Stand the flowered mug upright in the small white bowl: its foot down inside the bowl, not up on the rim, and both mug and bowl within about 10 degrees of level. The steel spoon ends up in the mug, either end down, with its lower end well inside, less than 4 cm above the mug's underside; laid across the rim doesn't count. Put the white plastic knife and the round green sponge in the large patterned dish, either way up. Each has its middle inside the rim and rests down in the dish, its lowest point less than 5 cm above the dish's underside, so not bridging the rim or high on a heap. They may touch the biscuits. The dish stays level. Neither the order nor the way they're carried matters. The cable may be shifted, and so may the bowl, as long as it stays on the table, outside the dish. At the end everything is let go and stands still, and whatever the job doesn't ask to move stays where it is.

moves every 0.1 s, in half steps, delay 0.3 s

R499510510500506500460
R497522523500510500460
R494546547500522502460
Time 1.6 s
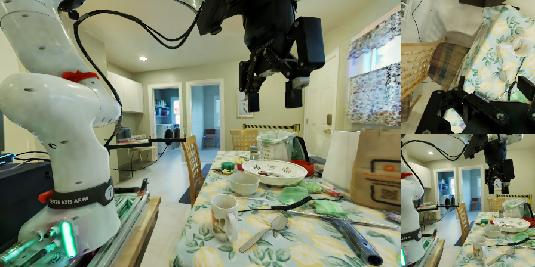C504 R530500310505600502476499597088e412408334

R493564570498532500460
R490586594498544500465
R488600609500550500474
R486608617500556500483
R486612617502558500492
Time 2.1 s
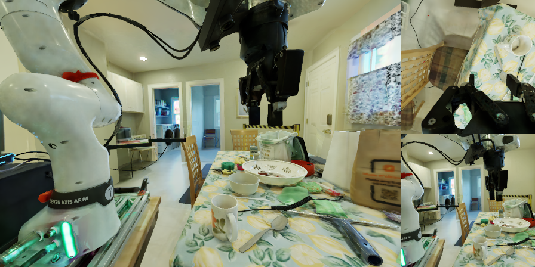C504 R529505316503600501486499599054e413408335

R485612615502558500500
R485612615502558500500
R487612611502558502500
R486612609502556502500
R489606596502550502500
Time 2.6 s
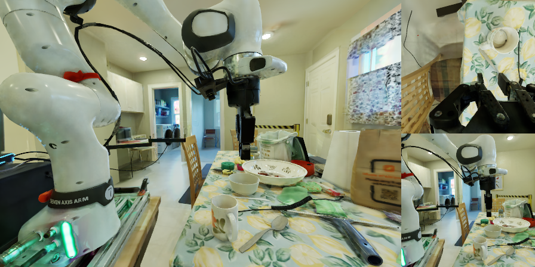C504 R526525338502600499519500598032e418407339

R492598588502546502500
R493586570502538500500
R496574557504532499500
R497558539504522499500
R498544527502516500500
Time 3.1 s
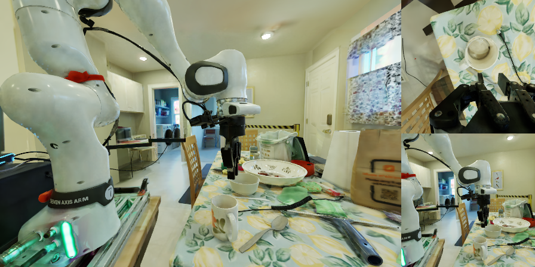C504 R523544356500600499548501588032e430407343

R500526516502510500500
R502512512502508498500
R503504508
R503500508
R501500508
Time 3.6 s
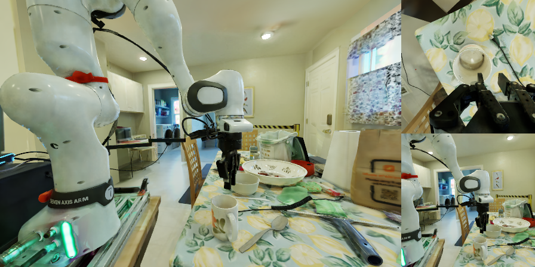C504 R522554362499600499557501582032e439408344

R501500508
R501500506
R499500504
hold
hold
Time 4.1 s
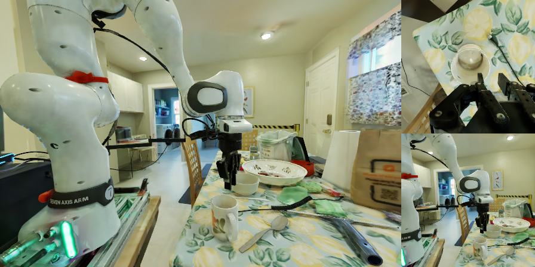C504 R523554362500600500559500581032e440408344

hold
hold
hold
hold
hold
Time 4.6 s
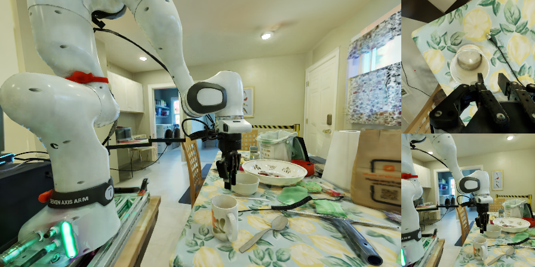C504 R523554363500600500559500581032e440408344

R499512504
R497524510
R496544513
R498560512
R499570506
R502572502
R504562497
R505550495
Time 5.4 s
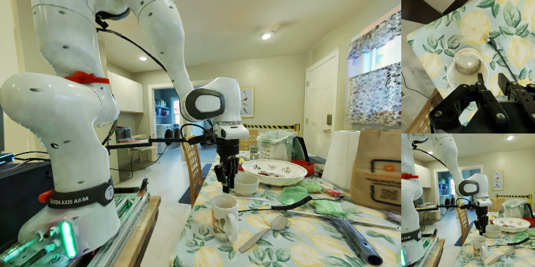C504 R522559365501600501559499580032e444409345

R509532493
R513516490
R515508490
R515502490
R515502490
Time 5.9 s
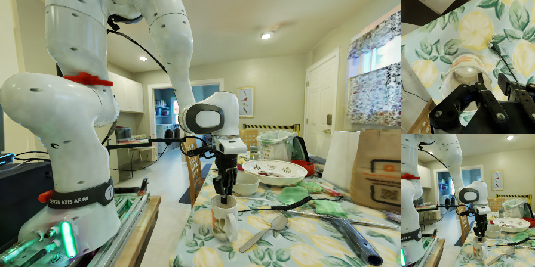C504 R520569366500600501560499580032e454412345

R515502490
R513504490
R507504495
R502504498
hold
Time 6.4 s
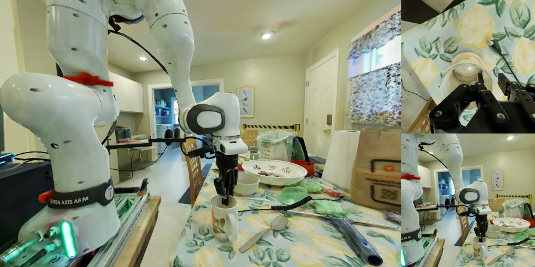C504 R521568365501600501559499581032e454412345

hold
hold
hold
hold
hold
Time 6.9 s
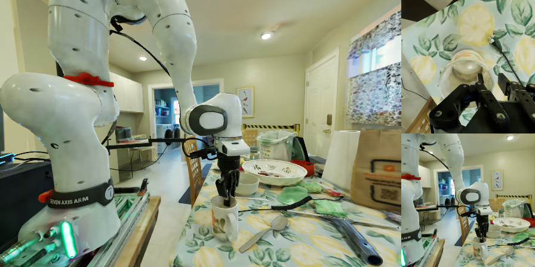C504 R522569365500600500559500581032e456413345

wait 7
R500496500
R500496500
R500496500
R500496500500500500468
R500498500500500500468
R500498500500500500471
R500500500500500500480
R500500500500500500489
R500500500500500500495
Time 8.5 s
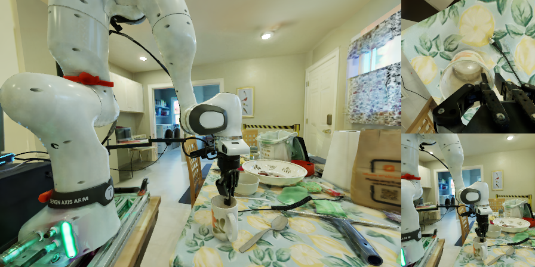C504 R522569365500600500559500581012e455413345

R500500500500500500495
R500500500500500500495
R500484500
R500468500
R506436511500498500495
R513406524
R528394557502492498495
R540392583504488497495
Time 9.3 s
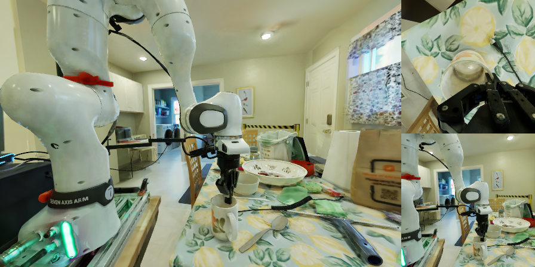C504 R522568364499600499559501581006e454412345

R549412608504484499495
R554432620504484499495
R560456629504484501495
R564474633504486501495
R571490636503486504495
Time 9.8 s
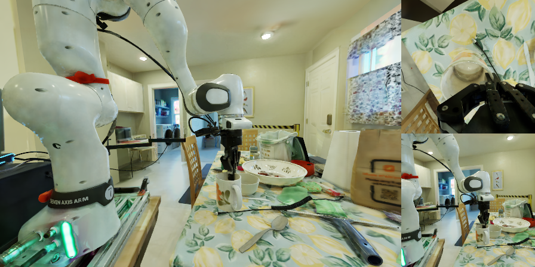C504 R527551375500600498555501584006e444409347

R575502635503486504495
R579510637501484504495
R581512636501484504495
R580516630501486504495
R577520625501486504495
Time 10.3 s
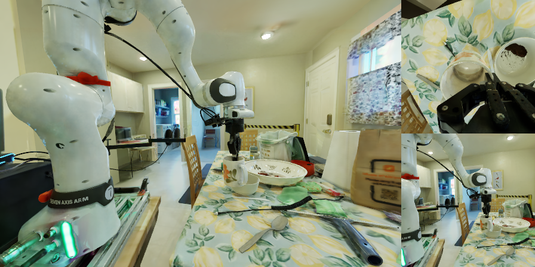C504 R537543399501600500546500589006e450411351

R569526608501488504495
R559530593501490504495
R546536569501494504495
R535538548
R526530529
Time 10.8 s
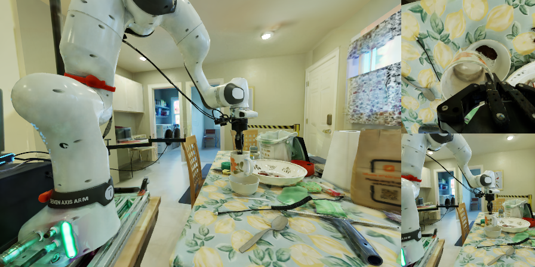C504 R547544420501600499538500592006e464418357

R519522518
R516514512
R511510509
R509510509
R507510507
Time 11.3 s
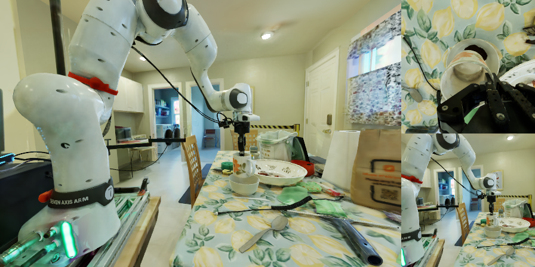C504 R551547426500600499536501593006e470424361

R505510505
R503506504
R500502502
hold
hold
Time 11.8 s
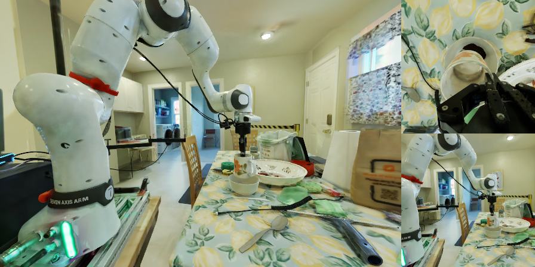C504 R552549427499600499536501593006e472425361

hold
hold
R499498496
R499498496
hold
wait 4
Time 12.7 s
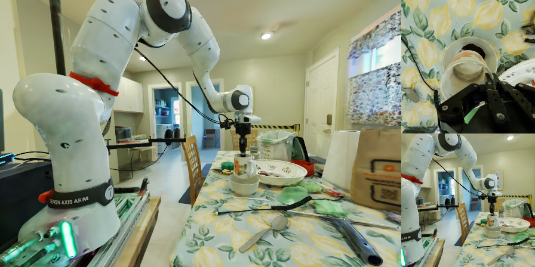C504 R553549427499600500536501593006e472425361

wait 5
R495510511
R495520523502498498495
R493544525
R495562523
R501566520
R506566517
R510560515
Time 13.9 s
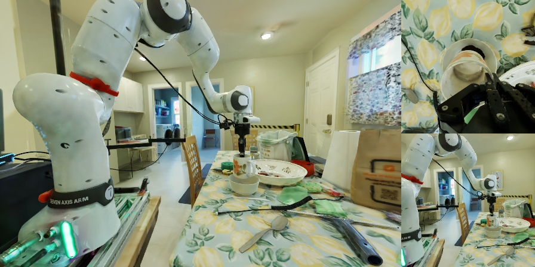C504 R551550428499600499535501594006e473426362

R512552515
R512544513
R514540512
R514532512
R514532512
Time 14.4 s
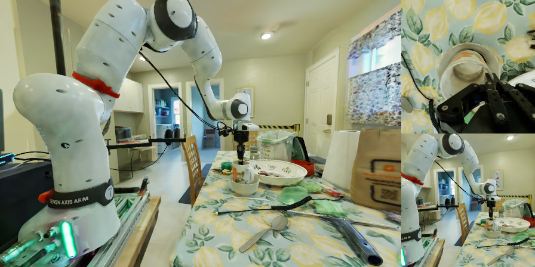C504 R550559429498600499535502594006e476429363

R514532512
R514534512
R512532513
R514526512
R514522512
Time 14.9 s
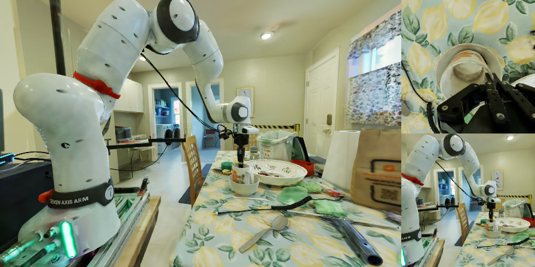C504 R550562429498600499535501594006e478430364

R514518512
R514516512
R514516512
R512516511
R507512507
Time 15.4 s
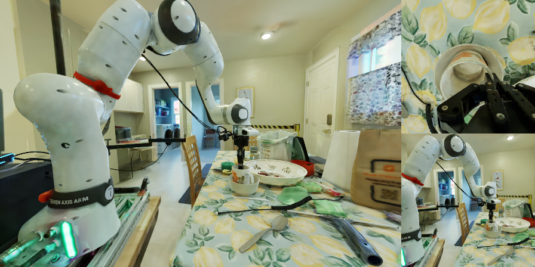C504 R550563429498600500535501594006e478431364

R505508505
R503504504
R501504504
R501504504500500502525
R498504502500500502525
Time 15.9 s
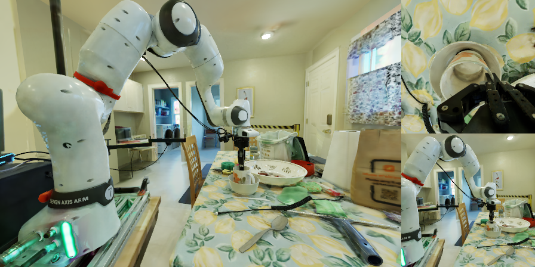C504 R552565430500600500535500594006e478432366

R498504502500500502524
R496504501500500502520
R496502499500500502512
R497500496
R497498496
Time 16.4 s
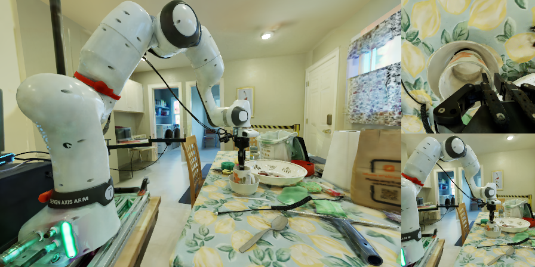C504 R552566431500600500535500594027e479433366

R498498498
R498498498
R498498498
R498498498
R498498498
R498498498
R498498498
R498498498
R498498498
R498498498
R496498499
R496498499
R496498499
R496498499
R496498499
R498498498
R498498498
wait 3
R500480498500500500508
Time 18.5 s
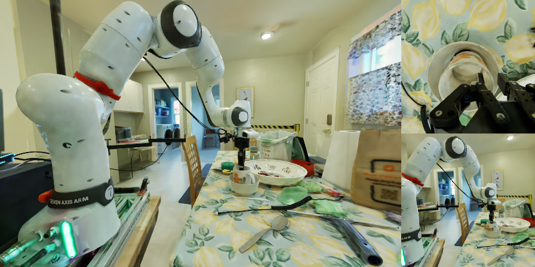C504 R552566431500600500536500593031e479433366

R500462498500500500508
R500442498500500498506
R499426496
R510426472498502498500
R519432447498504500500
R538444406500508500500
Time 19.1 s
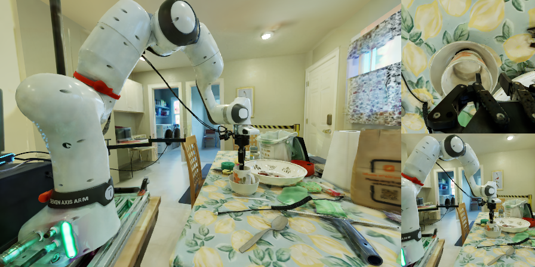C504 R552561431499600501535500594039e477431365

R550456376500510500500
R554482364500512498500
R554504362500512498500
R543550385500510498500
R536588408500508498500
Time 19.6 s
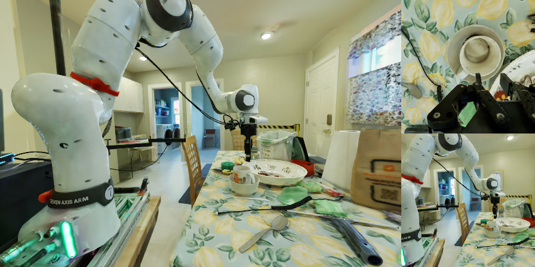C504 R560549416499600501540500592039e474426359

R527618444
R524638469
R522632487
R522618495501500494500
R522590499499500492500
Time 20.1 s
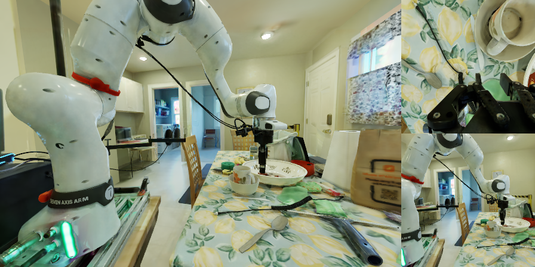C504 R565558398497600500544501590039e477427354

R525566503499498492500
R527540504497498490500
R529524504497498490500
R529516502497498490500
R529514502497498490500
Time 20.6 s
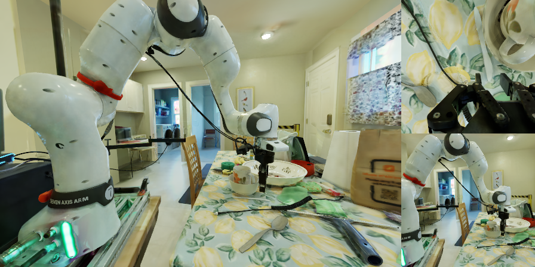C504 R564575397496600502546500589039e485434355

R526514500495498491500
R524516501495498493500
R520516501497498492500
R515514504
R508508501
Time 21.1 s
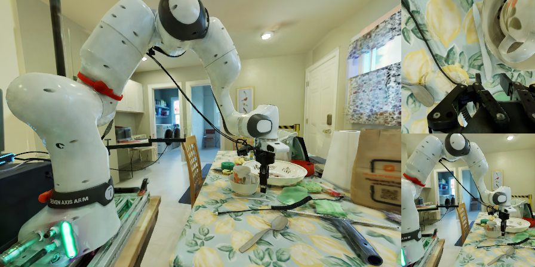C504 R566576397498600501545500590039e485436356

R504502499
hold
R500496500
R498496500
R496498499
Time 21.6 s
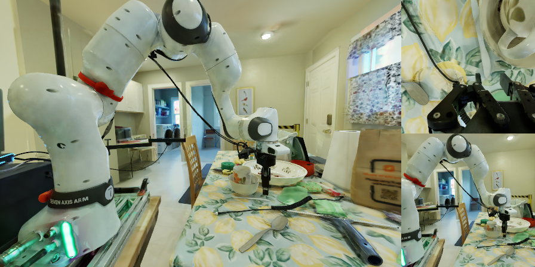C504 R568578397500600500544500590039e487437357

R496498499
R496498499
R496498499
R496498499
R496498499
R496498499
R496498499
R496498499
R496498499
R496498499
R496498499
R496504501
R498508500
R498514502
R500520502
R503524504500498500500
R507528505
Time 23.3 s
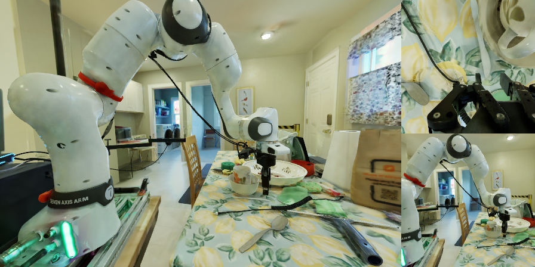C504 R567578397500600500545500590039e487437357

R509530507
R511532507
R515532508
R517532508500498498500
R517528508
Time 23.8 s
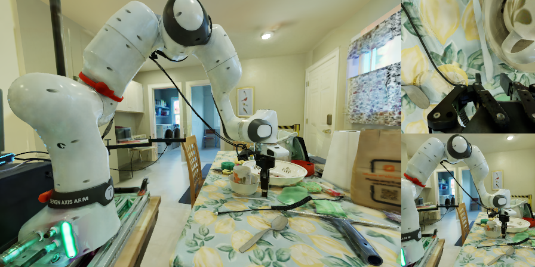C504 R566580397499600500544501590039e487438357

R519526508
R521526509
R521524507
R523524507
R521524507
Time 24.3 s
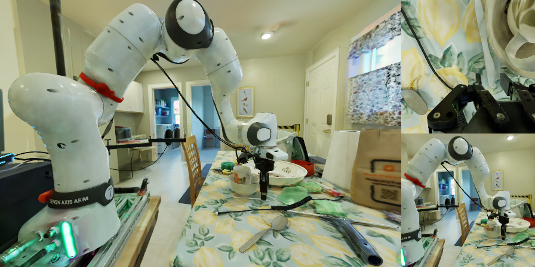C504 R565583397499600500543501590039e488440358

R521524507
R521524507
R521524507
R521524507
R521524507
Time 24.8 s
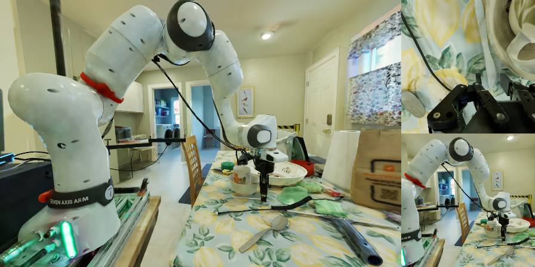C504 R565585397499600500543501590039e489441358

R521526505
R521526505
R521526505
R521530505
R500500500500500500500
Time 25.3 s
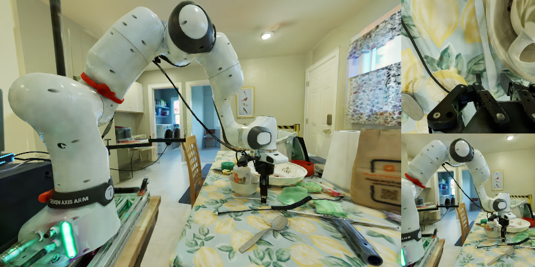C504 R566587397499600500543501590039e490442358

hold
hold
hold
hold
R500498500
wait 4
R500498500500500500462
R500498500500500500462
R500498500500500500465
R498500498500500500474
R498500498500500500482
R498500500500500500482
R498500500500500500482
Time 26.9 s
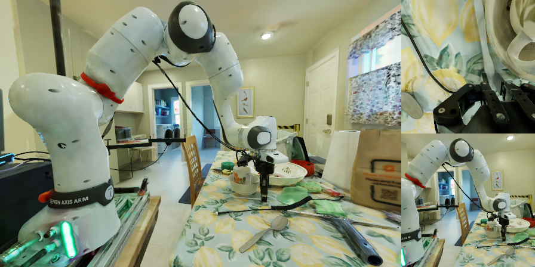C504 R566586397499600499543501590019e489442359

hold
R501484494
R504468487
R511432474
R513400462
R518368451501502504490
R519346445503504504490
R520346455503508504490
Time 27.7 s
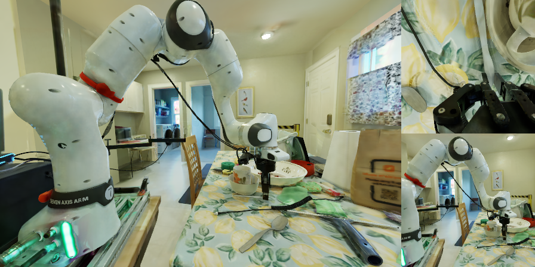C504 R567582395500600499544501590019e487439358

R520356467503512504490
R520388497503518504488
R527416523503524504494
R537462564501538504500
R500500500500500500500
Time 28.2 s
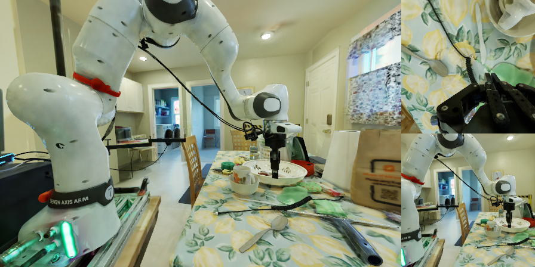C504 R573556387501600499550500587004e478428353

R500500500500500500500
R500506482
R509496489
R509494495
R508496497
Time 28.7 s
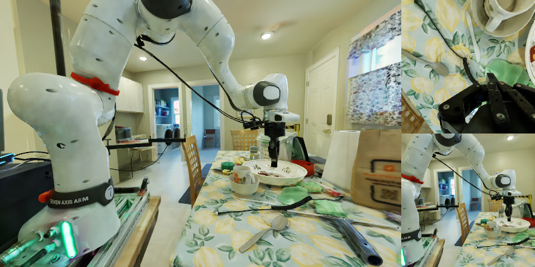C504 R573548390500600499557501582000e475425353

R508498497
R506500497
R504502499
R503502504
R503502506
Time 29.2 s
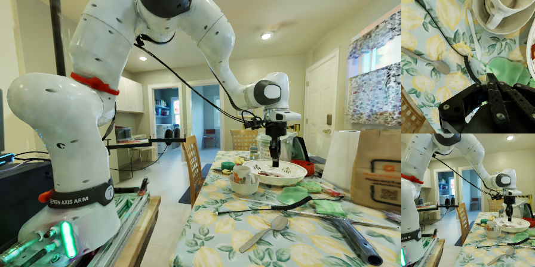C504 R574547389500600499558500582000e475425353

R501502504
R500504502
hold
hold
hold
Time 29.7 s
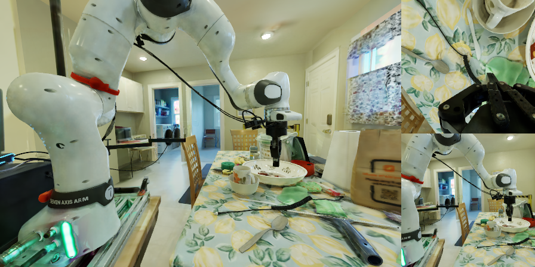C504 R574547389501600500557500582000e475425353

R498520500500494500538
R492538503500488500538
R484576504500478500535
R478606505500470500527
R478628503500470500518
R482638500498472500510
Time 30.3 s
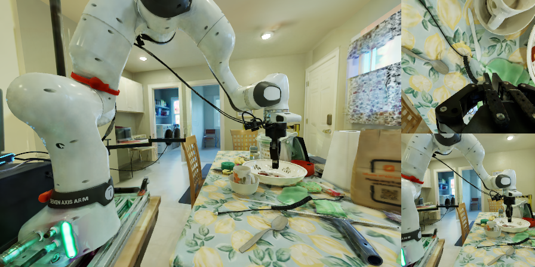C504 R573550389501600500554499584016e476426353

R492626499498480500500
R500610498498486500500
R508580499498492498500
R512556496
R516530496
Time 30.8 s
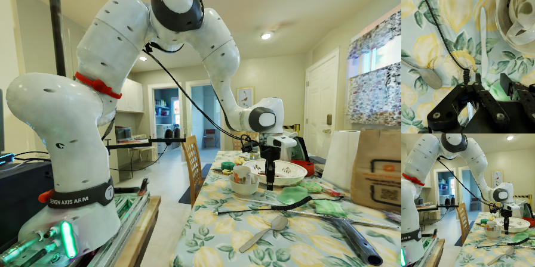C504 R568572390500600502540498592039e483432354

R518514496
R520506495
R519504493
R515506494
R509508495
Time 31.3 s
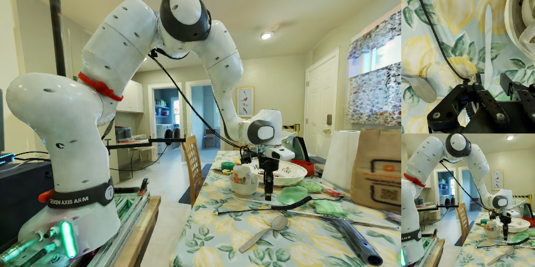C504 R567580391500600502538498592039e487437355

R504506499
hold
R496500503
R496498501
R496496499
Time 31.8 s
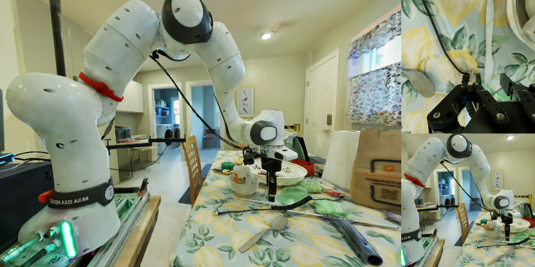C504 R570581390502600501537498593039e488438355

R496496499
R496496499
R496496499
R496496499
R496496499
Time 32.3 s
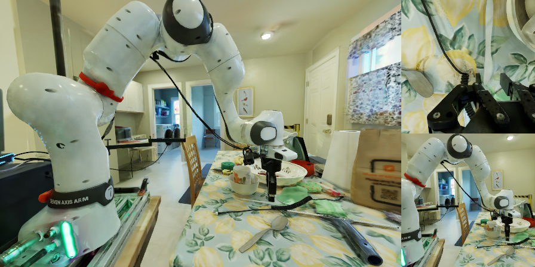C504 R570581390501600501537499593039e488439356

R498496500
R498496500
R498496500
R498496500
R498496500
R498496498
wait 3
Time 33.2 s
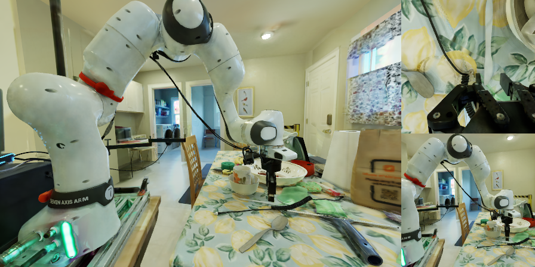C504 R570581390501600501538499593039e488439356

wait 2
R496506501
R499512504
R499518506500502502500
R499522508
R501524508
R503530510
R505532509
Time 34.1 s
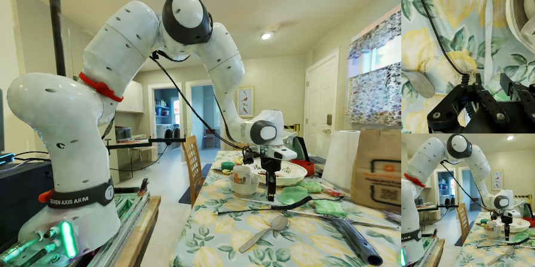C504 R569581390500600500538500593039e488439356

R509532509
R511530509
R515528508
R517526508
R519526509
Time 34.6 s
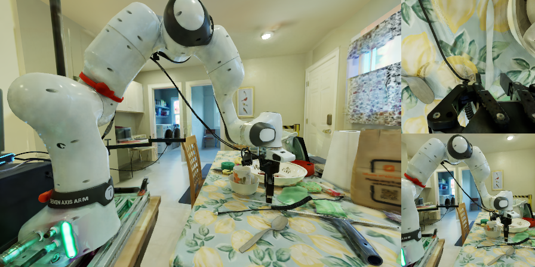C504 R567584391499600500538501592039e488439356

R519528509
R522528511
R522530511
R522530511
R522530511
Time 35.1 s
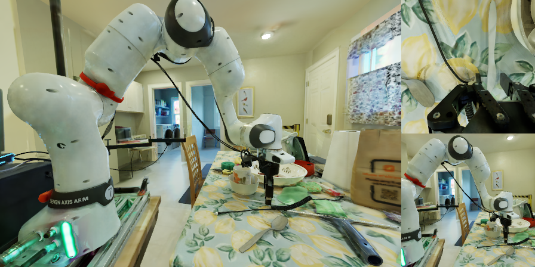C504 R567585390498600499538501592039e489440356

R524530511
R524530511
R524530513
R500500500500500500500
hold
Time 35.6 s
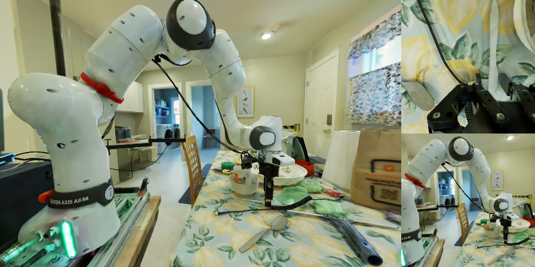C504 R567587390498600499538502592039e490441357

hold
hold
R500498500
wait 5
R500500500502500498462
R498502500501500496462
R500502500501500496465
R500502502501500496474
R502502502503500496483
R504502503503500496483
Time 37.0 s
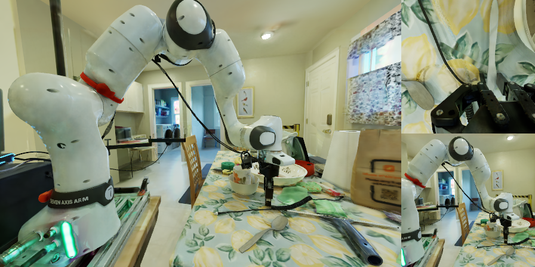C504 R566586390498600499538502592022e489441357

R502502502502500498483
R502502502
hold
hold
hold
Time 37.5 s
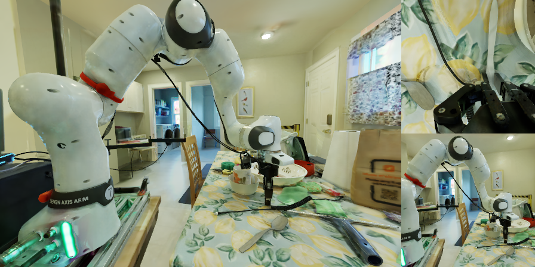C504 R566586390499600499538501592018e489440357

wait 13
R514492498
R525482495
R543476490
R555472487
R553476487
R545482488
R529492494
R516498498
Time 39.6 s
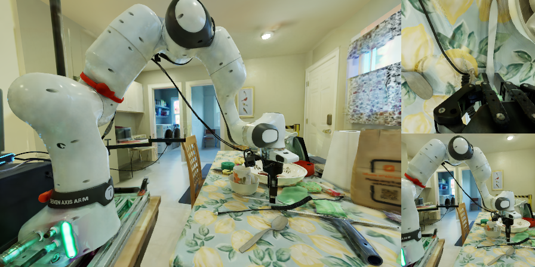C504 R572583389501600500539500592018e489441356

R506502499
hold
hold
hold
hold
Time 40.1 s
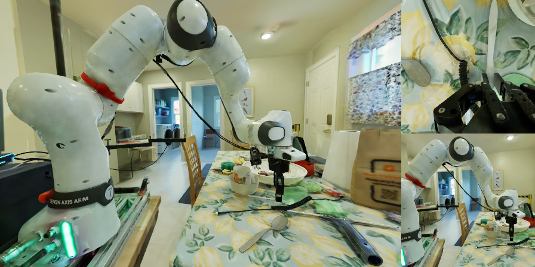C504 R576582388501600500540500592018e491442356

hold
hold
hold
hold
hold
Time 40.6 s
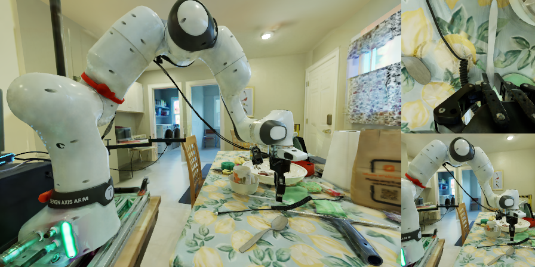C504 R577582388499600499538501592018e491443356

hold
R504484499
R510468499
R520434495
R525404495502502500490
R534374495502504500490
R536356497500506500490
R541354505500512500490
R546360514500516500490
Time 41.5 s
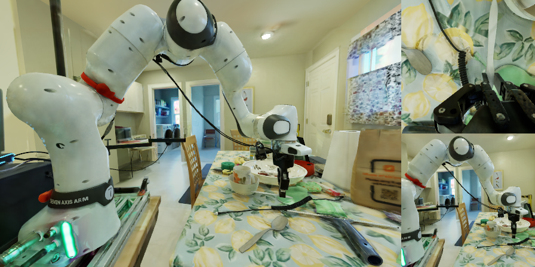C504 R580575388499600500539501592018e490441355

R553386531500526500490
R557412547498534500490
R557460575498546500490
R561502595498554498490
R550538614496564499490
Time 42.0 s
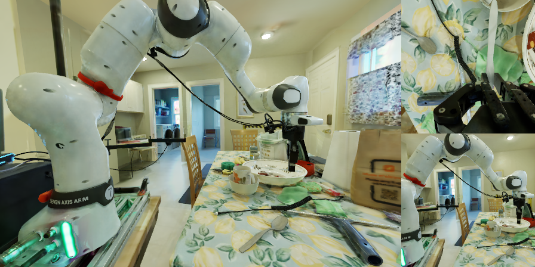C504 R591548390499600501547499588018e487438355

R541558626494570499490
R515562629494572499490
R495556630494570499490
R472548623494566497490
R455542615494564497490
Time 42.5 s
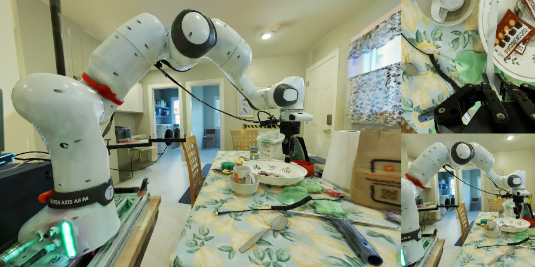C504 R596549408498600503572500569018e491445363

R451548603496560497490
R452556595495556495490
R469570569497544492490
R482580547497534492490
R497578523497524492490
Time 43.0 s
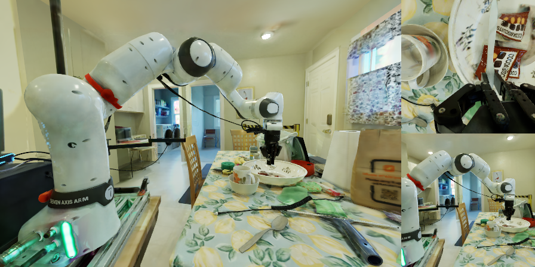C504 R587559432496600501592503538018e490454375

R507570507499516492490
R514554500499512490490
R516540502499510490490
R515522504499508492490
R513510506499508492490
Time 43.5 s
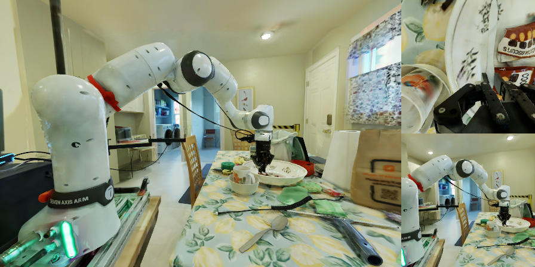C504 R581573439496600501597504524018e490459380

R515502508499506492490
R515500506499506492490
R513502506499506492490
R513504504499506492490
R511504505499506492490
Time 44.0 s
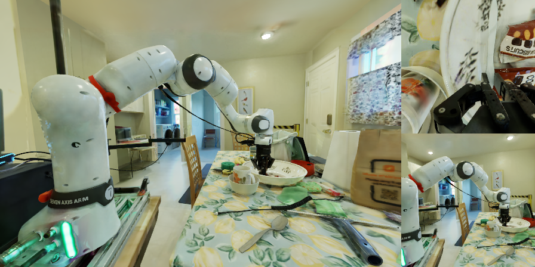C504 R582576439496600501597503524018e490462381

R506504503499504494490
hold
hold
hold
R497498496
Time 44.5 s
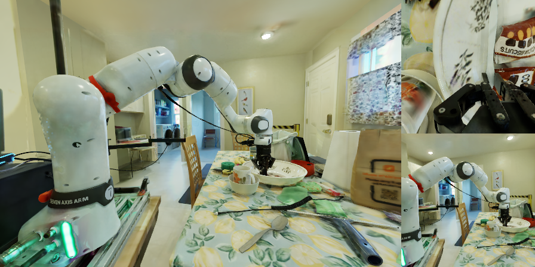C504 R584576440500600500598500521018e490462382

R496498499
R496498499
R496498499
R496498499
R496498499
R496498499
R496498499
R496498499
R496496501
R498496500
R498494500
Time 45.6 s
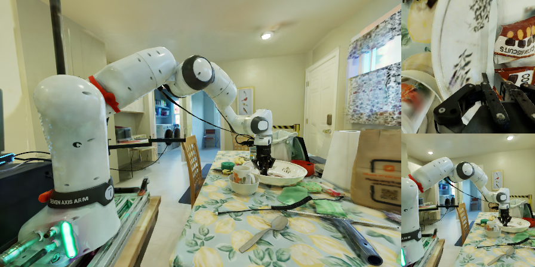C504 R584577439500600500598500521018e490462382

R498496500
R498496500
hold
hold
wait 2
R498502500500500502514
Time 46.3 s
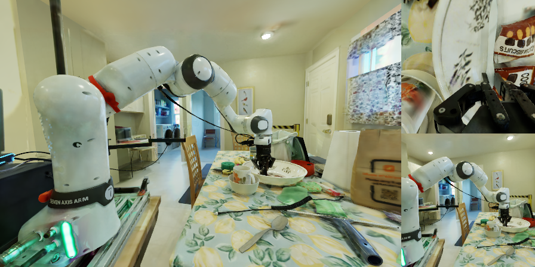C504 R584576439500600500598499521018e490461382

R498502500500500502512
R498500500500500502512
hold
hold
hold
hold
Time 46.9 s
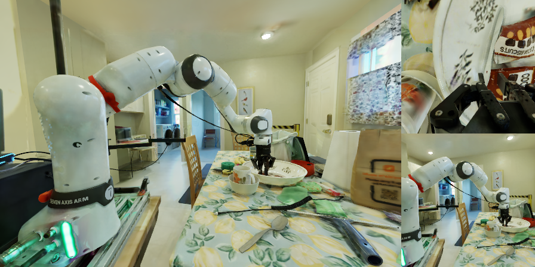C504 R583576440500600500598500520030e490461382

R500484498500500500540
R500468498500500500540
R494452501498494500540
R486444504496488501540
R467448512492472499539
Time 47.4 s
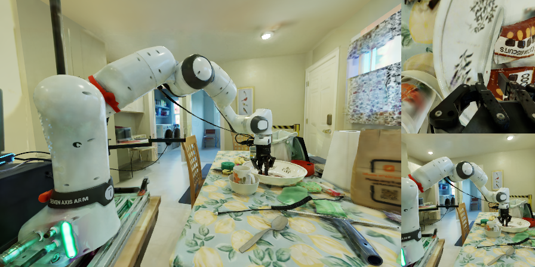C504 R584576440500600501598499520036e489461382

R452456517488458498531
R432468523483442494522
R423476529479432491514
R417480529478426487506
R419482531480422485500
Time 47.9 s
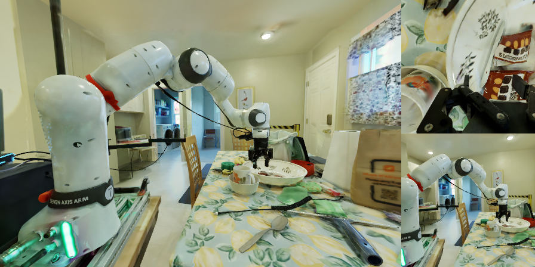C504 R580567443500600500595500532078e487456382

R424484532483420482500
R430486534485420480500
R436486537489420477500
R441486540489420477500
R448484545491418477500
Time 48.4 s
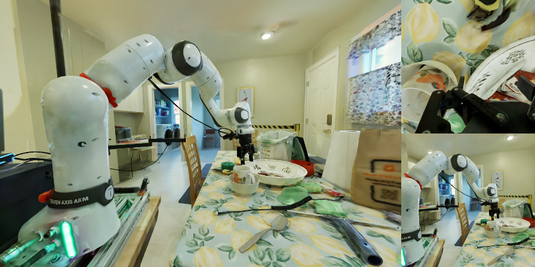C504 R563564453509599490567501574088e478447386

R454484551493418477500
R462484560495418476500
R466484565497420476500
R473484572499420476500
R478484578501418476500
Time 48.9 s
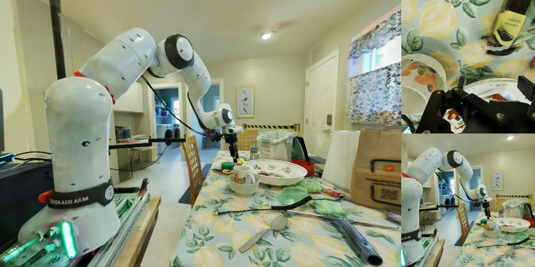C504 R553563462522597493529500596088e471441388

R485484583503418475500
R489484586505418475500
R492488590507420477500
R492492594507420477500
R496502591509424481500
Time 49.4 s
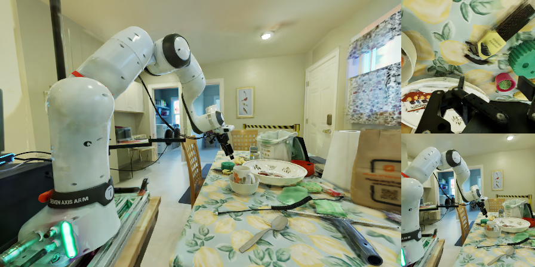C504 R547561476534594508481499598088e469439389

R502510587510430483500
R508518578510440485500
R514522571510448487500
R516526560509462489500
R517530550509472489500
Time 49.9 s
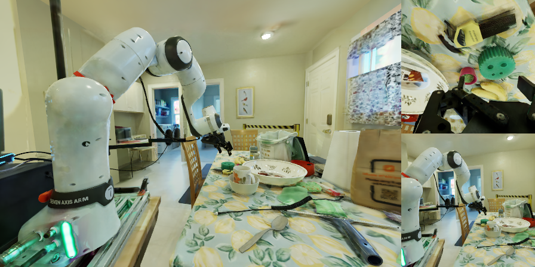C504 R542559491535589529437499578088e471442389

R519524538507482491500
R516518532505486493500
R518510526505490493500
R517506524505492493500
R517506520505494493500
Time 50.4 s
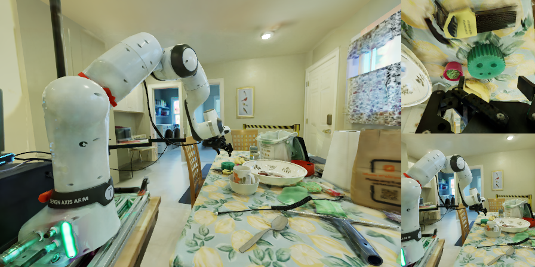C504 R542563496532587536427499568088e475446389

R517506520503494494500
R516508516503494496500
R513508510
R507506507
R503502504
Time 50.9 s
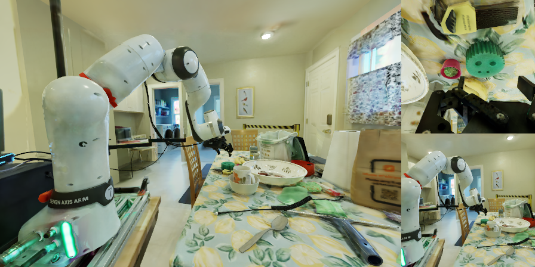C504 R543562498533586538425499566088e476448389

hold
R496496501
R496496499
R496498497
R497498496
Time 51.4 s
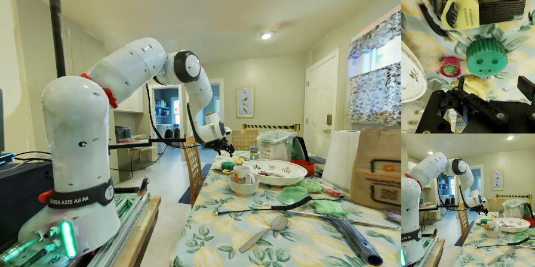C504 R545564499533585540424499565088e477450390

R497498494
R497498494
R497498494
R497498494
R497498494
R497498494
R497498494
R497498494
R497498494
R497498494
R497516492
R499532490
R501558492
R503578494
R506590503
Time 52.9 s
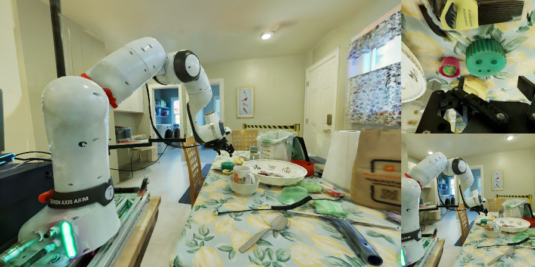C504 R544565498533586539424499565088e477451390

R506594511
R507580519
R510564527505504495500
R519550538505504495500
R524542543505504495500
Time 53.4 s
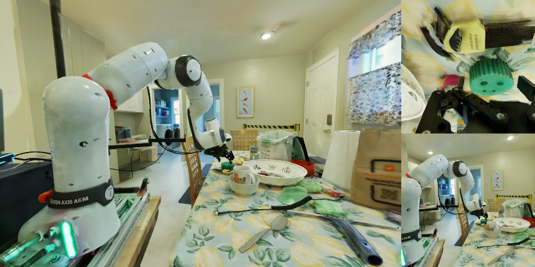C504 R543576494531587538423500564088e478455392

R531532552505502495500
R538528555505502495500
R538524555
R536524554
R528524543
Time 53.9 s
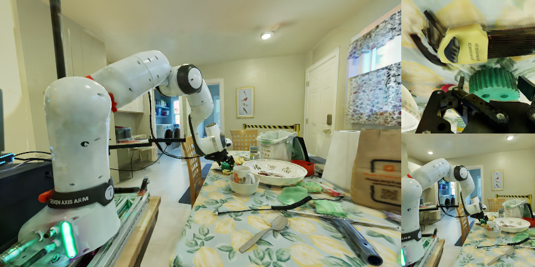C504 R544583496532587538424500565088e479461395

R523522533
R517522524
R513520518
R510518517
R508518517
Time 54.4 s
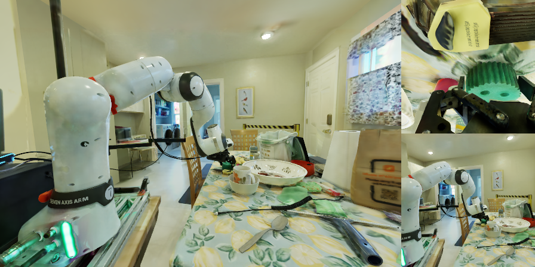C504 R548583501534586539424500565088e480467396

R508514517
R508508515
R508502511
R505496505
R502494502
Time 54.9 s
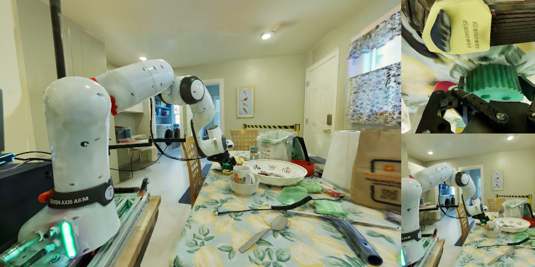C504 R548586503533586539424500565088e480469397

R500494500
R498496498
R496498497
R496498497
R496498497
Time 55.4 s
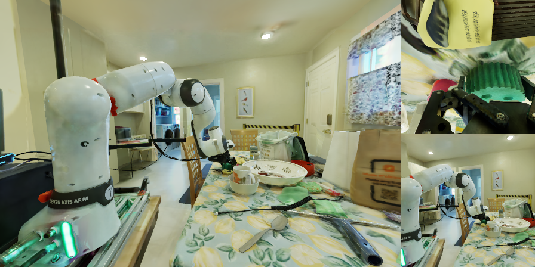C504 R550586504534585540424500565088e481471397

R496498497
R496498497
R496500497
R497500496
R497500494
R497498494
R499498494
R499498496
R499496496
R499496496
R499496496498502500460
R501498496500502500460
R502500498500500500460
R500502500500500500460
R500502500500500500460
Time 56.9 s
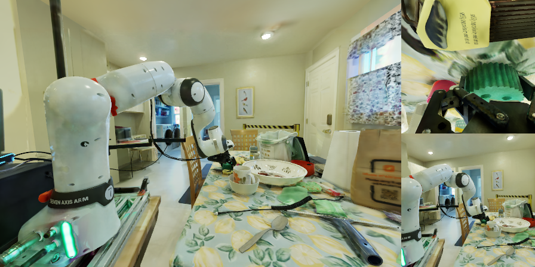C504 R549586504533586539424500565084e480471397

R500502502500500500460
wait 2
R500484502
R500466502
R507428495
R511396488
R531378461497500504490
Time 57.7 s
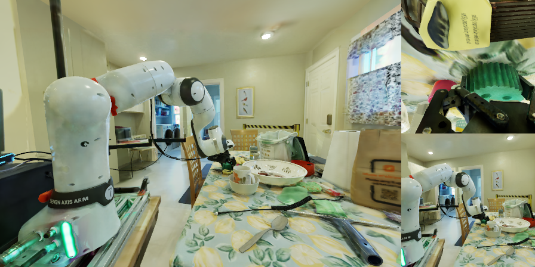C504 R549585503534586539424500565082e480469397

R548372437493498507490
R574396405491498509490
R590422387491498511490
R599458380491496511490
R603482381493496511490
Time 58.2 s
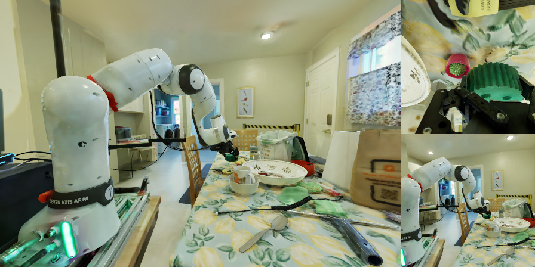C504 R556568500534586537425501566082e481459391

R606500387495496511490
R610508390495498511490
R612518402497498510490
R616528414497498508490
R603546438501498506490
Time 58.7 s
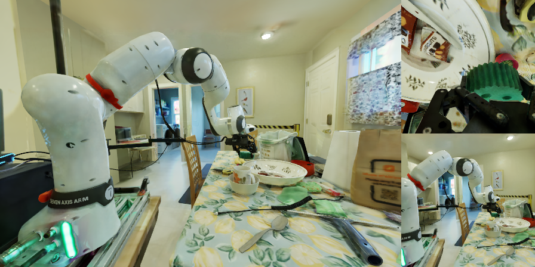C504 R577561473528592529425502566082e490454376

R591560455503500506490
R566566483506500503490
R549566502506500501490
R538554511508500499490
R534542516508502499490
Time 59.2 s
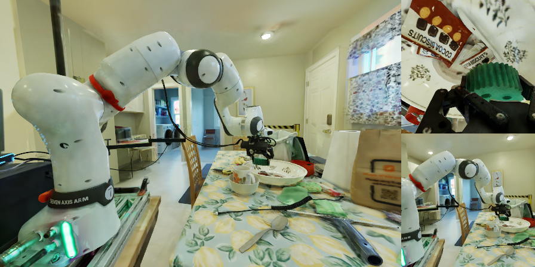C504 R590569457523594524424502565082e496460369

R534524516508502497490
R534510516507502495490
R532504514507502495490
R532504512507502495490
R532504510507502495490
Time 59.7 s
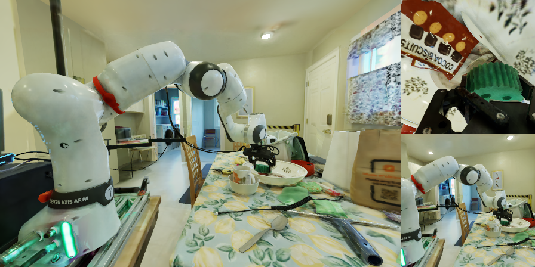C504 R591576457522595524424501565082e498466370

R532504510508502497490
R530504510508502497490
R523502507506500497490
R517502504
R510500501
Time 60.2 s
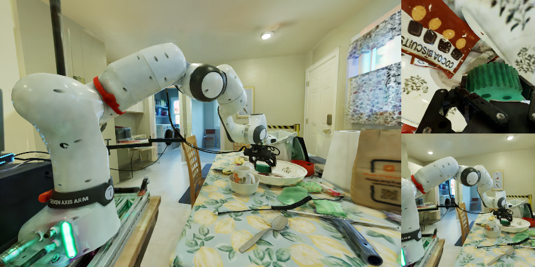C504 R592577457522594525424500565082e498468370

R504498497
R499498496
R497498496
R496498497
R496498497
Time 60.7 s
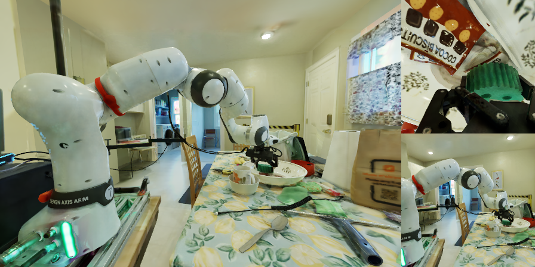C504 R595577459523593528425499566082e499471370

R496498497
R496498497
R496498497
R496498497
R496498497
R496498497
R496498497
R496498497
R496498497
R496498497
R496498499500502500514
R498498498500502500506
R498498498500502500506
hold
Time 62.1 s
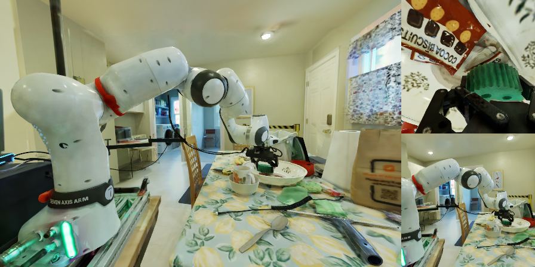C504 R595577458523593528424500565082e499471370

R504494501
R504494501
R504496501
hold
hold
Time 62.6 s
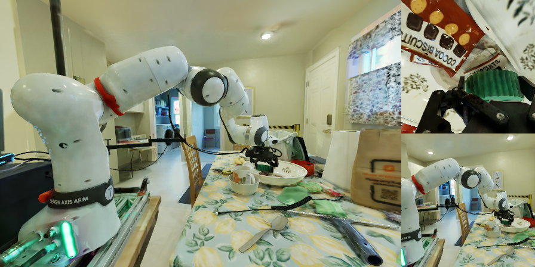C504 R594577458523593528424499565088e499470369

hold
hold
R497484496
R493468491
R483430478
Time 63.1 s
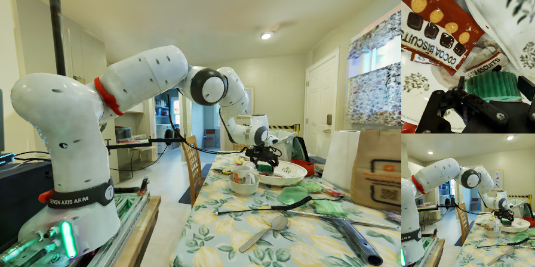C504 R595577458523593528425499566088e499469369

R473400465
R456374441
R437360424499502504500
R417374396497504506500
R401392376495506509500
R392430357495508511500
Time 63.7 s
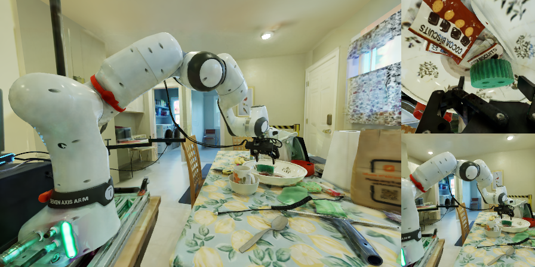C504 R594563454526593527425501566088e496458365

R387458348495510511500
R388490344497512508500
R392508345497512508500
R399524350497510506500
R406530357497508506500
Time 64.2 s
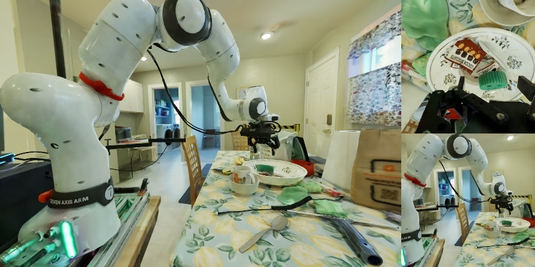C504 R581547431524594523429501571088e485434352

R413534362497508506500
R419534366497508504500
R424534367499508504500
R428534366499508504500
R433534364496510503500
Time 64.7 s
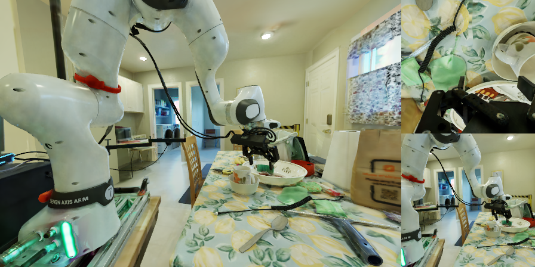C504 R564556401521596517437500578088e474423343

R437534365496510503500
R440536367496508503500
R442536371496508503500
R451538379498506502500
R459538390498506500500
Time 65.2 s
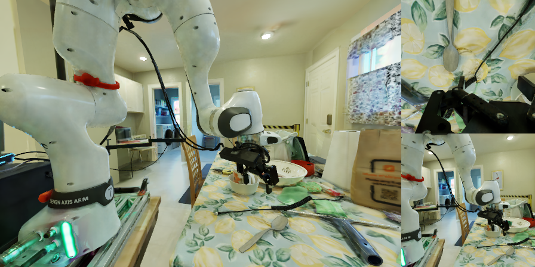C504 R549566373517598512445499584088e469419337

R472536411498504500500
R482536430
R496532458
R509532479500494498500
R520524495502492498500
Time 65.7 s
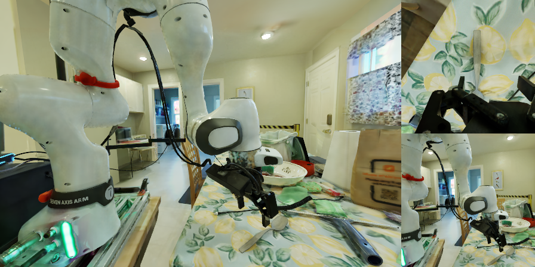C504 R536575349514599508453499588088e467419331

R525516505502492498500
R528510510501490496500
R529506508499490496500
R529504508499490496500
R529504508499490496500
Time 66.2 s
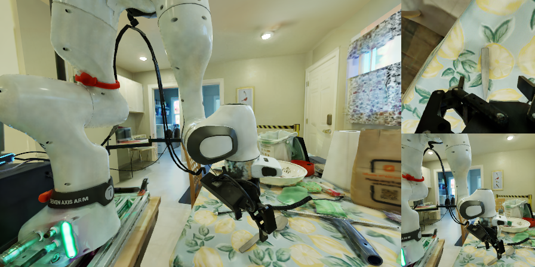C504 R533579344514599508455499589088e469420329

R529504506500492498500
R525506505
R516506502
R506506499
hold
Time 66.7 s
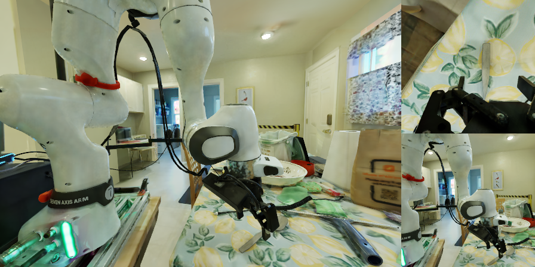C504 R536579345515598508451500587088e470421329

hold
R496496499
R496496501
R496496501
R496496501
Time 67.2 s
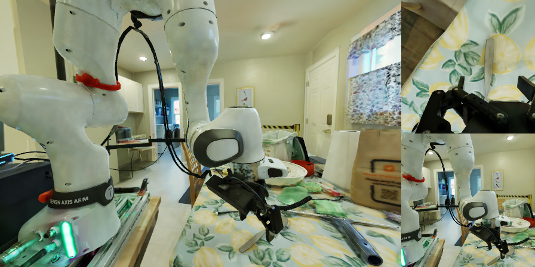C504 R537580345515598509451500587088e472422329

R496496499
R496496499
R496496499
R496496499
R498496498
R498494498
R498494498
R498496500
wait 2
R496500503
R496500503
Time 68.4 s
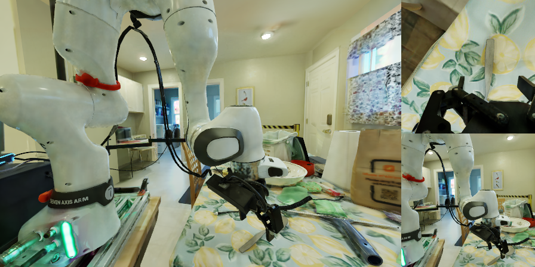C504 R537579345515599508451500587088e471422329

hold
hold
hold
hold
hold
R500506500502500500460
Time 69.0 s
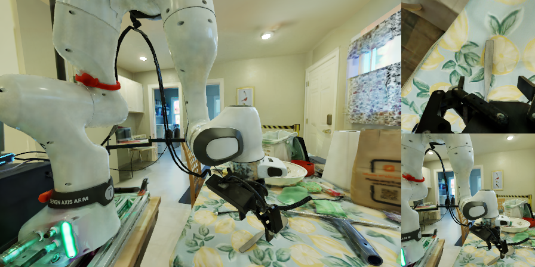C504 R537579345515599508451500587088e471422329

R498512498502500500460
R497518496502498500460
R497522496502498498465
R499524494502498498474
R503528496502498498483
R510532497502498498492
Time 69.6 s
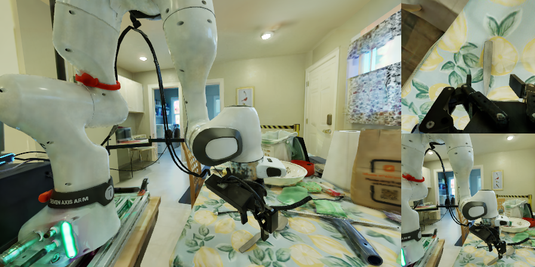C504 R536579345514599508451500587063e471422329

R514536498
R516534500
R518532500501496496500
R520530499501498494500
R522530499501498494500
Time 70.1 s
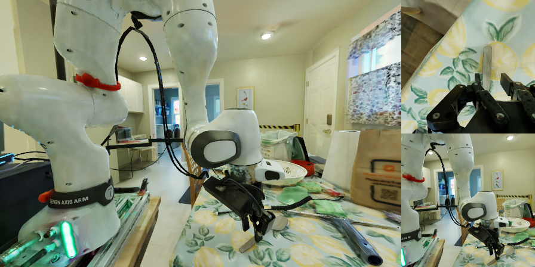C504 R534581345513599508451499587041e472422329

R520530497
R520530497
R520530497
R520532497
R520532497
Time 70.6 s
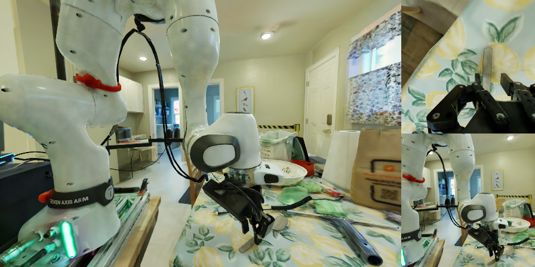C504 R534583345513599508451500587041e474424330

R520532499
R520532497
R520532497
R520532497
R520532497
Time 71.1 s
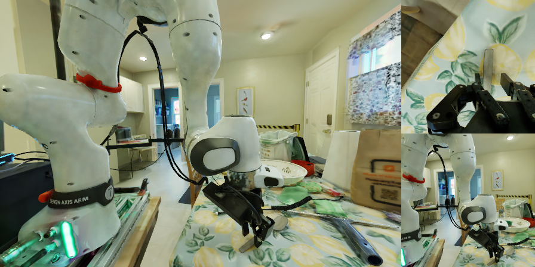C504 R534585345513599508451500587041e476425330

R518532498
R518532498
R518532498
R500500500500500500500
hold
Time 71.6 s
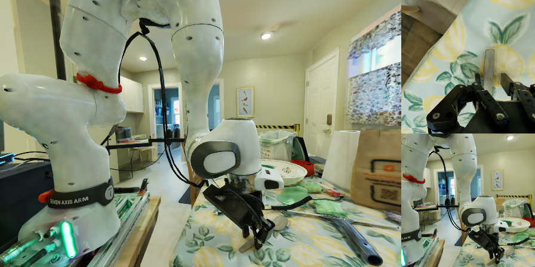C504 R534587345514599508451500587041e477426331

hold
hold
R500500498
R498498498
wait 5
R500500498500500500460
R500500498500500500460
R500500500500500500462
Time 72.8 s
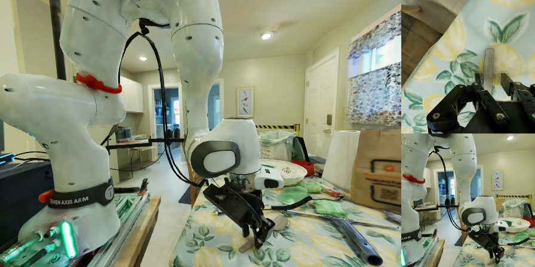C504 R534586345514599508451500587041e477426331

R500500500500500500471
R500500500500500500480
R500500500500500500485
R500500500500500500485
R500500500500500500485
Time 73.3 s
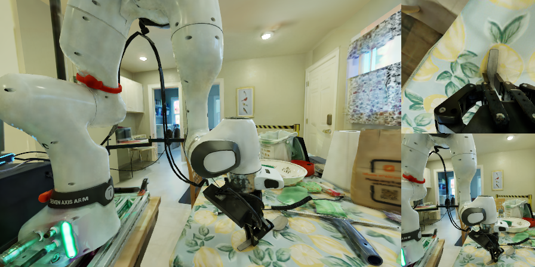C504 R534586345514599508451500587016e477426331

R500482500
R500464500
R502430518497506506490
R503402536492514513490
R503380570485526524490
R507368598482536533490
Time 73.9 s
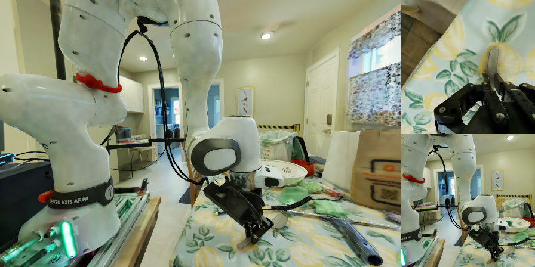C504 R534584346512599508451499587016e473423332

R513368623481542539490
R517374639484546543490
R520386645488548546490
R522400646493552551490
R526410650497554555490
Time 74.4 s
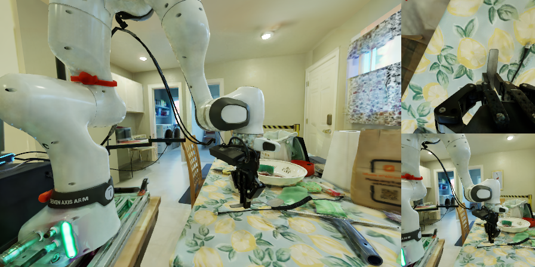C504 R532561361490599496471501596016e460415340

R531420655502554556490
R536430661506554558490
R538436662510554559490
R540438664514554561490
R540440664516554560490
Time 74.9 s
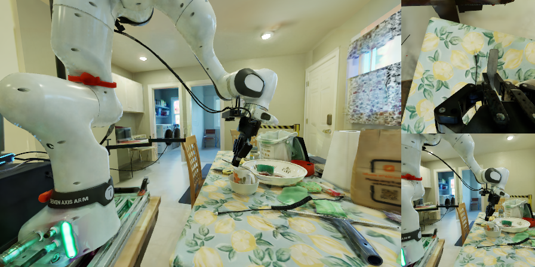C504 R531538386458591500503502600016e464417346

R541448654518550556490
R542456644517548552490
R539472624516540544490
R535484606515534538490
R531504581512526529490
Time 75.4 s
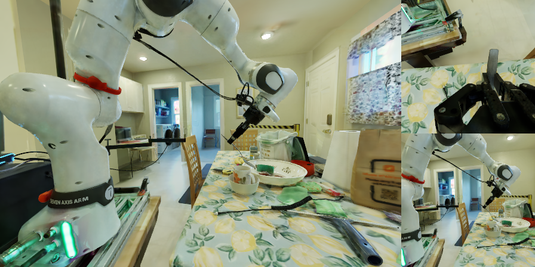C504 R532523411435573523532499595016e477426347

R528520561509520521490
R524526541506512513490
R522526529503508510490
R521524521501506506490
R521522519501506504490
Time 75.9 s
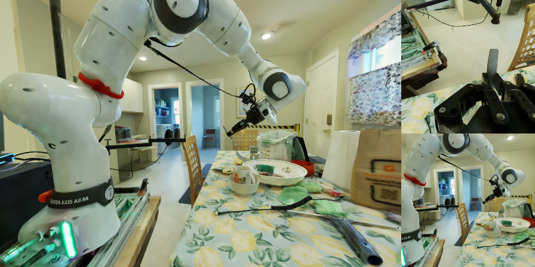C504 R534518426428557540548499588016e485433348

R521522517501506504490
R519522518501506504490
R518522516
R515520510
R511514507
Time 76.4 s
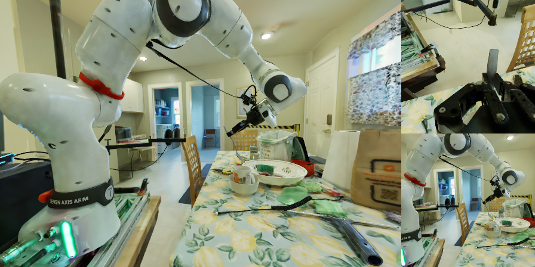C504 R534518427428555541549500587016e486435348

R508506501
R504500499
hold
hold
R498498498
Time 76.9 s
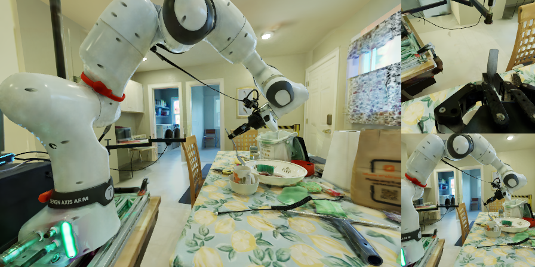C504 R536521429427554543551500586016e489438349

R496500497
R496500497
R499504504
R500510512
R502534512
R503558510
R503584504
R502604500
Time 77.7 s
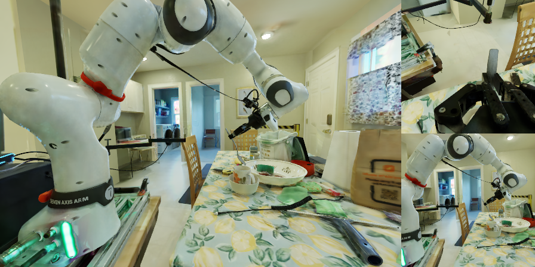C504 R537521429428554542551500586016e489439349

R499604496
R499600496
R499582494502494498490
R499568494501494496490
R499554494501492494490
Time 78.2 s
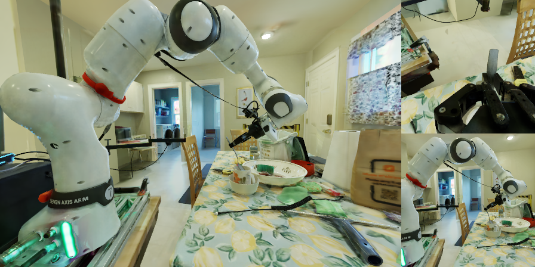C504 R538534431428554544553502585016e492443351

R499546494501492494490
R499536494501492494490
R499528492501492496490
R499522492501492496490
R499520492501492496490
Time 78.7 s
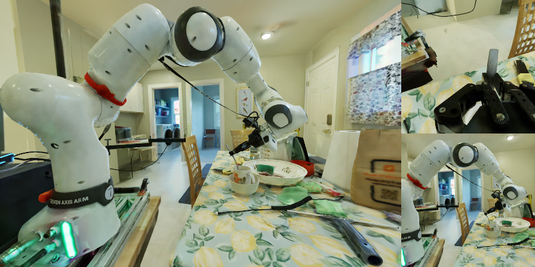C504 R538543431428554544554502584016e495447352

R499520492501492496490
R499520492501492496490
R499516494501494496490
R502510498
R502504502
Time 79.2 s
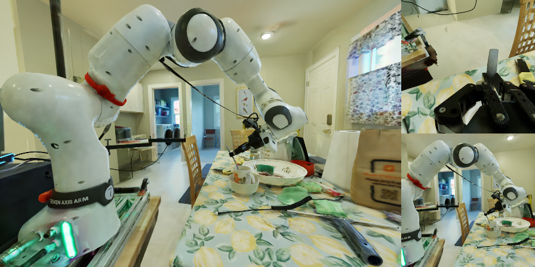C504 R537544430428555543553502585016e495448352

hold
R503496504
R501496504
hold
hold
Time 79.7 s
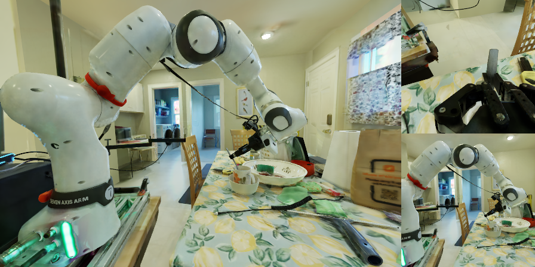C504 R537546430428556542551500586016e495448352

hold
R500500498500502502530
R500500498500502502530
R502500498500502502530
R502500498500502502521
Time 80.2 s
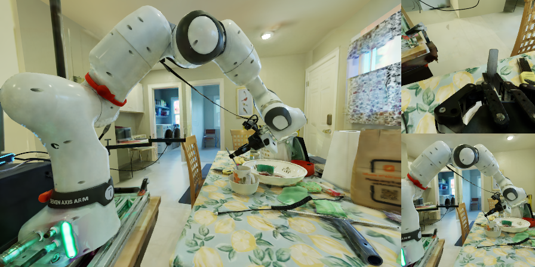C504 R537546430428556542550500586016e495448352

R513490492500500502513
R522480487
R537456477
R544436468
R542426468
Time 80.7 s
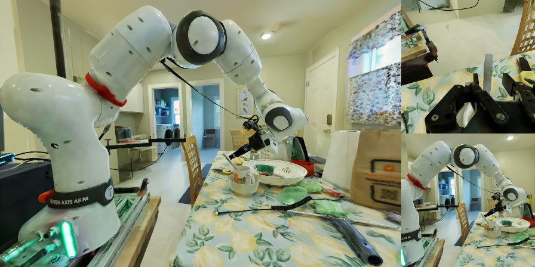C504 R538546430429556542551500586046e496449352

R536424471
R523440479
R514456484497498504500
R503474490497498504500
R497486492497498504500
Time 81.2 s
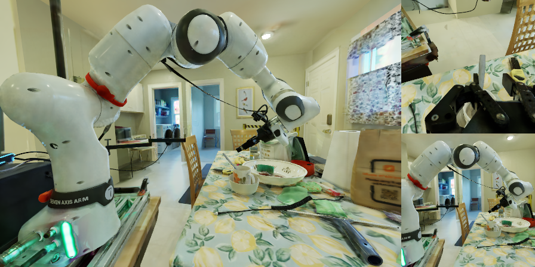C504 R548534425430556544552498586046e496449350

R491492493497498504500
R491494493497498506500
R491494493497498506500
R491494493497496506500
R493494495
R497496496
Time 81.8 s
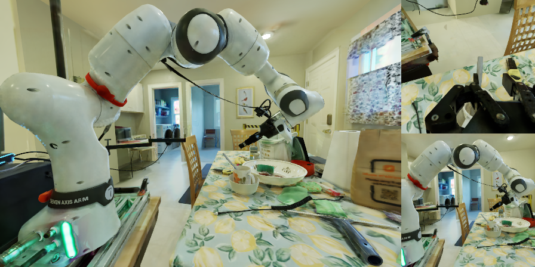C504 R549532424429556544552498586046e496449349

hold
hold
hold
hold
hold
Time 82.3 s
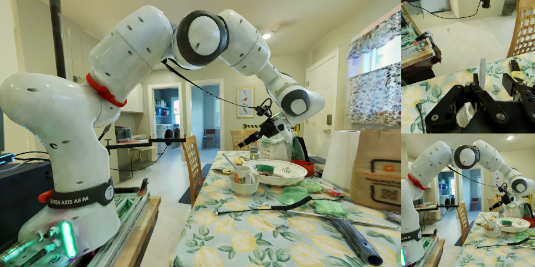C504 R548531424428554543551500586046e497450349

hold
hold
hold
hold
hold
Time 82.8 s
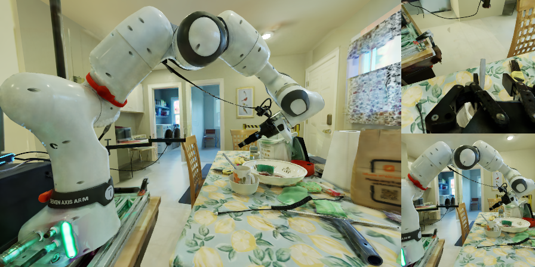C504 R548531424428555542550500586046e497450350

hold
hold
hold
hold
hold
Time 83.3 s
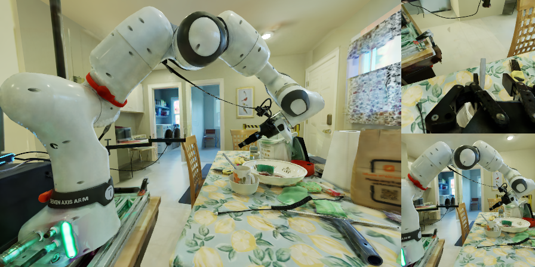C504 R548531424428555542550501586046e497450350

hold
hold
hold
hold
hold
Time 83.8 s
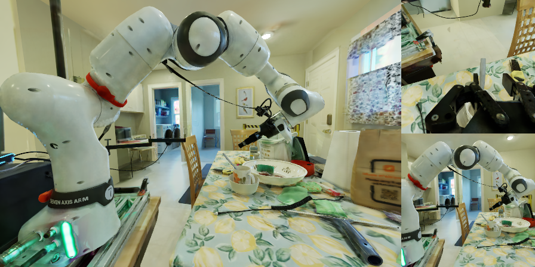C504 R548531424428555542550501586046e497450350

done
